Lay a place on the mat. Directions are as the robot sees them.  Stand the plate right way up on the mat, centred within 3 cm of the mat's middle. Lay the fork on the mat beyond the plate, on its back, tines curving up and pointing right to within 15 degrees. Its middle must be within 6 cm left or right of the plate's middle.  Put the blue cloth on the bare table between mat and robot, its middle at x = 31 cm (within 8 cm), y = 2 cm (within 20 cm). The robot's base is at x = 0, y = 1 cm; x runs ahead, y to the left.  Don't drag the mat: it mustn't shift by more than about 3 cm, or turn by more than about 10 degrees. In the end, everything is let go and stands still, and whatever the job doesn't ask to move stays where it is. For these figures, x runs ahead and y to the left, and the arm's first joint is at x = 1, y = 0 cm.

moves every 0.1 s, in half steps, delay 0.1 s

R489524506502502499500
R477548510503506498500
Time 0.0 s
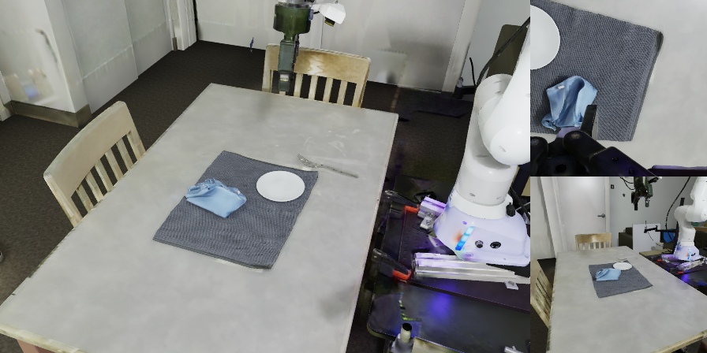C538 R506617480494598481487480403089e626540464

R465572517506508498490
R456588522506512498490
R455592523508512497493
R455592523509512498494
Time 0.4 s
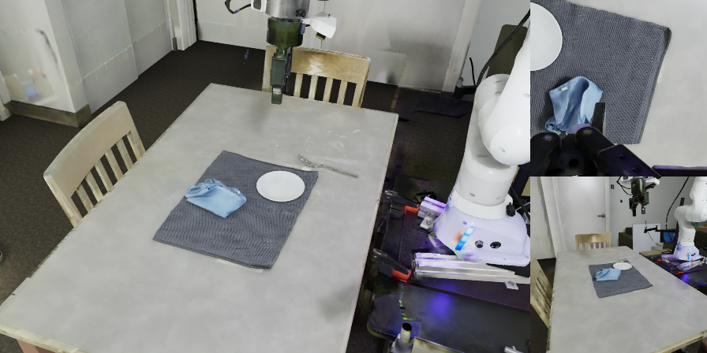C538 R502628482494598482483481403079e620540465

R453590524510512497494
R454588526510512497495
R454588526510512497493
R453588527509512498493
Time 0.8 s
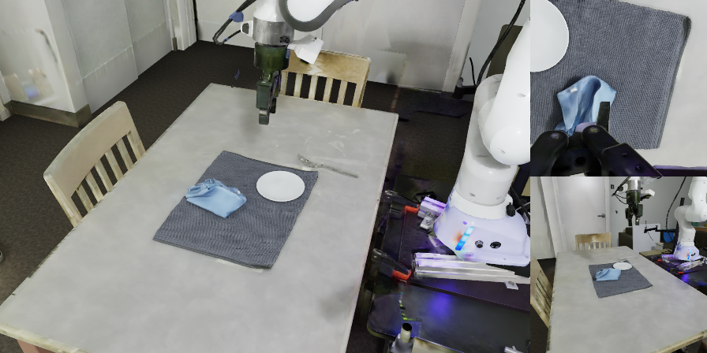C538 R496642485495599485478484404070e610541467

R453586527509514498495
R451586528509514498494
R450586527510512497494
R446584528510512497495
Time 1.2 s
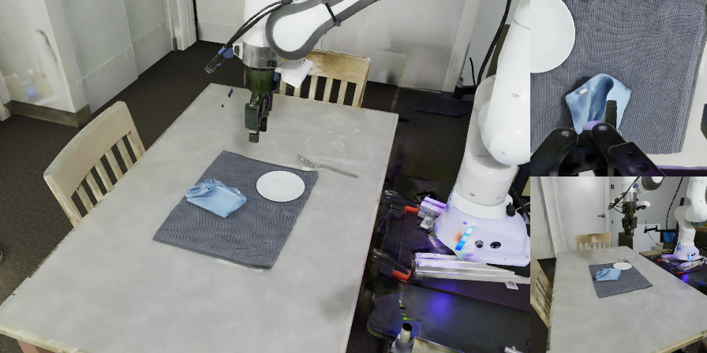C538 R490655488496599488472488405059e600543469

R443584528510512497494
R441586529509512498494
R441586529509512498494
R441586526509512498494
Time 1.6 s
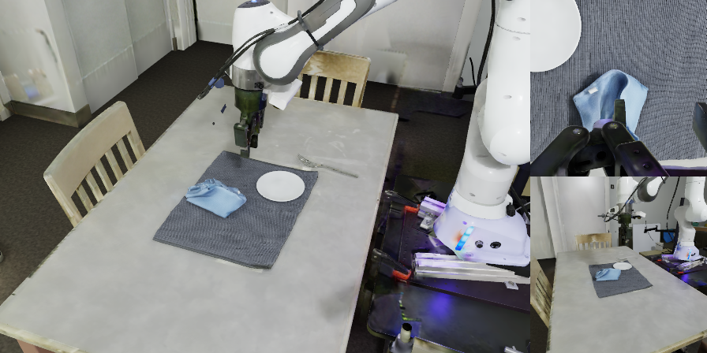C538 R485668491497600492467491406053e589546471

R441586526509512498494
R441586526509512498500
R441586526509512498500
R443582525509512498500
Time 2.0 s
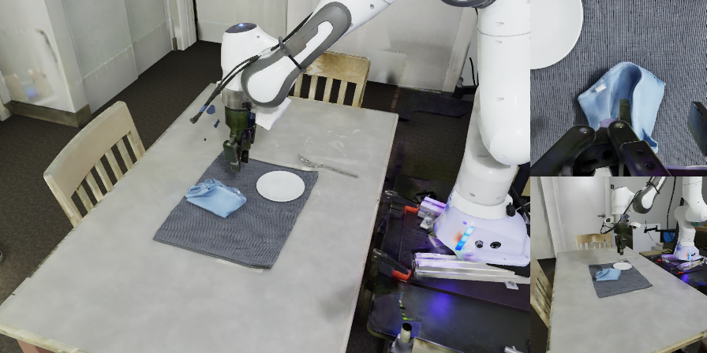C538 R479681494499600495461495408047e578552473

R448572521509510498500
R454560519507508499500
R462540517506506501500
R467530516506504501500
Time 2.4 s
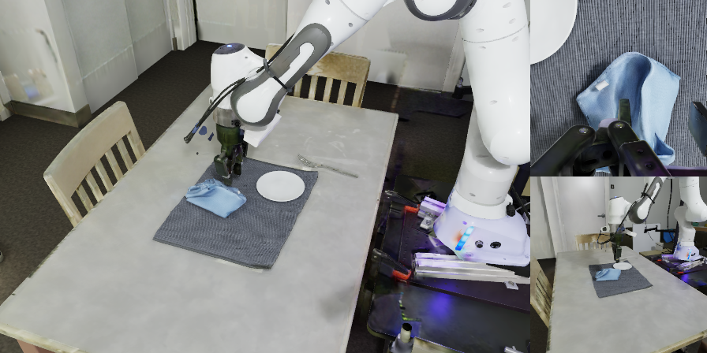C538 R474691496500600496458497410047e570558475

R471524515506504501500
R473520514506504501500
R477520513506504501500
R479520512506504501500
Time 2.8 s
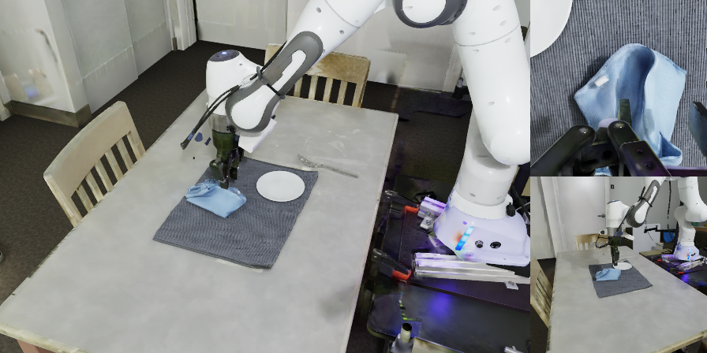C538 R472695497500600497456497410047e566561476

R479520512506504501500
R479518512507504499500
R479516512507504502500
R482512509507502502500
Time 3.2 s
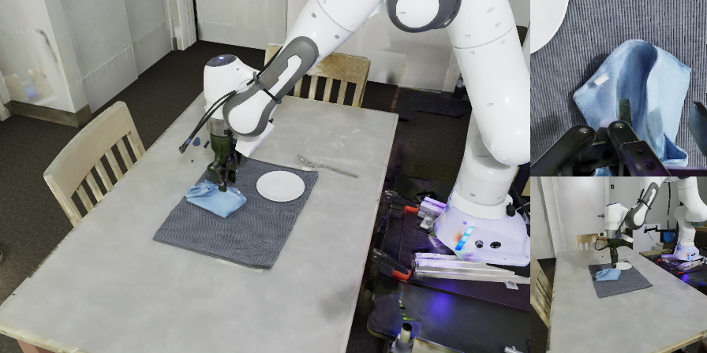C538 R471697497501600498455498411047e564563476

R485506510
R487502510
R489500509
R489498509
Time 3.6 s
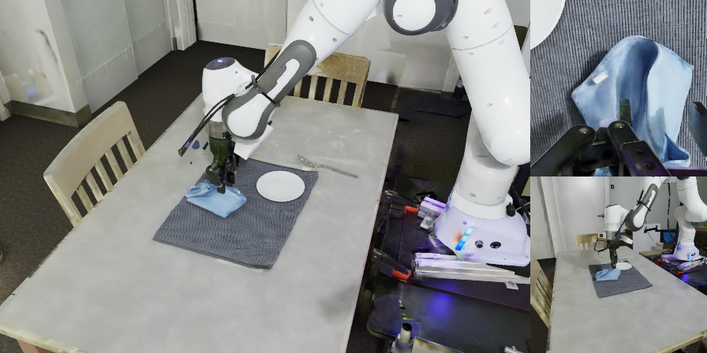C538 R470698497500600498455498411047e563564476

R489500509
R492500506
R492500503
R497502502
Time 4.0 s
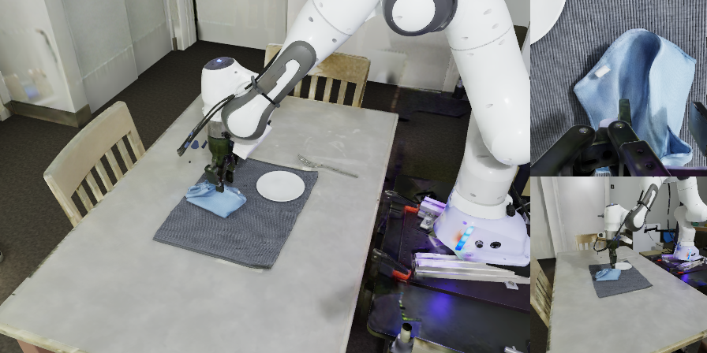C538 R469698498500600500454500411047e563564475

hold
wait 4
R499504498499498498500
R496510498499496498500
R496514498499492498500
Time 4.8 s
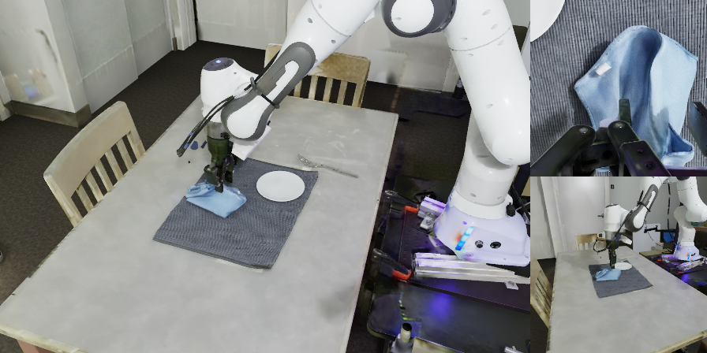C538 R468699499500600500454500411047e562565475

R495518497499490498500
R493520495499488498500
R491520495498488501500
R491520495498488501500
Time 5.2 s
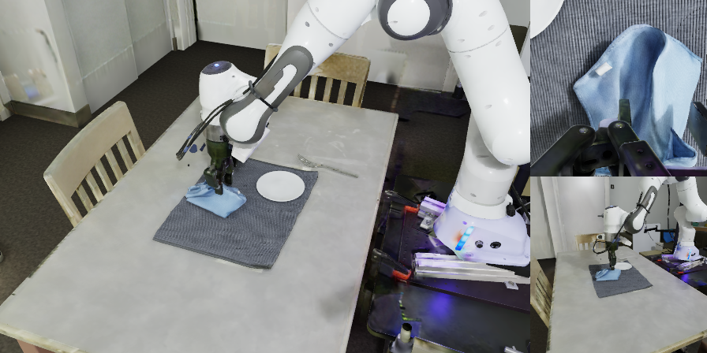C538 R468701499500600501457501410047e561566475

R491520495498488501500
R493518495497488500500
R493518495497490500500
R500500500500500500500
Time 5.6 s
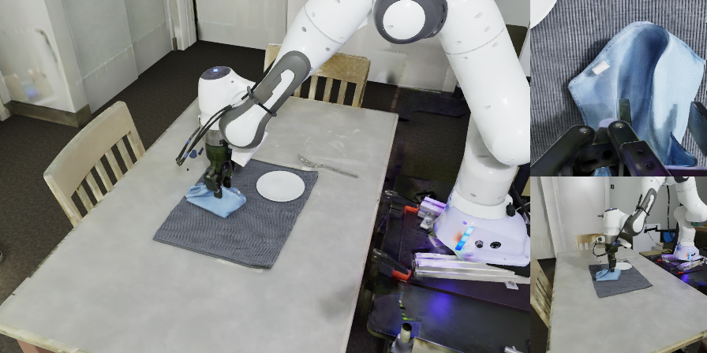C538 R467704498501600501460501409047e559567476

R500500500
hold
hold
R502496499500500500460
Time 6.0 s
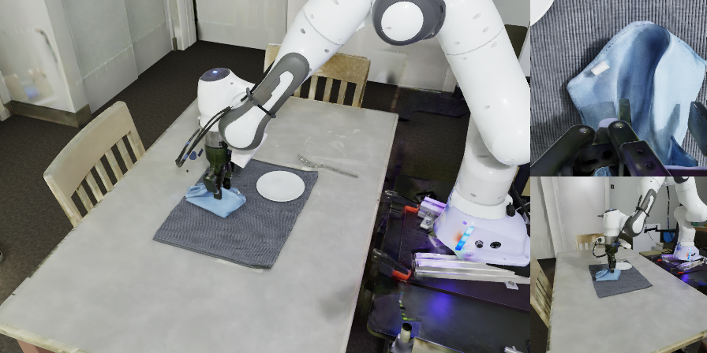C538 R467704499500600501459501409047e559568476

R502496499500498500460
R502498499500498500460
R502498499500500500467
R502498499500500500476
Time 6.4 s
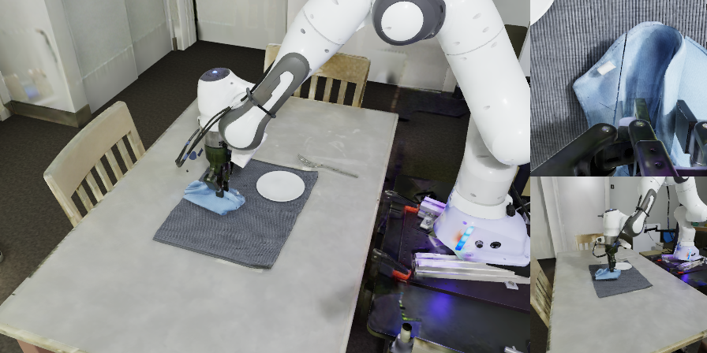C538 R467704499500600501459501409017e559568476

R503498498499500498483
R506500498499500498485
R506500498499500498485
R506500498499500498485
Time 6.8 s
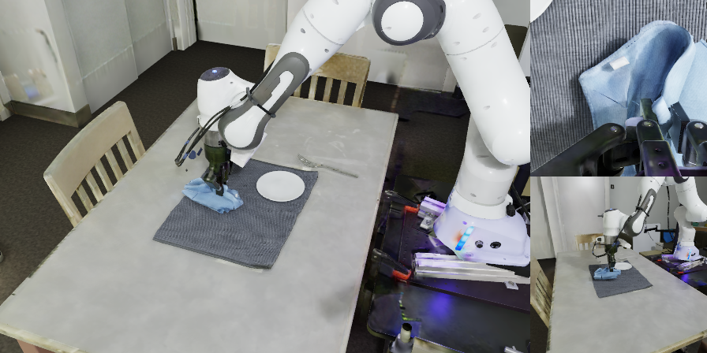C538 R467704499500600502459501409015e559568476

R506500498
R506500498
R506500498
R506500498
R506484498
R506468498
R506442498
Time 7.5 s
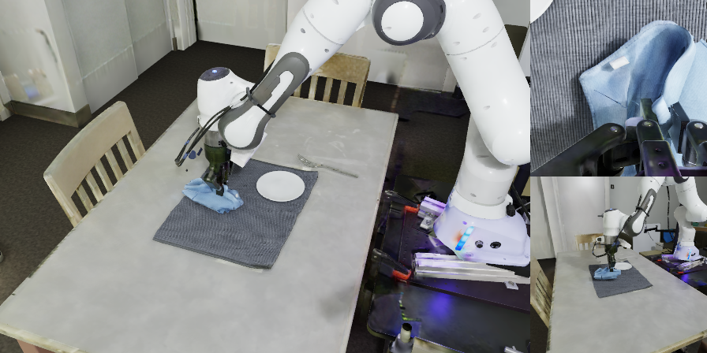C538 R467703499501600501459502409015e560567476

R503420498
R503404498
R503396498
R504422499
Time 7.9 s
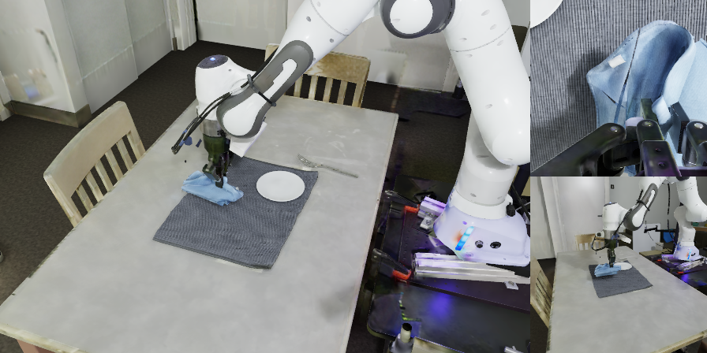C538 R467693499501600501459501409015e563564475

R506452501
R506478501
R506494501
R504498502
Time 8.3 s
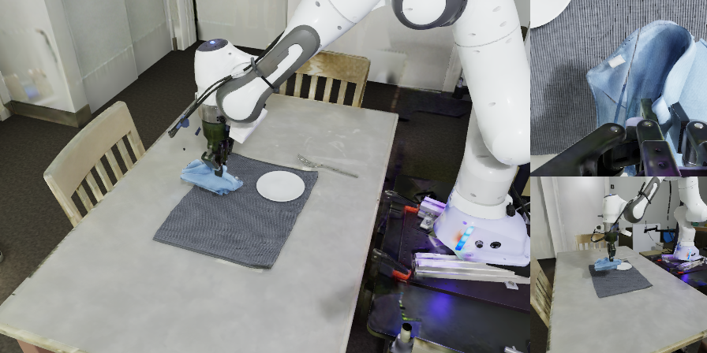C538 R467687498501600501459501409015e566560474

R501496502
R498494501
R497494502
R498494501
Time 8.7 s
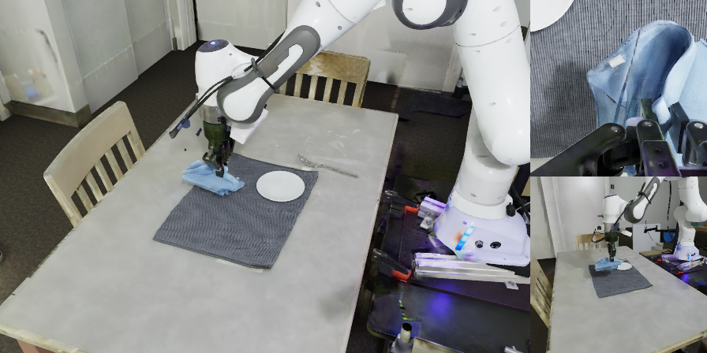C538 R467687498501600501459501409015e566560474

hold
hold
hold
hold
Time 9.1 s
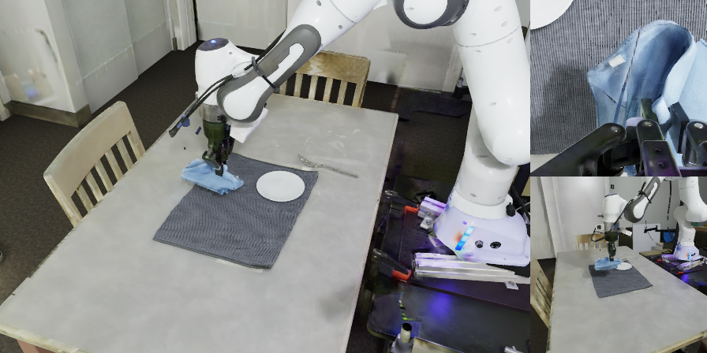C538 R467687498501600501459501409015e567560474

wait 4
R523500490500510500490
R544502478500518500490
R568500467502530499490
R580496457501536502490
R579494458502536503490
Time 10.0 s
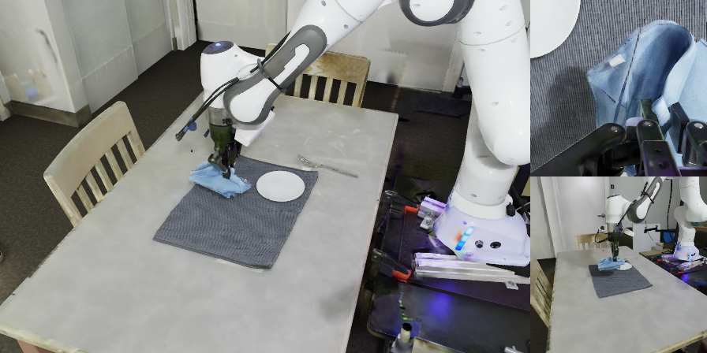C538 R475688495504600501450503413015e570557472

R583494457504538505490
R586494457504538505490
R583494460502538506490
R583494460502538506490
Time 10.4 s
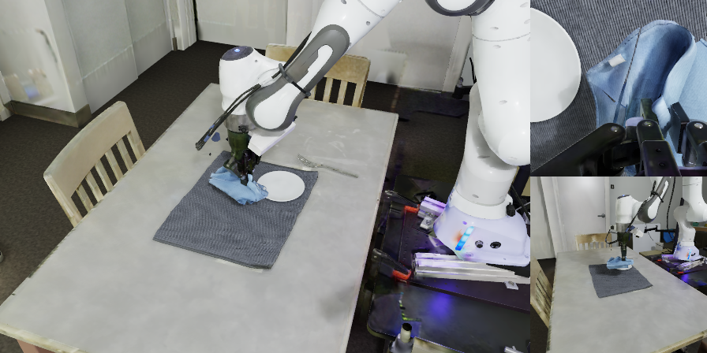C538 R488688488505600501435504424015e578552469

R583492460502540506490
R580492462504538505490
R580492459504538505490
R580490459502540506490
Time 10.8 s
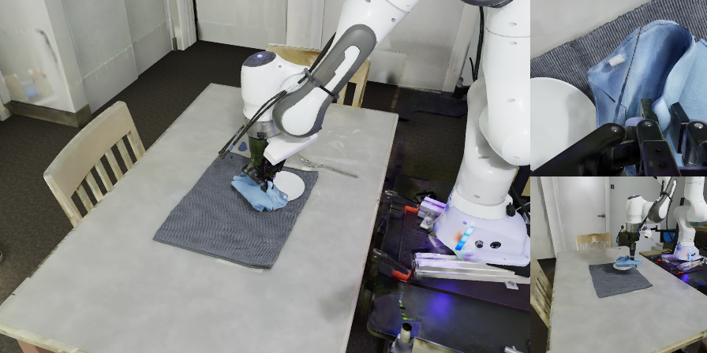C538 R501688482506600502423506437015e587547468

R576490460502538506490
R577490462502538506490
R579490461502540506490
R574490462502538506490
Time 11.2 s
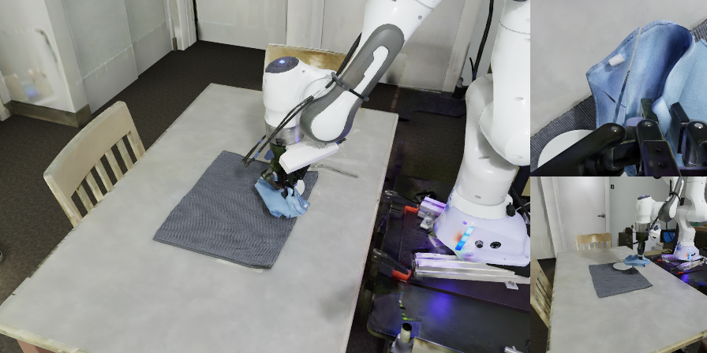C538 R513688476508600502412507452015e596544467

R575490459503540508490
R575490459503542508490
R566492461502538509490
R567494459501542507490
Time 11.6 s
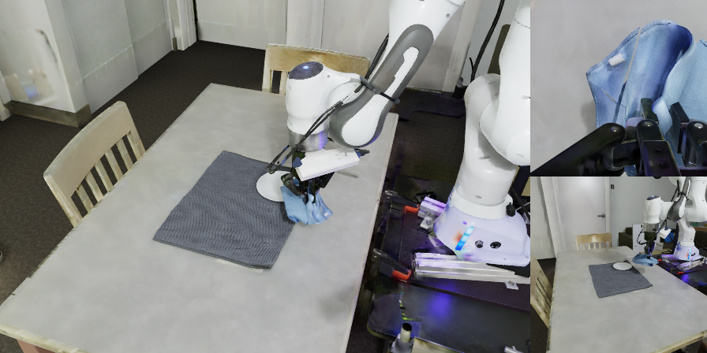C538 R526688471508600502405509470015e605541466

R569498458502546506490
R569506458502546506490
R568514457501542507490
R553528463501536507490
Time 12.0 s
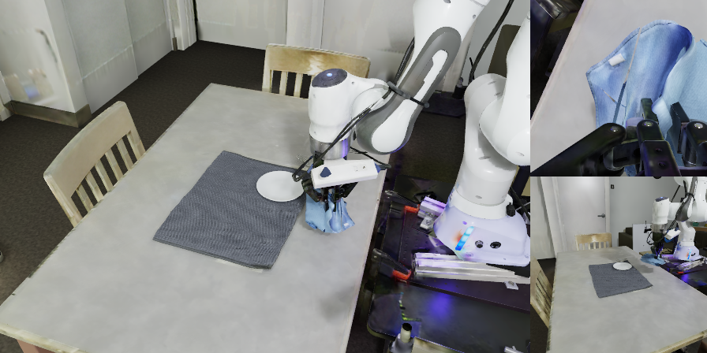C538 R539690465510600502401510490015e613540466

R538536470501530507490
R517528476499524508490
R499532486498516507490
R487534490497510505490
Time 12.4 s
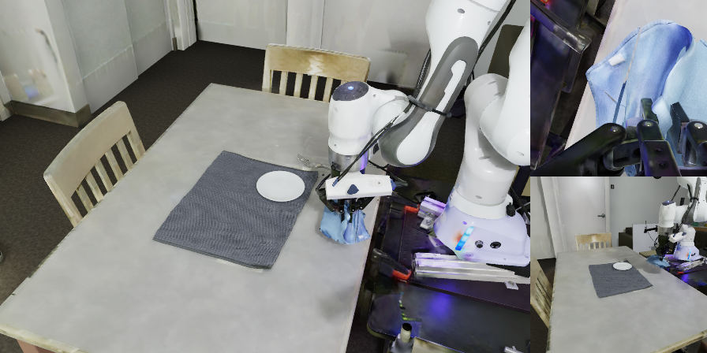C538 R546694462508600502400508500015e614540465

R481536492498508504490
R479530493498508504490
R478530495500506503490
R478526495500506503490
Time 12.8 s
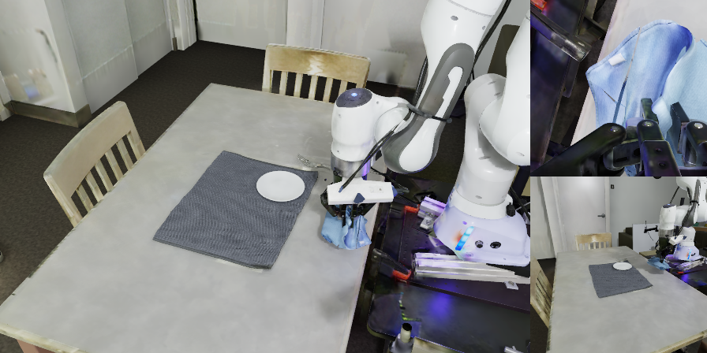C538 R547698462508600501400508501015e611540465

R476526496500506503490
R475526497498504504490
R475526497
R474526500
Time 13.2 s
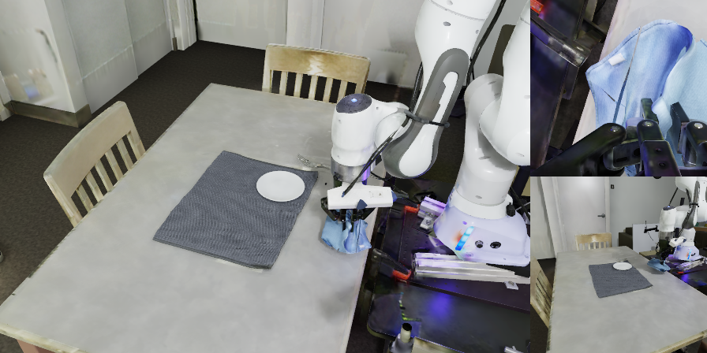C538 R547701461508600501400508502015e607541464

R474520500500504503540
R474514500500504503540
R473510501500504503540
R472506500500504503534
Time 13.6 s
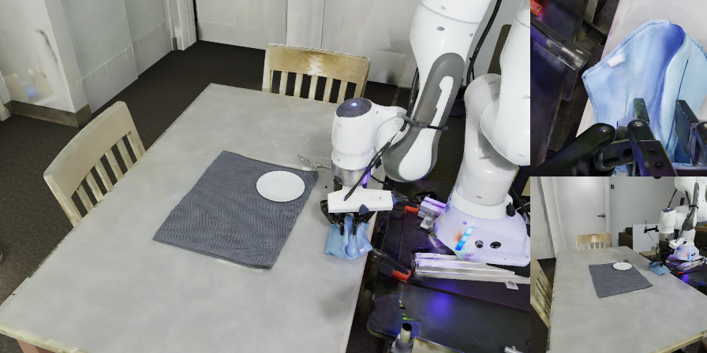C538 R547703461508600501400508502035e604541464

R472506500500504503525
R472506500500504503516
R476506501500504503507
R484506502
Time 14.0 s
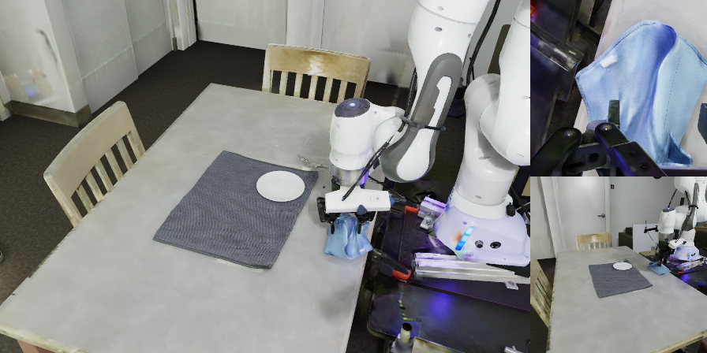C538 R545703461507600501400507502060e602542464

R491504502
hold
hold
hold
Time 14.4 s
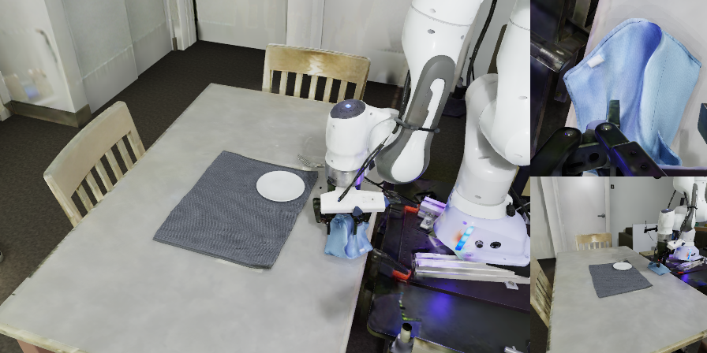C538 R543704461507600501400507503060e600542464

R503498498
R503496498
R503498500
R503498500
R503498500
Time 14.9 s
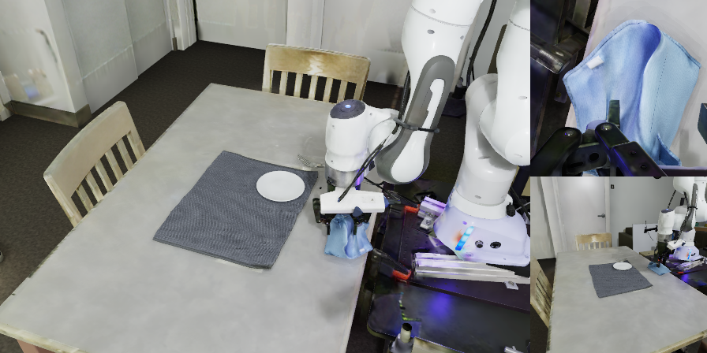C538 R544704461507600501400507504060e600542464

R503498500
R503498500
R503498500
R503498500
R503498500
R503498500
R503496500
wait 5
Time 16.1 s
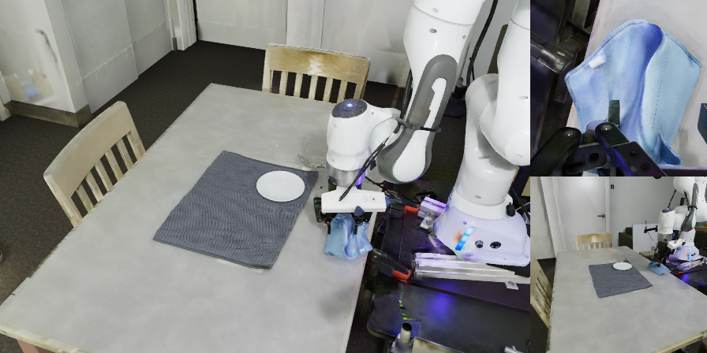C538 R544703461506600501400506504060e601542464

hold
R500474500
R500446500
R500416503
R495396504
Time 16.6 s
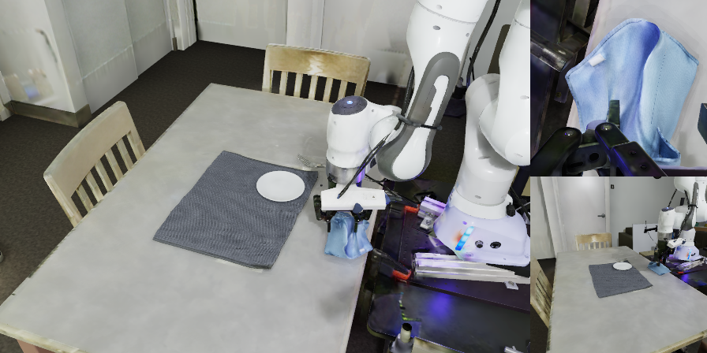C538 R543699462506600501400506504060e607541464

R479410519502488493500
R462430535505478483500
R444462555507470477491
R429486571509466470491
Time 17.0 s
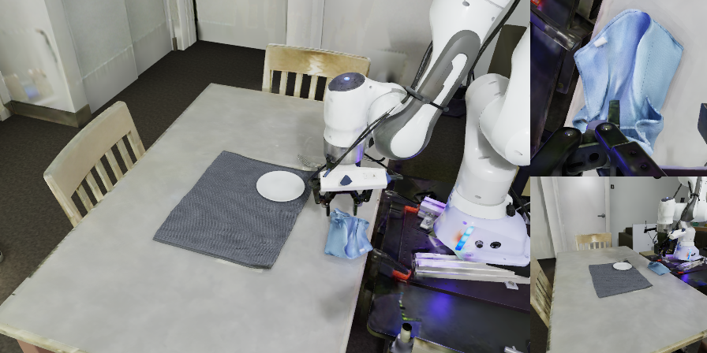C538 R540687463509600502400509497057e617540465

R435504569509470473494
R432516575511468469495
R428522577512466467495
R435520569512470470500
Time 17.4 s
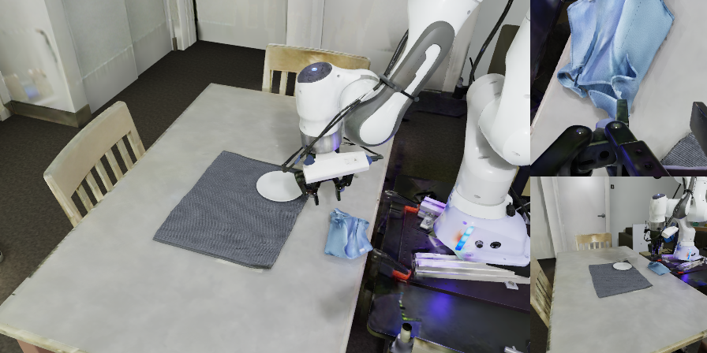C538 R532685472519598507404520482046e608541465

R427518573512470470495
R424518578512468467495
R432516572510472471500
R427520576512468470495
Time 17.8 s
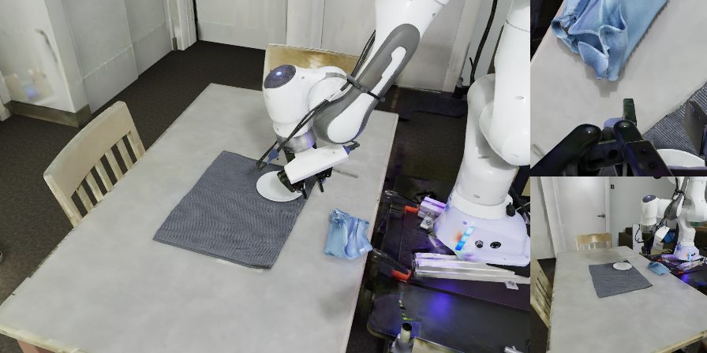C538 R524686480528595514410532469041e595544466

R425522580514466469495
R437522568512470473500
R431528570512468470495
R428534577514464466495
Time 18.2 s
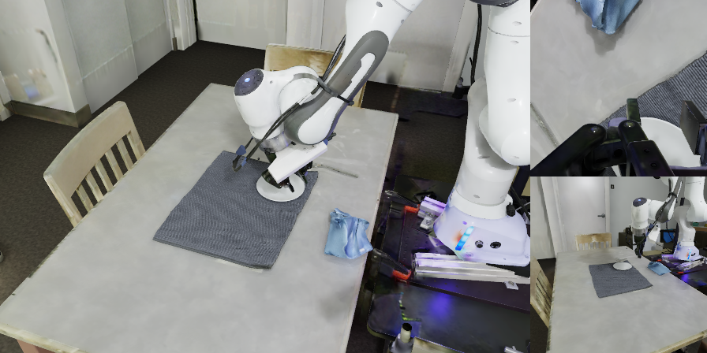C538 R516687487536591522420542458034e583549467

R443530563513472472500
R438544564516470472500
R438552567519466472500
R448546557517472476500
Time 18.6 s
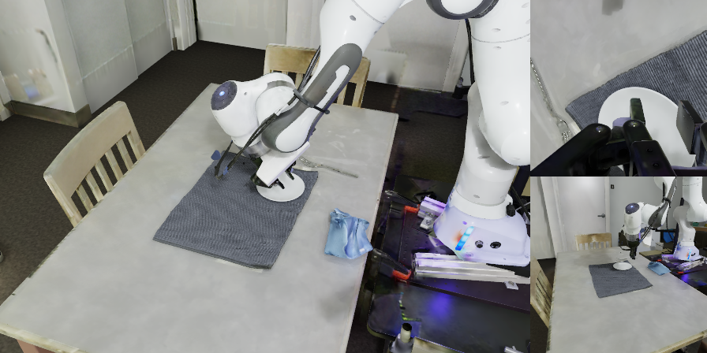C538 R509690495541585532432552448030e572555467

R450552550518474478500
R456552545519474479500
R458548544521474481500
R463544540519478482500
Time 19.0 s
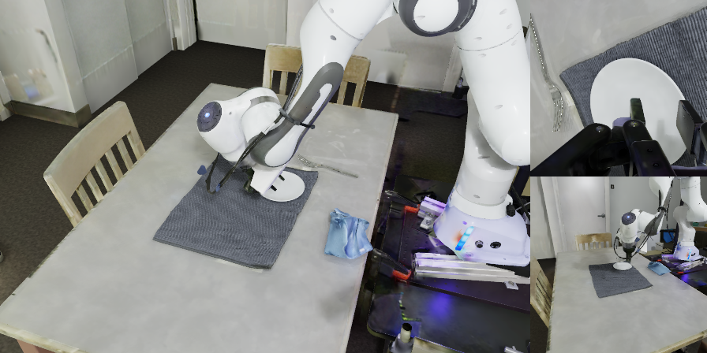C538 R504697500543580542443560444030e564562467

R472532532516484488500
R475528530514486489500
R477524529513486490500
R478524527513488490500
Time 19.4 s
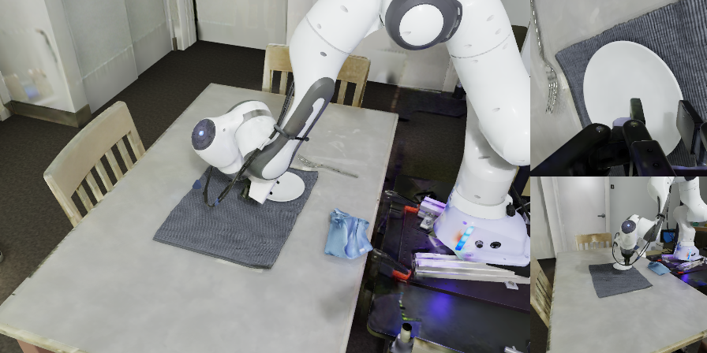C538 R501700501543577547449564443030e560566465

R480526526513488490500
R481526525513488490500
R481526525513488490500
R483524524513488490500
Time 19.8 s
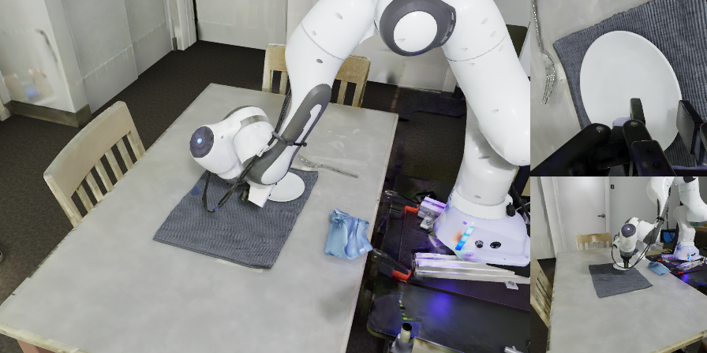C538 R500703503543575550452566442030e557569465

R485520522511490491500
R486514521512492493500
R488510520511494494500
R489508519511496494500
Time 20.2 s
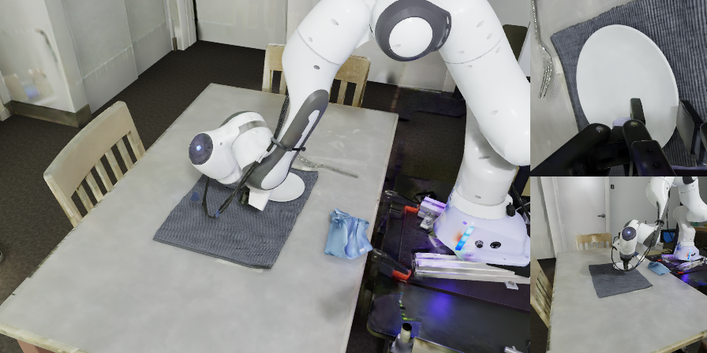C538 R499705503542574552455567442030e556570464

R491506517509496495500
R491508517509496495500
R491508515508496497500
R495508509505498496500
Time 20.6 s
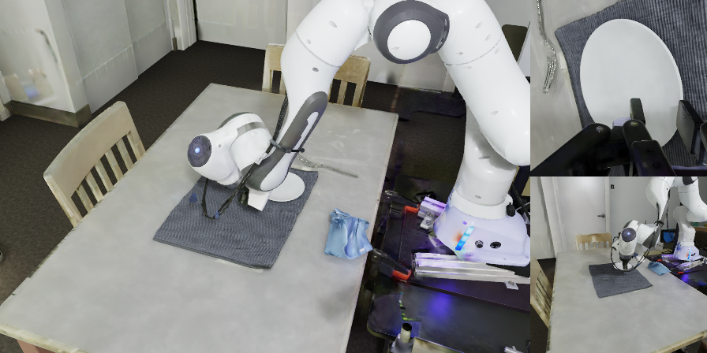C538 R498705505543572555456570443030e555572464

R497506505
hold
hold
R500496500
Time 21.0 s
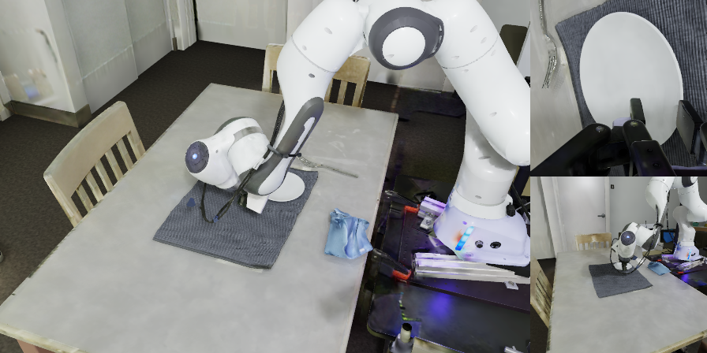C538 R498706506543570556458571444030e554573464

R502496499
R503496498
R503496498
R503496498
R503496498
R503496498
R503496498
R503496498
R504498499
R504498499
R504500499
R506500498
R506500498
R504500499
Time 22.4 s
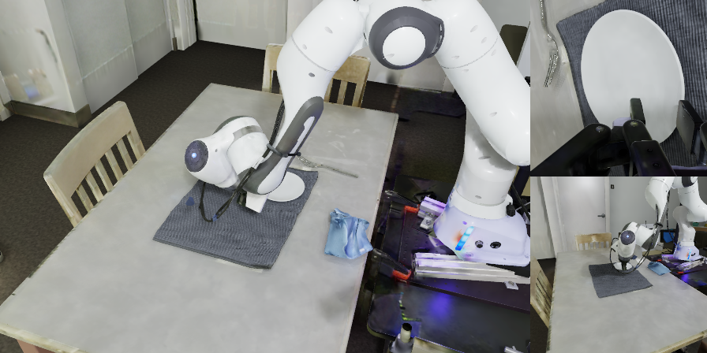C538 R498705506543571556457571444030e554573464

hold
hold
hold
hold
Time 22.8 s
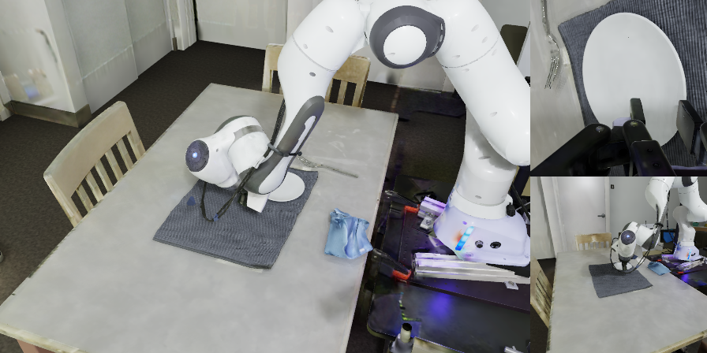C538 R498705506544570556457571444030e554573464

R496508498
R493514501
R490518500
R490518500
R488524502
R486530501
R482534504
R481538502
R478542502
R477540503
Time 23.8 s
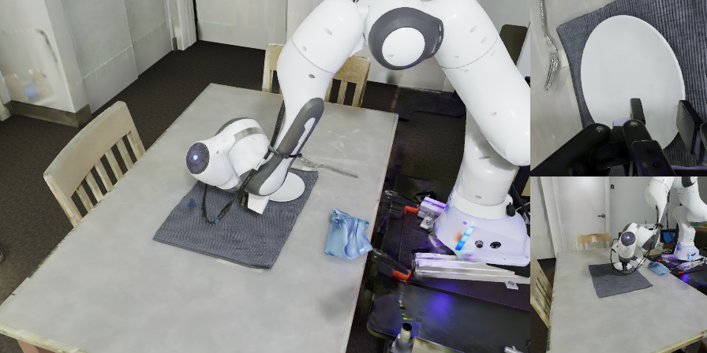C538 R499707506544570556458571444030e553574464

R477542503
R477542503
R477542503
R478544505
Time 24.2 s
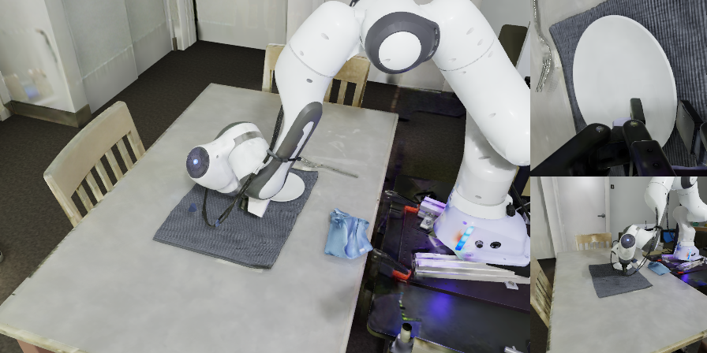C538 R499710505544570556459571443030e552576464

R478544505
R500500500500500500500
R500500500
hold
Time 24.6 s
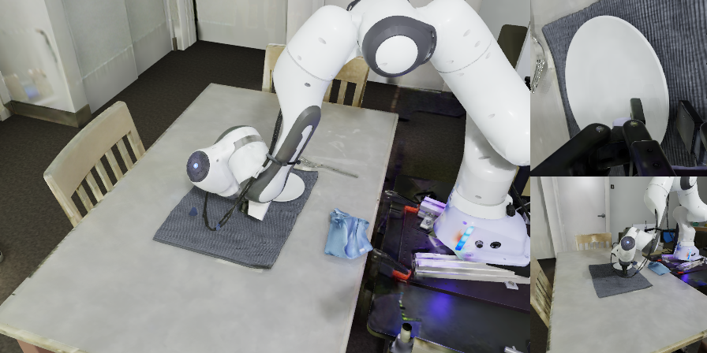C538 R499711505544570556459571443030e551577464

hold
R509500511
R517498522
R523498533
R527498540
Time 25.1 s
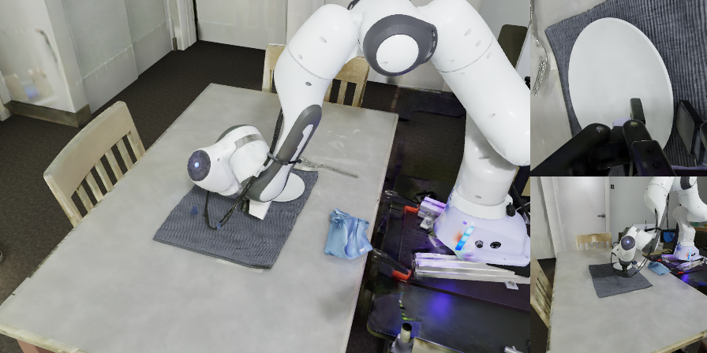C538 R501711507545569556459572444030e552576464

R518504532498498501490
R507508522500498503490
R498516514500496503482
R493522511500496503490
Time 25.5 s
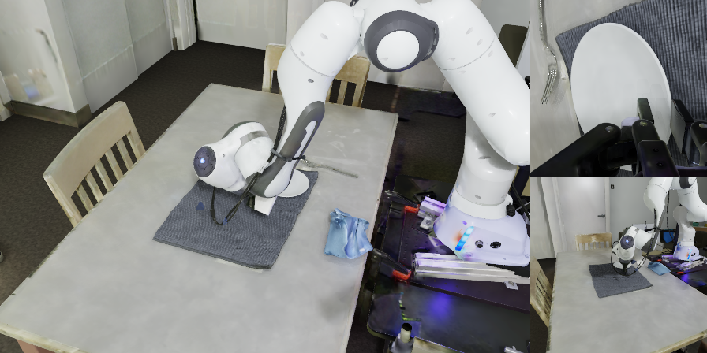C538 R504711510546569555459572444018e553575465

R492520509500496503482
R490518510500496503491
R490516510501496504493
R490516510
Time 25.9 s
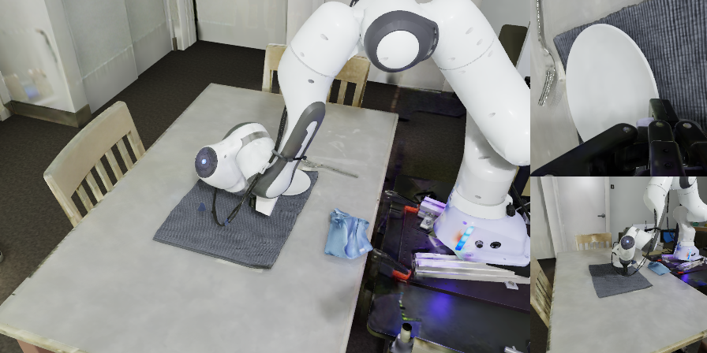C538 R504712509546569555460572443002e553575465

R490516510
R490516510
R490514510
R491512507
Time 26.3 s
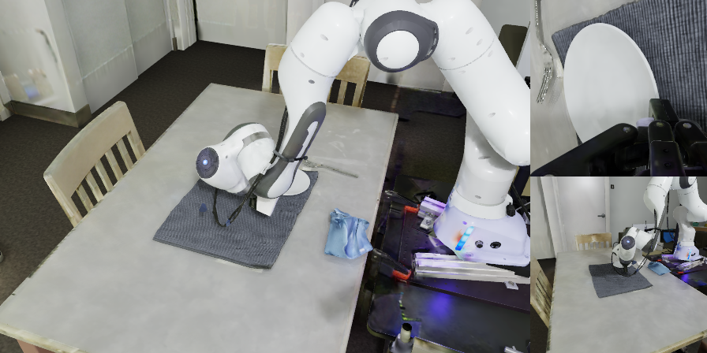C538 R504712510544570556460571443002e553575465

R494510505
R495506504
R496488501
R496470501
R496438501
R496406501
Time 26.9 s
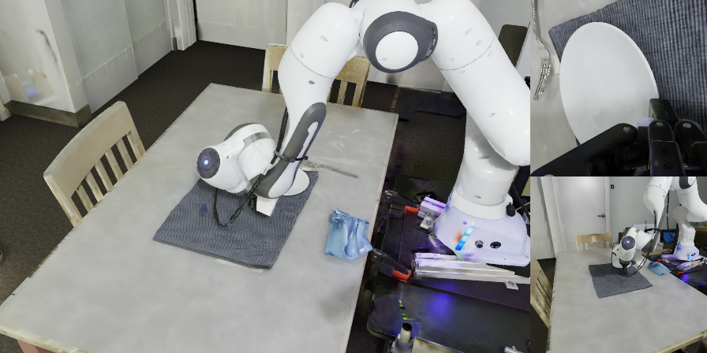C538 R503712511544570556459571443002e553574465

R500378500
R509360498
R519386495499502493498
R524420491499502493498
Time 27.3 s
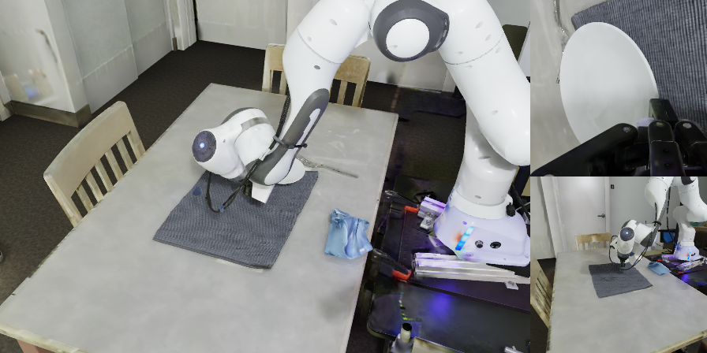C538 R499699512541571557457570443002e557569465

R527452489498502491498
R528472488498502491498
R527476489498502491498
R523476487498502491498
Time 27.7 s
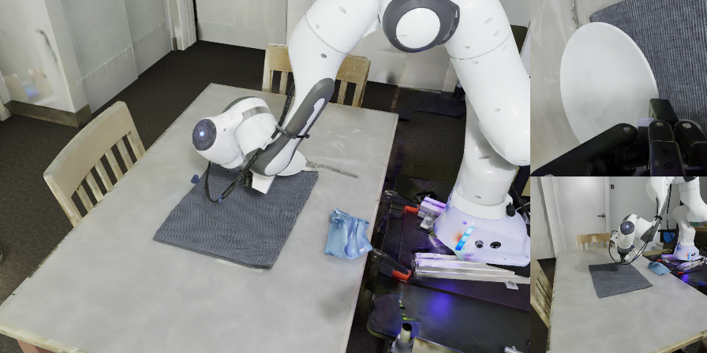C538 R501696512542571557457571444002e560566465

R517476486498502494498
R510478487
R505486491
R503494495
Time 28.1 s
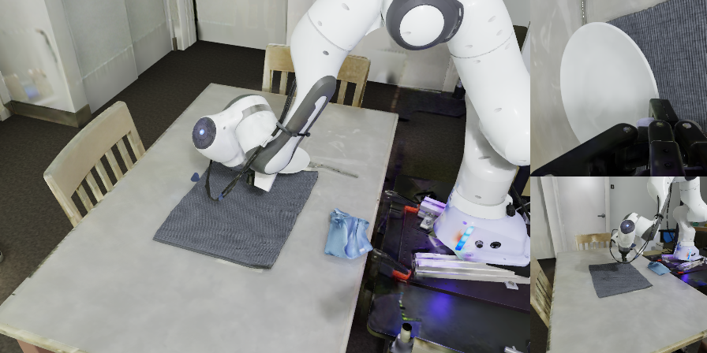C538 R502693511544570556459571443002e561565465

hold
R501504502
R498506501
R497504502
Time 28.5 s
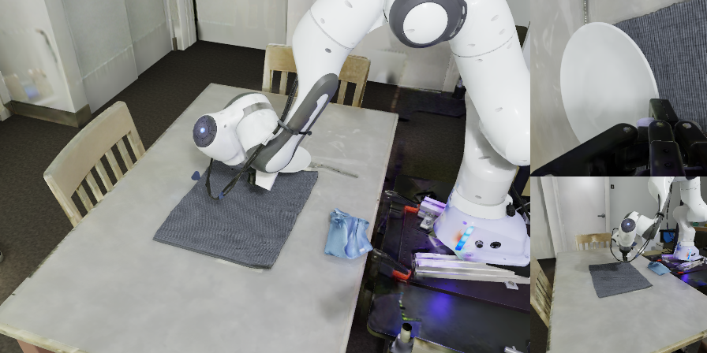C538 R503693510544570556459571443002e562564465

R496504501
R496504501
R476504486500492500498
R455504469500486500498
R433504451501480502498
R416504442502474503498
R414504446502474503498
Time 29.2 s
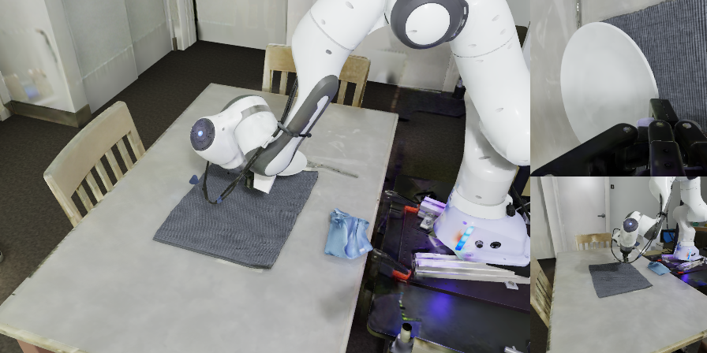C538 R498692504540571557462570439002e561565463

R409508450504470502498
R407512454506468501498
R415514463506468501498
R415522463506472501498
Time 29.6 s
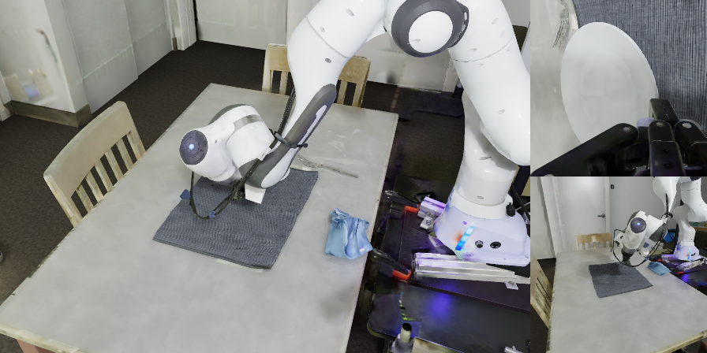C538 R488692494531572562470570435002e559567459

R415530460504474502498
R422540470504478502498
R430550476502480503498
R447558491502486503498
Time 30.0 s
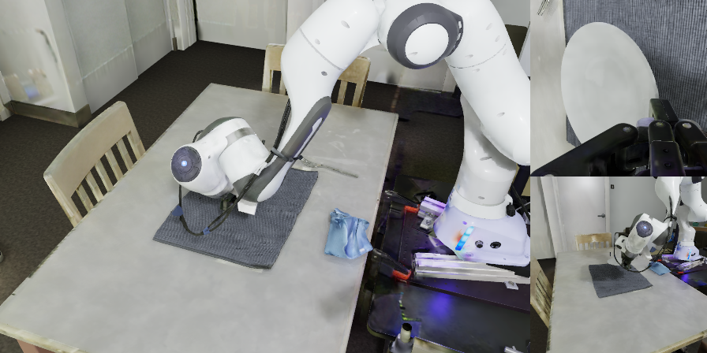C538 R480695488525571565476570433002e556571456

R459562499502490503498
R468558505504492502498
R471552508502494503498
R472544507504494505498
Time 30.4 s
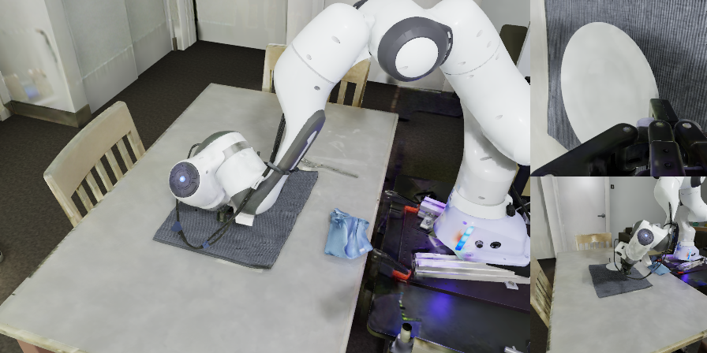C538 R479702487524571566479570432002e553576455

R472538507504496505498
R473534508504496505498
R473532508503496508498
R473532508503496508498
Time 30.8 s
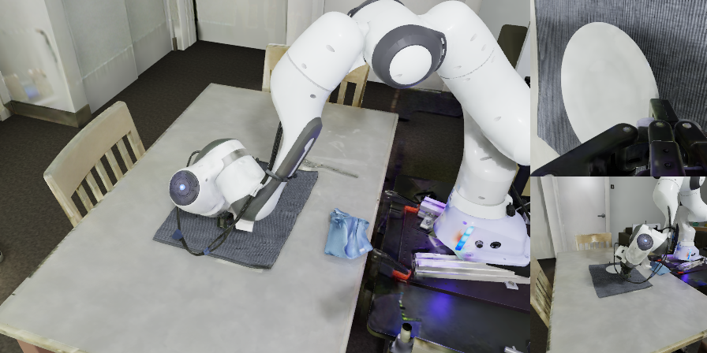C538 R478706487524571566480570431002e551578454

R475530510503498508498
R476526511505498506514
R475524510505498506510
R476520509503498508522
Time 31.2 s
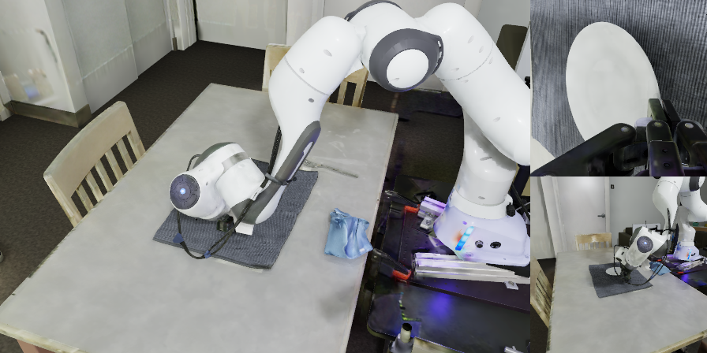C538 R478708487524571566480570432013e550579454

R478518507503498508513
R479518509503498508511
R481518508502498506500
R481518508502498506500
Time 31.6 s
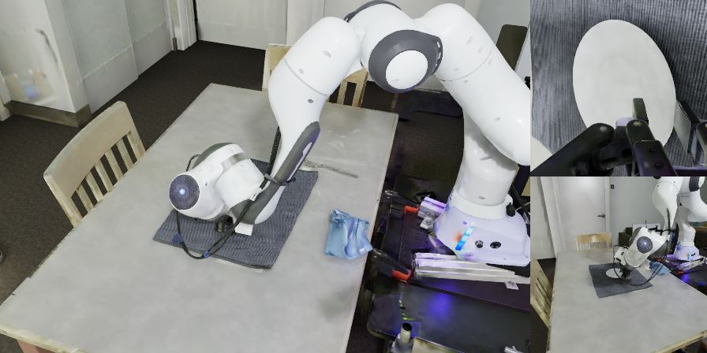C538 R477708487523571566480570432026e550580454

R482518506
R488514504
R491508502
R496502501
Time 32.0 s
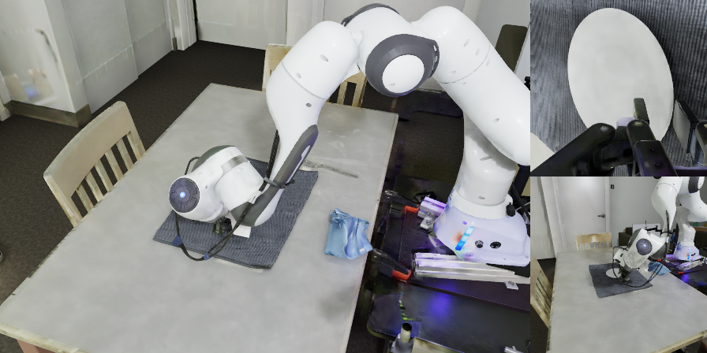C538 R475711488522571567479570432026e549582454

hold
hold
R502496499
R504498499
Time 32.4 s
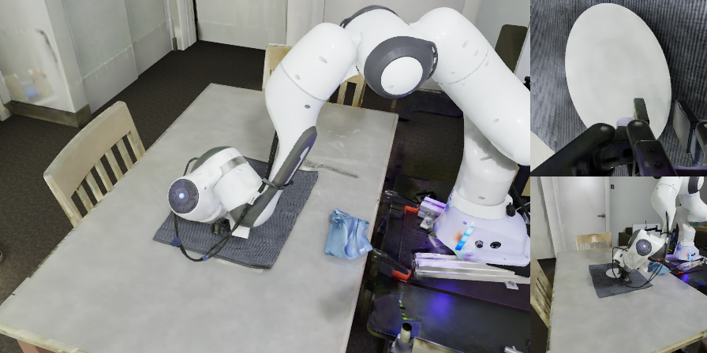C538 R475711488521571567478570432026e549582454

R504498499
R504498499
R504498499
R504498499
R504498499
R504498499
R504498499
R504498499
R504498499
R504498499
R504498499
R504498499
R503498500
R502496499
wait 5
R499480486
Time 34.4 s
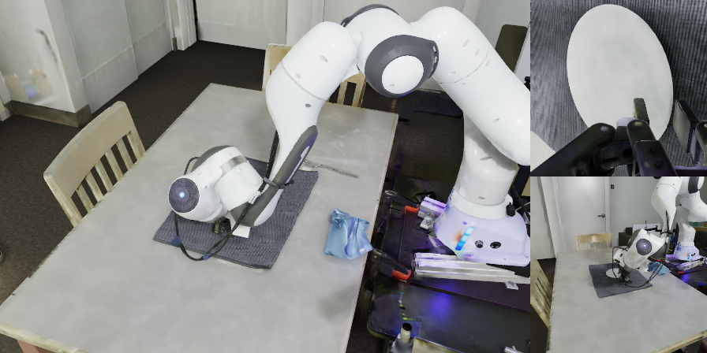C538 R475710488521571567478570432026e550581454

R496458472
R520436489493500501512
R546420512485502504512
R569432539478504505511
R583452557472504507500
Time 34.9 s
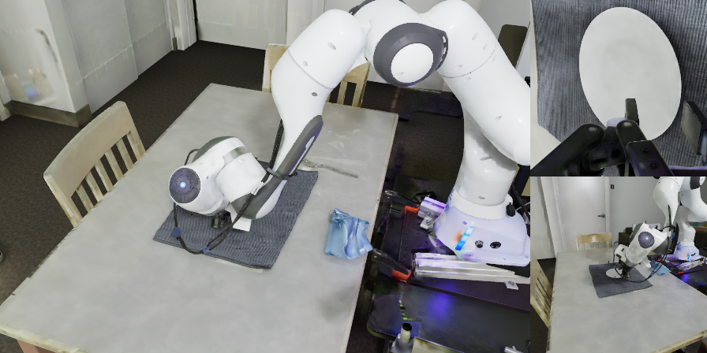C538 R477701488520574565477568430038e554574456

R588472566471502508500
R589488564471502508500
R588494560471502508500
R585496555472502510500
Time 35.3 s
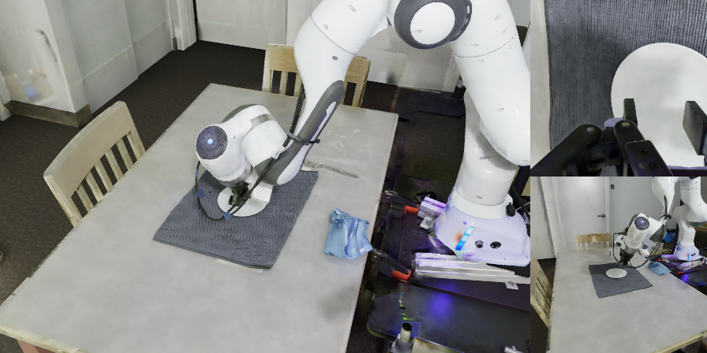C538 R489698498518582554474557422040e564562464

R582496555472502510500
R579494555473502511500
R577494556473502511500
R576494557473502511500
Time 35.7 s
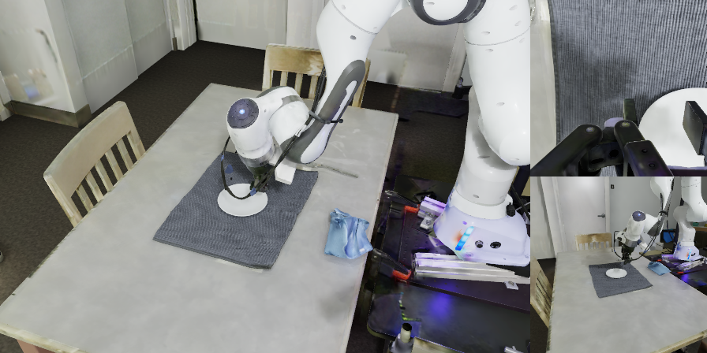C538 R501698507515589544471546416040e573555470

R574494558475502510500
R572492558475502510500
R570492559476502511500
R568492561476502511500
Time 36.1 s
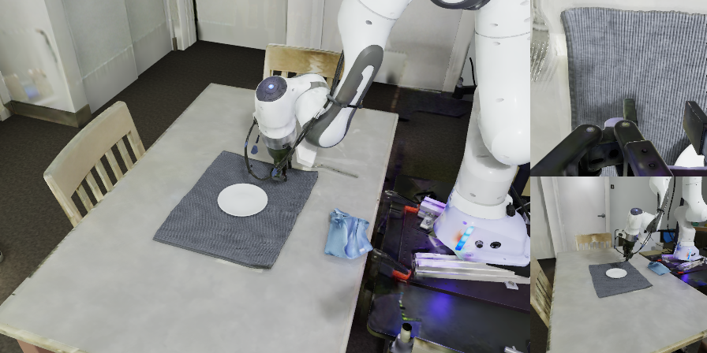C538 R513699516513594532469535412040e581551476

R567492562476502511500
R567494565476502511500
R565496566477502513500
R563498567477502513500
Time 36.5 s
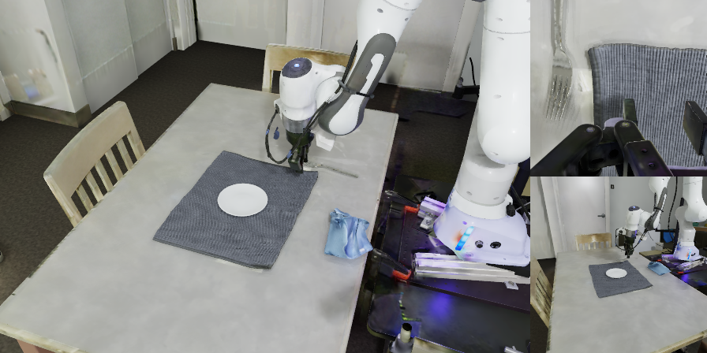C538 R525699525509598520466522409040e588548480

R563504567477502513500
R555508563479500512500
R545510554483500511500
R532512546487500510500
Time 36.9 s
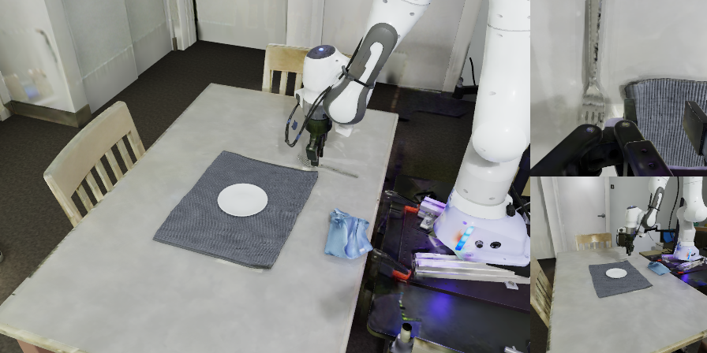C538 R536700534505600508464510407040e592547484

R515508532492500509500
R507512528493500508500
R503514526495500507500
R503516526495500507500
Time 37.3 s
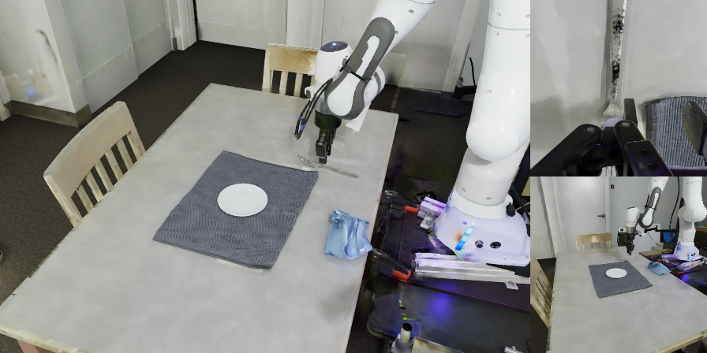C538 R540701537503600504464504407040e593547486

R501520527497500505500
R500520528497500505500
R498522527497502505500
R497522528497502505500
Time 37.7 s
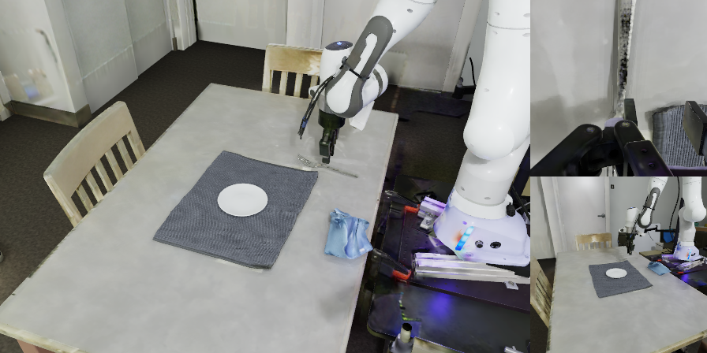C538 R543703538502600501464502407040e594548488

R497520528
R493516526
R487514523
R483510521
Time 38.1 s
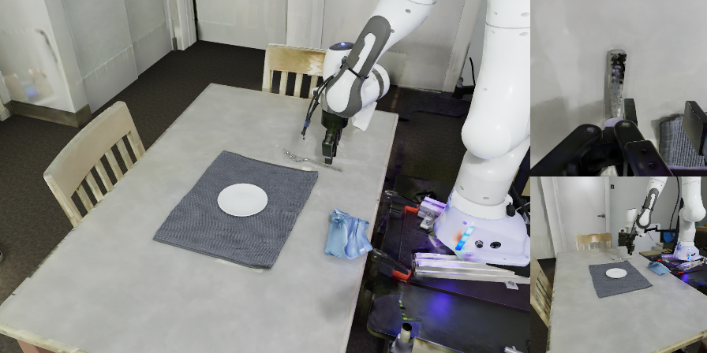C538 R544704539501600500464500407040e593548489

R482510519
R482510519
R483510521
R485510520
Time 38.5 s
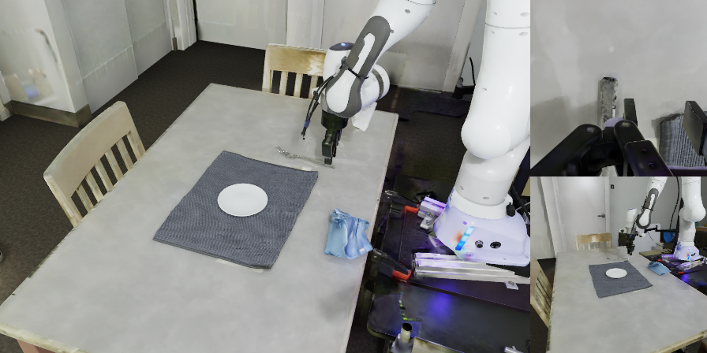C538 R544704539500600500464500407040e593549490

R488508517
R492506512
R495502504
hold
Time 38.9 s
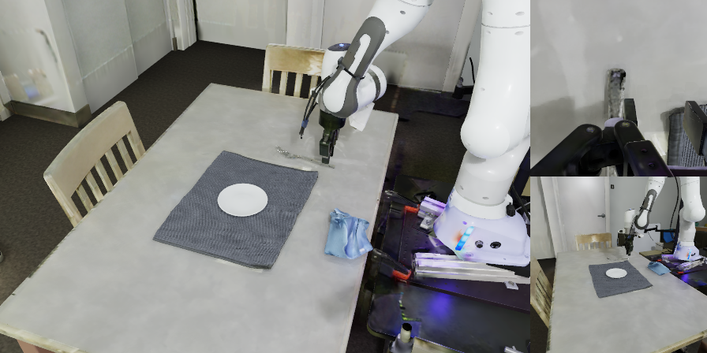C538 R542705542500600500463500407040e592550491

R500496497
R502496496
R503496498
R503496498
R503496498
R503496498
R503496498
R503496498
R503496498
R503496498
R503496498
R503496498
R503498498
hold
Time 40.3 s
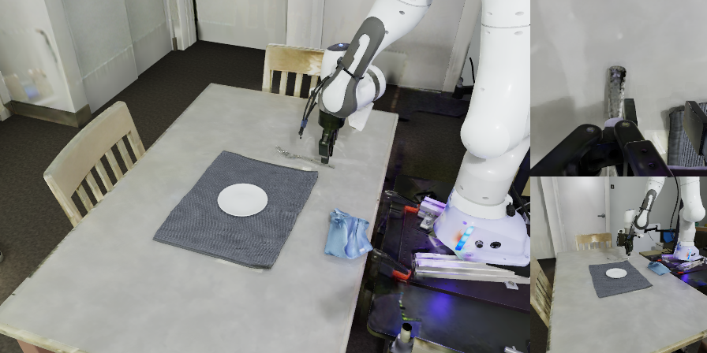C538 R542705542499600500463500407040e591550491

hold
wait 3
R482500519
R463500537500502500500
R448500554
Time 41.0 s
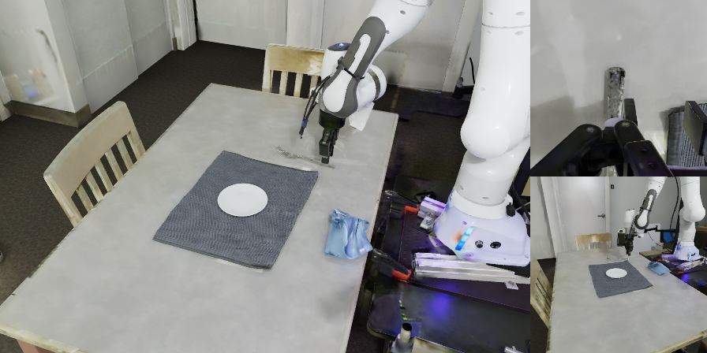C538 R541704542499600501463500407040e591550491

R443506557
R448514554495504497500
R459520542495504497500
R467522536496504495500
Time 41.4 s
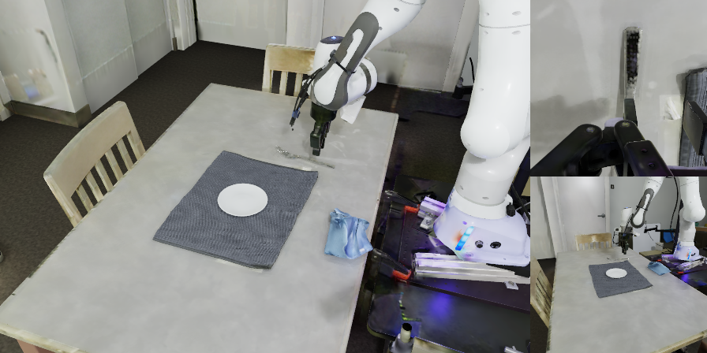C538 R534702549497600502462501407040e590551493

R472522532496502495500
R475520527496502495500
R477518526496502495500
R479516525496502495500
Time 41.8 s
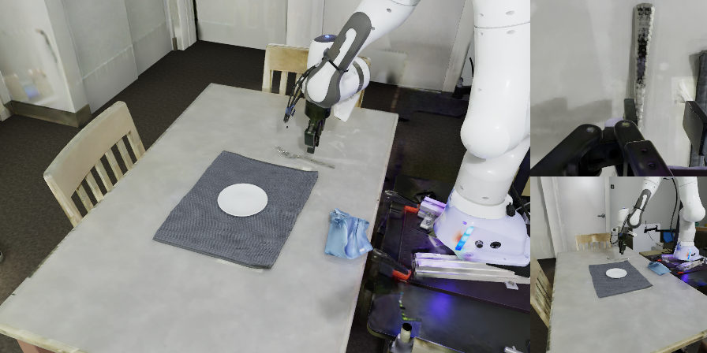C538 R531703552497600502462501407040e587553495

R479516525496502495500
R480516523496502495500
R482518519496504495500
R487518516496502495500
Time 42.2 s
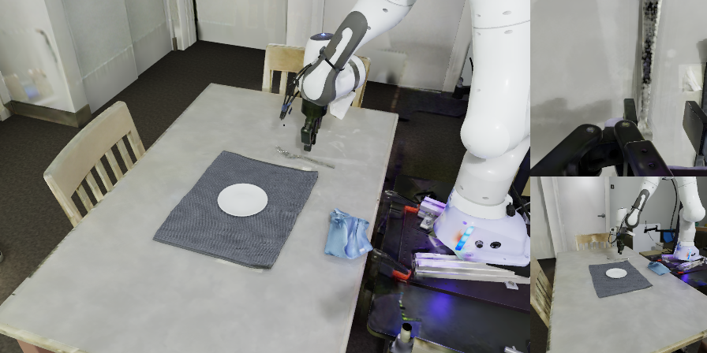C538 R529703555497600502462501407040e586554496

R490518510496502495500
R492518509496502495500
R493516508496502495500
R493516508496502495500
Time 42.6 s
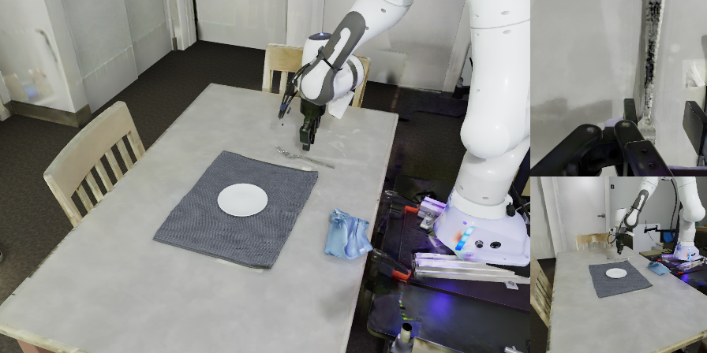C538 R529703555498600501462500407040e586555497

R495514507496502495500
R494512505
R497506502
hold
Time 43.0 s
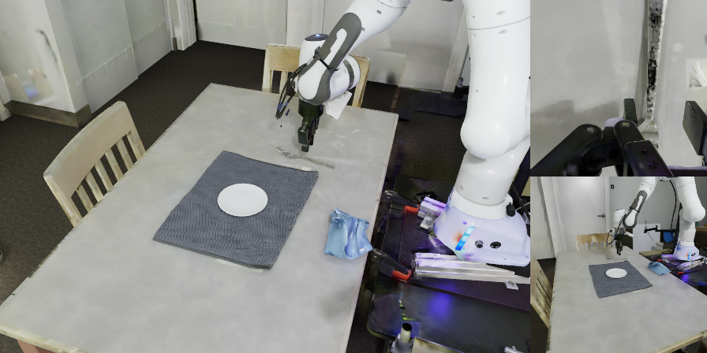C538 R528705556500600499461499408040e584556498

hold
R502496499
R503496498
R502496496
R502496496
R503496498
R503496498
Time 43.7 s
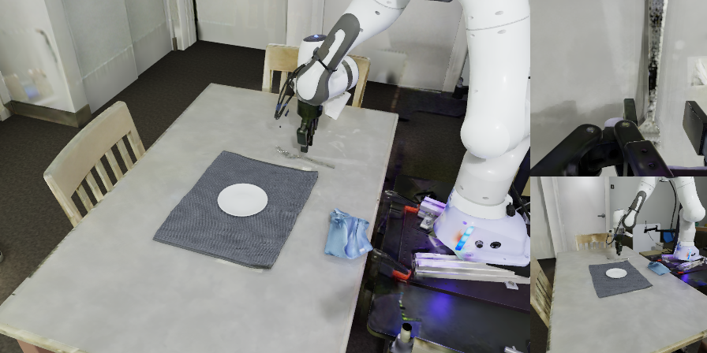C538 R527706556500600499461499408040e584557499

R503496498
R503496498
R503496498
R503496498
R503496498
R503498498
R503498498
hold
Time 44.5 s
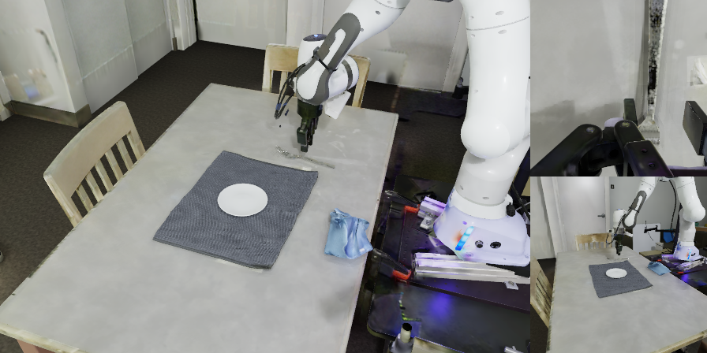C538 R528705556500600500461500408040e584556498

hold
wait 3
R501506502
R501512502
R501516502
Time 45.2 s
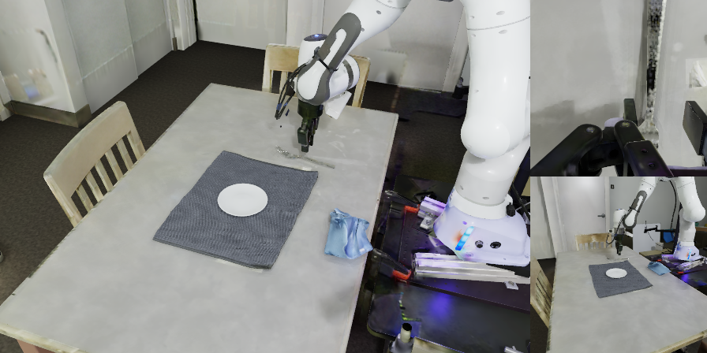C538 R528705556500600499461500408040e584556498

R502522503
R501526504
R499528506
R496532508
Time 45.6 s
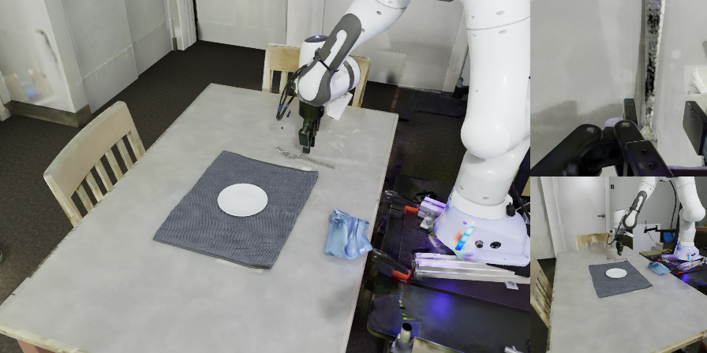C538 R529706555501600499461499408040e584556498

R496536511
R493536513
R493536513
R490538513
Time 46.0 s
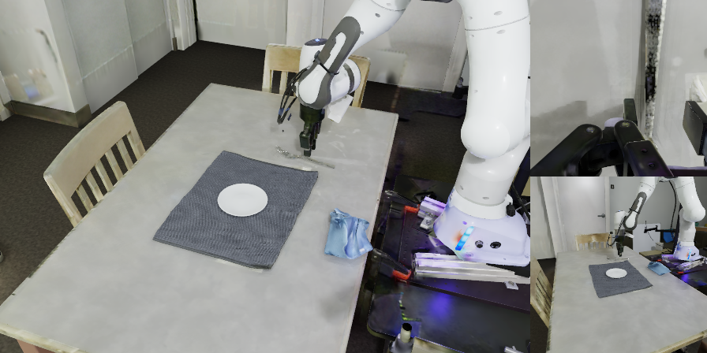C538 R530709554502600498461499408040e583557499

R488536514
R488536514
R487536516
R487538516
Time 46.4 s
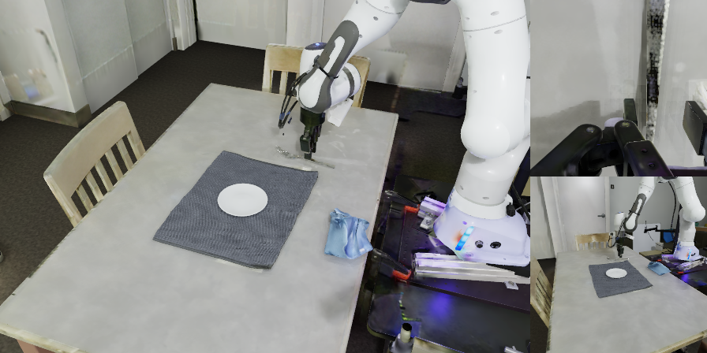C538 R530711554502600498461499408040e582559500

R485538517
R485540517
R484540518
R482540516504498505500
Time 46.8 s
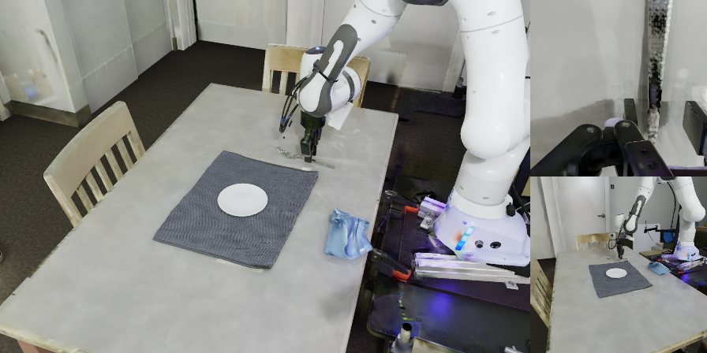C538 R531714554502600499461499408040e580560501

R482540516502498506500
R482540516
R482540516
R481540518
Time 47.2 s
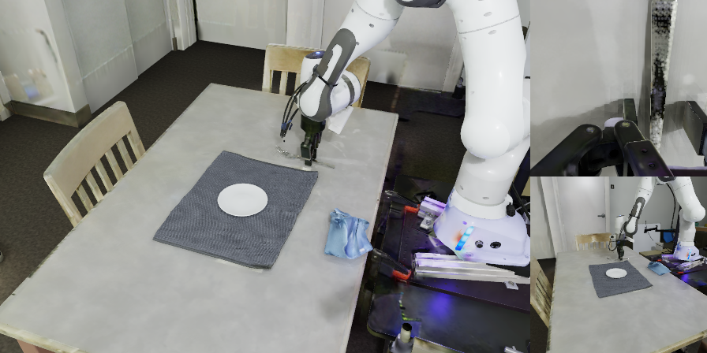C538 R531717554502600499461500408040e579561502

R500500500500500500500
hold
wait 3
R500498500
R500498500500500500460
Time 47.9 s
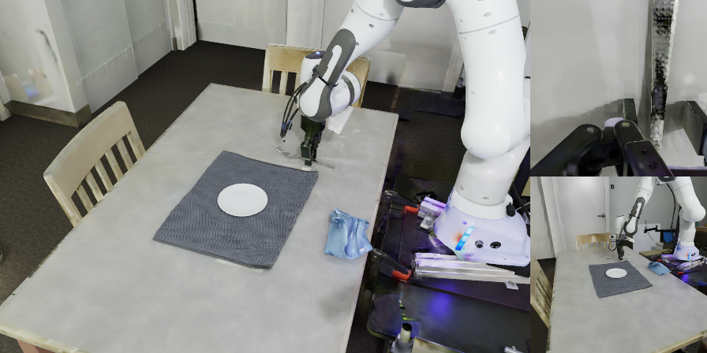C538 R531717554502600499461500408040e579561502

R500498500500500500460
R499498498500500500464
R499500498500500500474
R499502498500500500483
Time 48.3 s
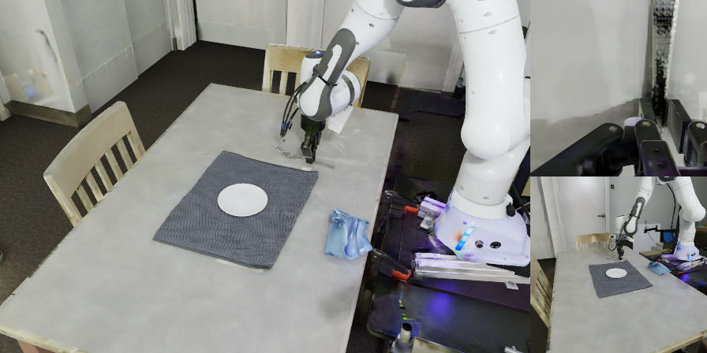C538 R531716554502600499461500408009e579561502

R500502497500500500491
R500502500500500500492
R500502500500500500492
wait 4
R500484500
R500468500
R500440500
R500418500
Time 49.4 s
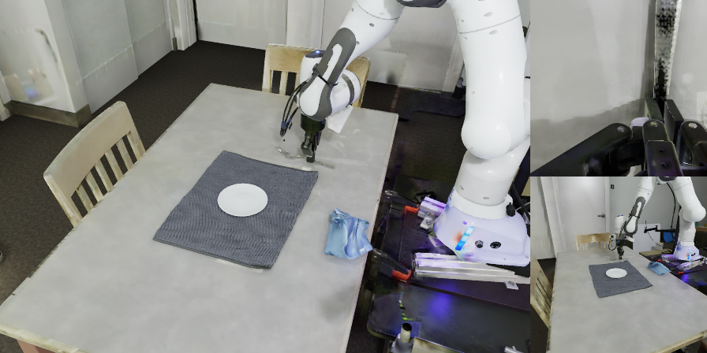C538 R531714554502600499461500408009e581560501

R500428500
R502448499
R503472498
R503490498
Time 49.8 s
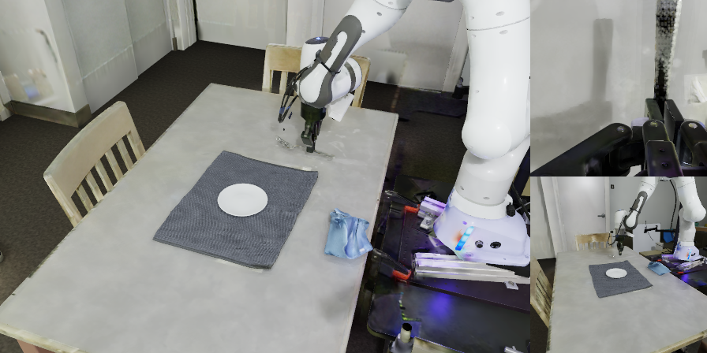C538 R531706554502600499461500408009e584556497

hold
hold
R498496504
R498496504
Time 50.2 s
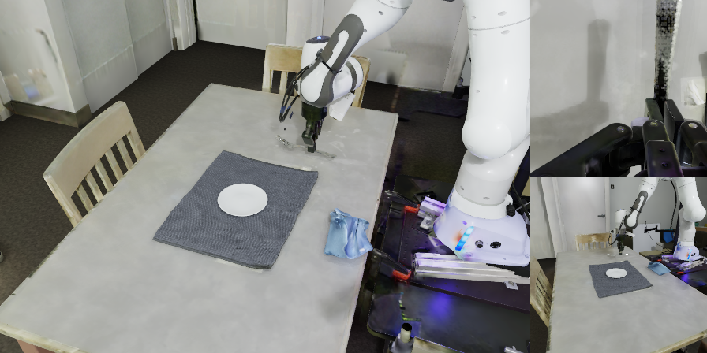C538 R531705554502600499461500408009e584555497

R498496504
R498498504
hold
hold
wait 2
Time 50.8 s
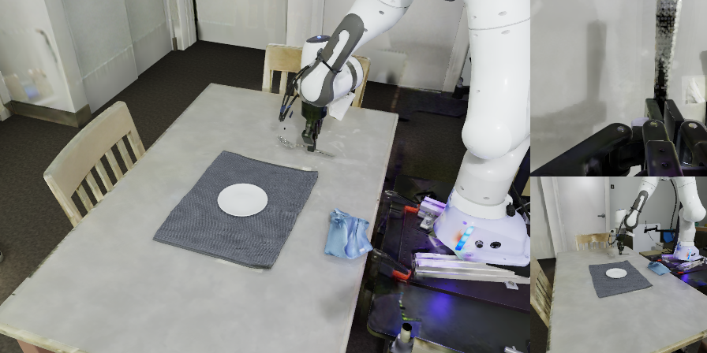C538 R531705554502600499461500408009e584555496

R477494487498510501492
R455490475498520501492
R429488459498530501492
R413488451498538501492
R425490457498532501492
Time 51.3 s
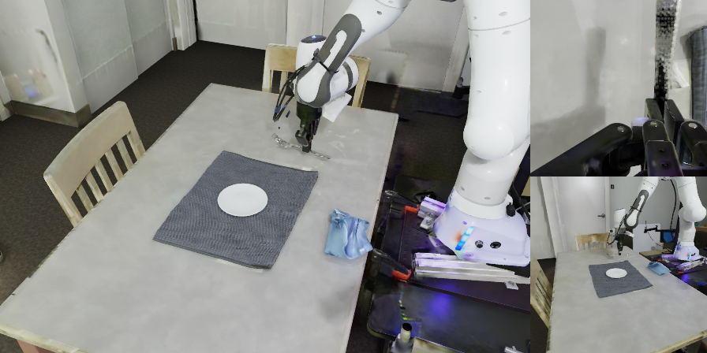C538 R524704549502600500450500413009e583555494

R425496460498538501492
R426500462498544501492
R445506475497536500492
R436510471497536500492
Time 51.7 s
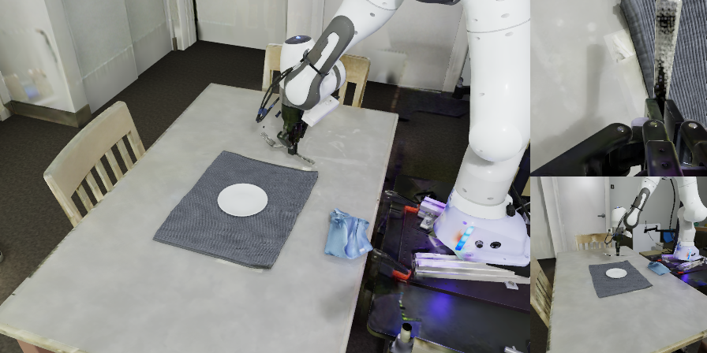C538 R514701543501600500435501424009e580555491

R428514467497540500492
R434518471497536500492
R424520466497536500492
R419520462496540501492
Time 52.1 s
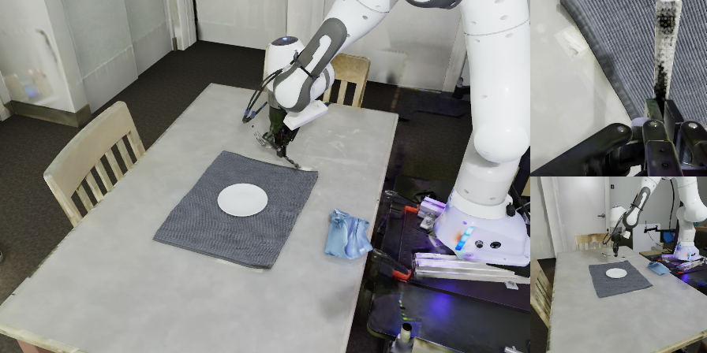C538 R505700538501600501423501436009e576557488

R426520467496536501492
R420520464497538500492
R417520463497540500492
R426520467497536500492
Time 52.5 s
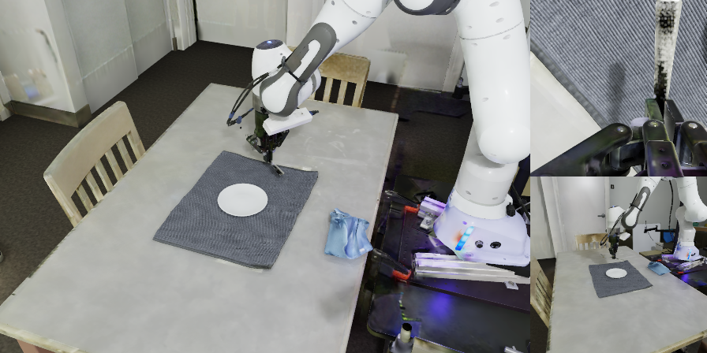C538 R495700532500600501413501452009e572559485

R420522464497538500492
R416522462497540500492
R424522468497536500492
R419522462496538501492
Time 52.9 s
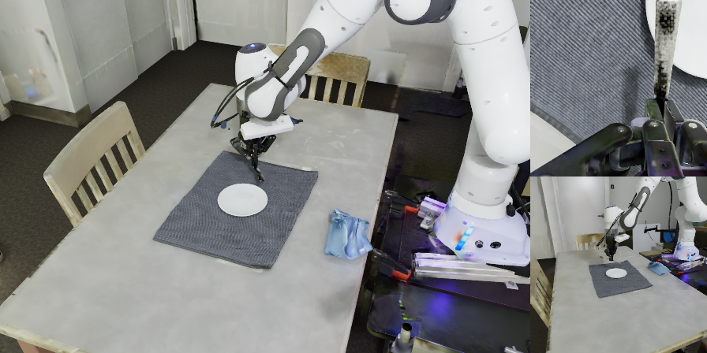C538 R484700525500600501405500468009e567562482

R415524460496540501492
R424524466497536500492
R420526464497540500492
R415528460496544498492
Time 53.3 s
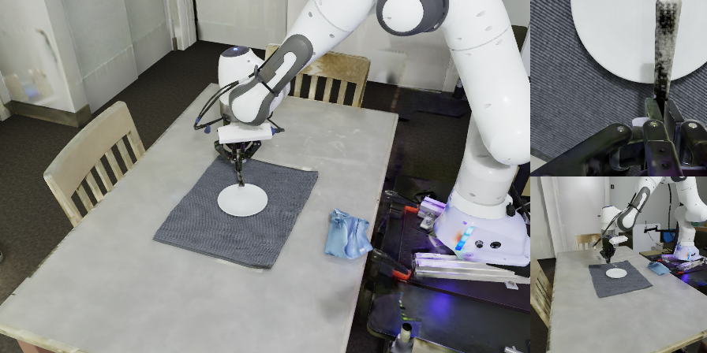C538 R474700520499600501401500486009e562566479

R430528469496536498492
R428532467497538500492
R426536467497542500492
R423544464497544500492
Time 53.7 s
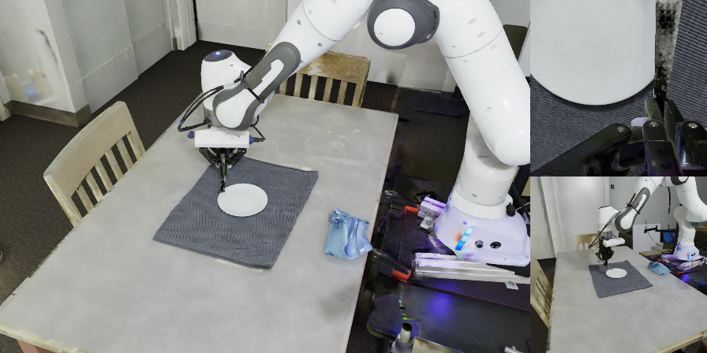C538 R465701514499600502400499506009e557570475

R426548464497538500492
R436550471494530499492
R450554479494524499492
R460554485494520499492
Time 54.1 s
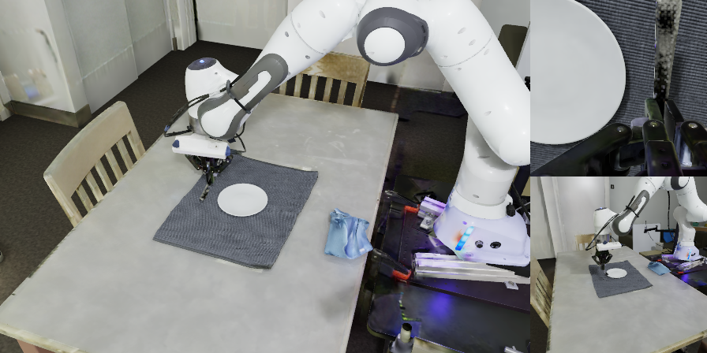C538 R457704509499600502403499523009e552576473

R467552490496518498492
R471550490496516498492
R476544489497512500492
R481542489496508501492
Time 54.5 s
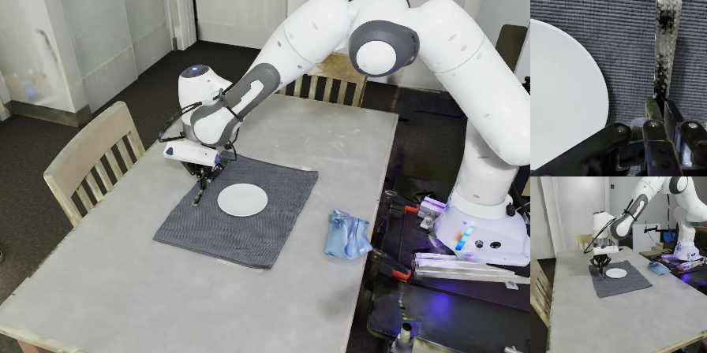C538 R453708509500600502405499530009e550580472

R485542491496506501492
R489542493496504501492
R489544496
R489540496
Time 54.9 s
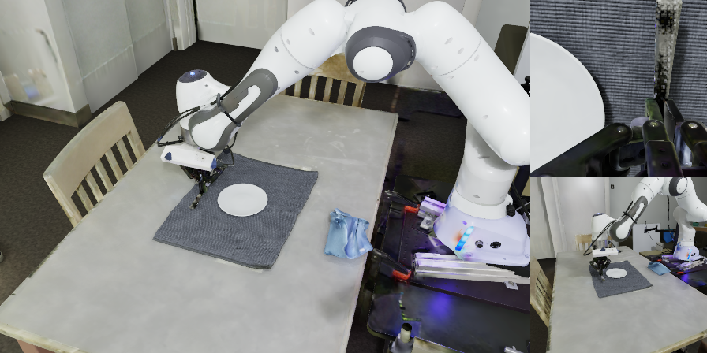C538 R453710508500600502405500531009e548582472

R489534496
R488530497
R488526497
R488524497
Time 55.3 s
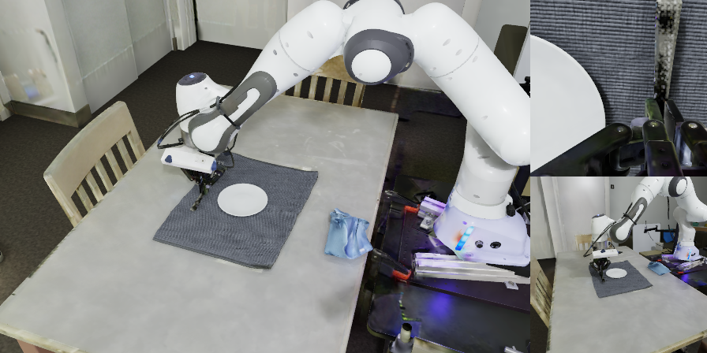C538 R453711508501600502405500531009e548583472

R489526496
R490524497
R492518499
R493510501
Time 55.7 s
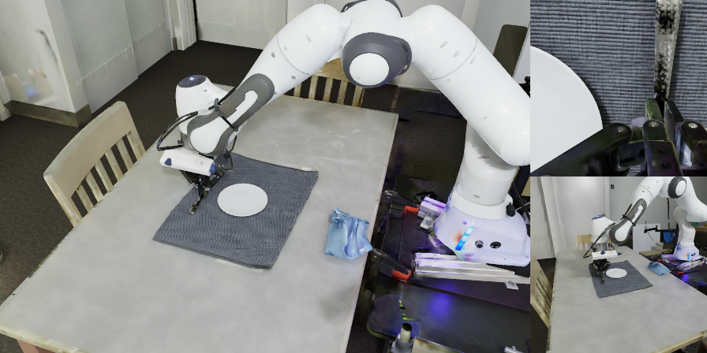C538 R452714507500600500406500533009e547585472

R496502501
R498496501
R501494502
R503494500
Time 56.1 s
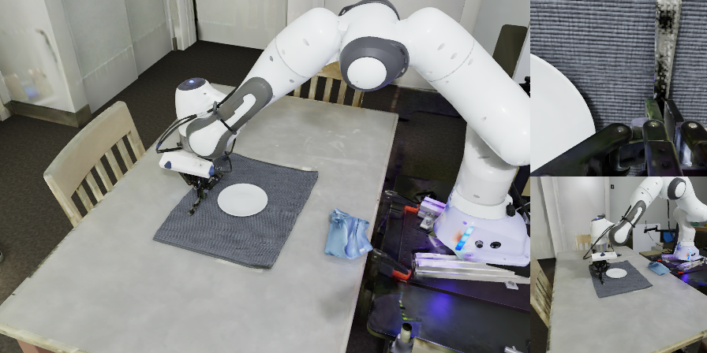C538 R451715508499600501405499533009e546586472

R504496499
R504496499
R504496499
R504496499
R504496499
R504496499
R504496499
R504498499
R504498499
R506498498
R506500498
R506500498
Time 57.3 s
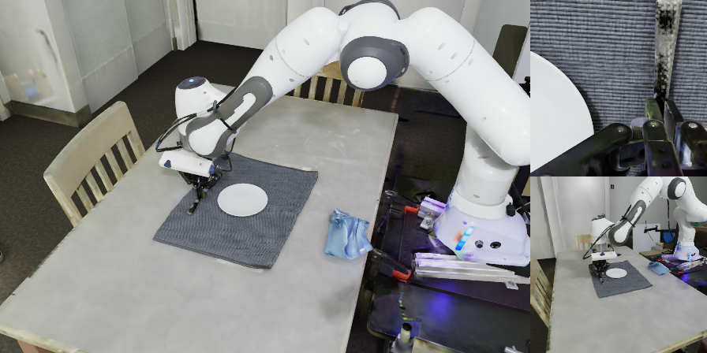C538 R451714508499600501405499532009e546586472

R503500498
hold
hold
R499500498499500498518
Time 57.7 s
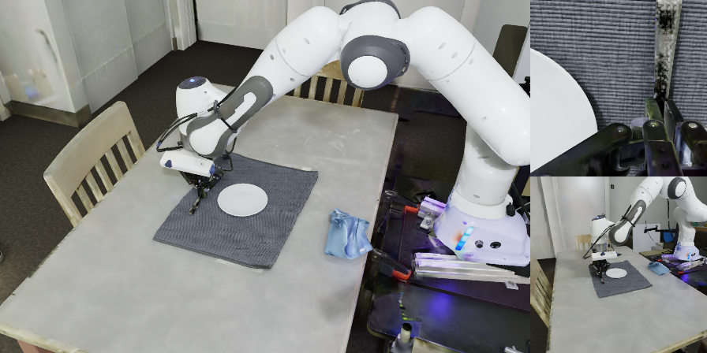C538 R452714508499600500405499532009e547586472

R499500498499500498518
R499500498499500498517
R499500498499500498508
hold
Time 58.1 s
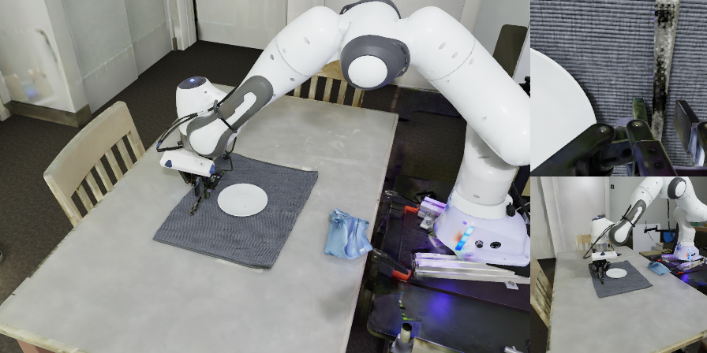C538 R452714508499600500405499532027e547586472

hold
hold
hold
hold
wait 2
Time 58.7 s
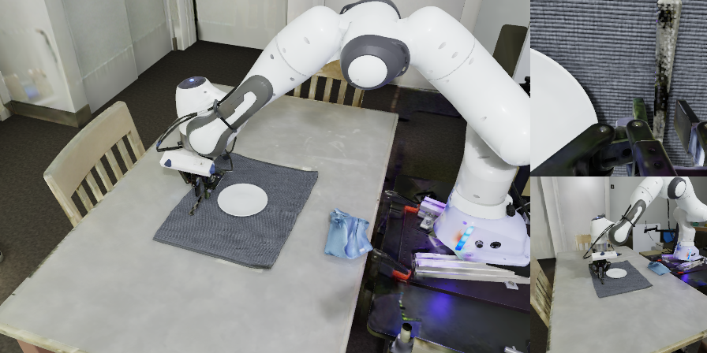C538 R452714507500600500405500533027e547585472

R498474501
R498448501
R503410500501500502509
R508382501503500500509
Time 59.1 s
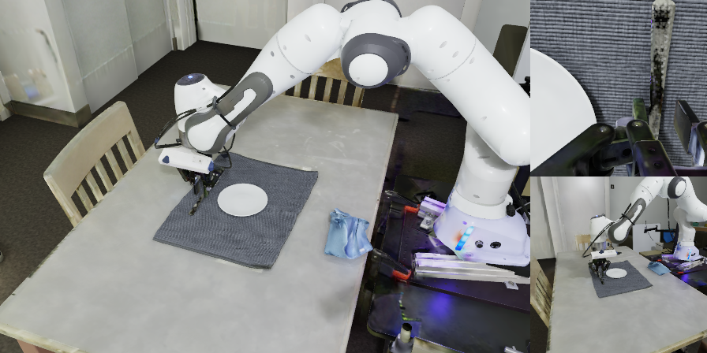C538 R451710507500600499405500533029e548583472

R523360500503500500539
R540352496504500499532
R549366492505500496540
R554384491505500496540
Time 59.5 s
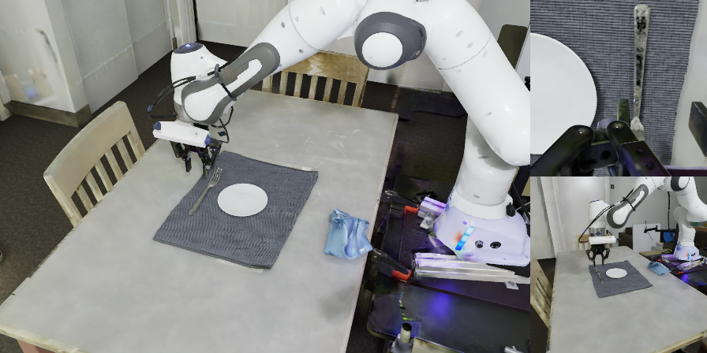C538 R451688507498600498405499532057e554574472

R545430492505500496532
R536470497508502497523
R528498500508502497514
R522512503508502497505
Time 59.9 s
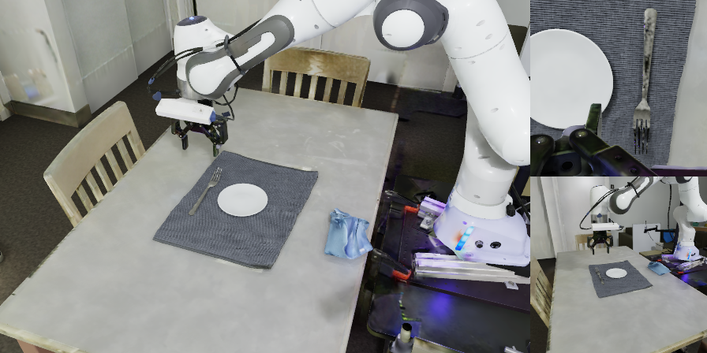C538 R454678506499600497405500531089e560566471

R518512504508504497500
R515508506509504498500
R508504504507504499500
hold
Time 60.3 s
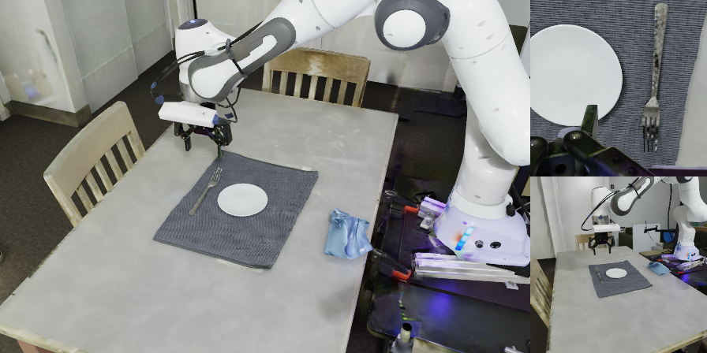C538 R457680506501600499405501532089e560566470

hold
R498498504
R498498504
hold
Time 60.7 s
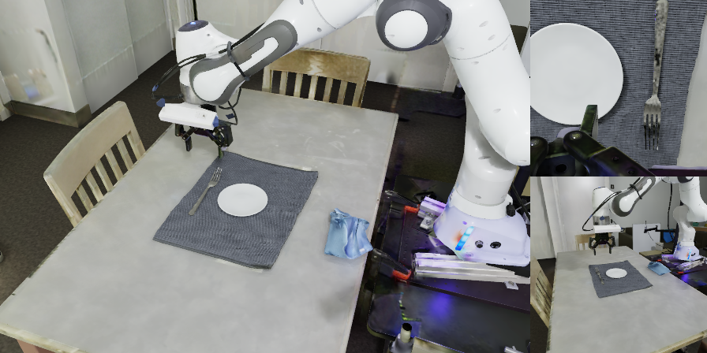C538 R457679506500600500405500533089e560566469

hold
hold
hold
hold
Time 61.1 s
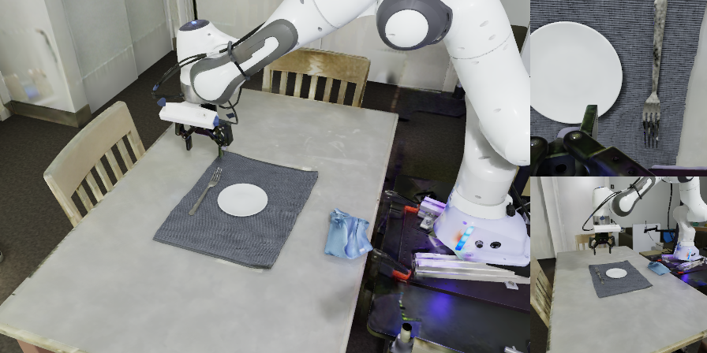C538 R457679506500600501406500533089e560566469

hold
hold
hold
hold
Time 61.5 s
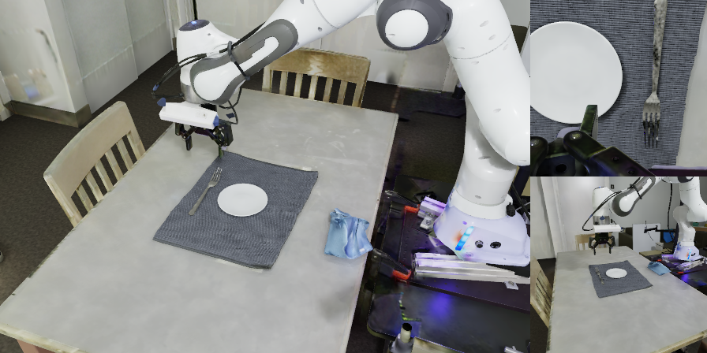C538 R457679506500600501406500533089e560566469

hold
hold
hold
hold
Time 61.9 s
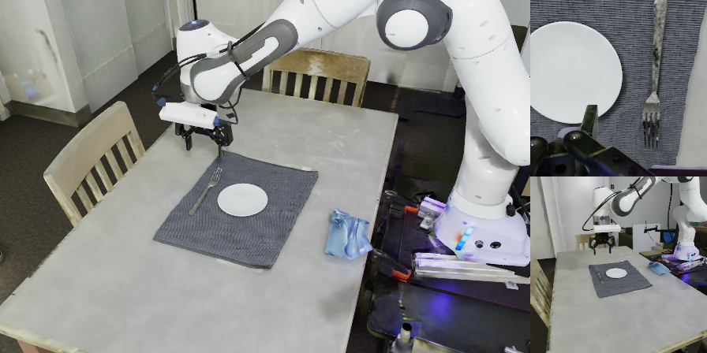C538 R457679506500600501405500533089e560566469

done
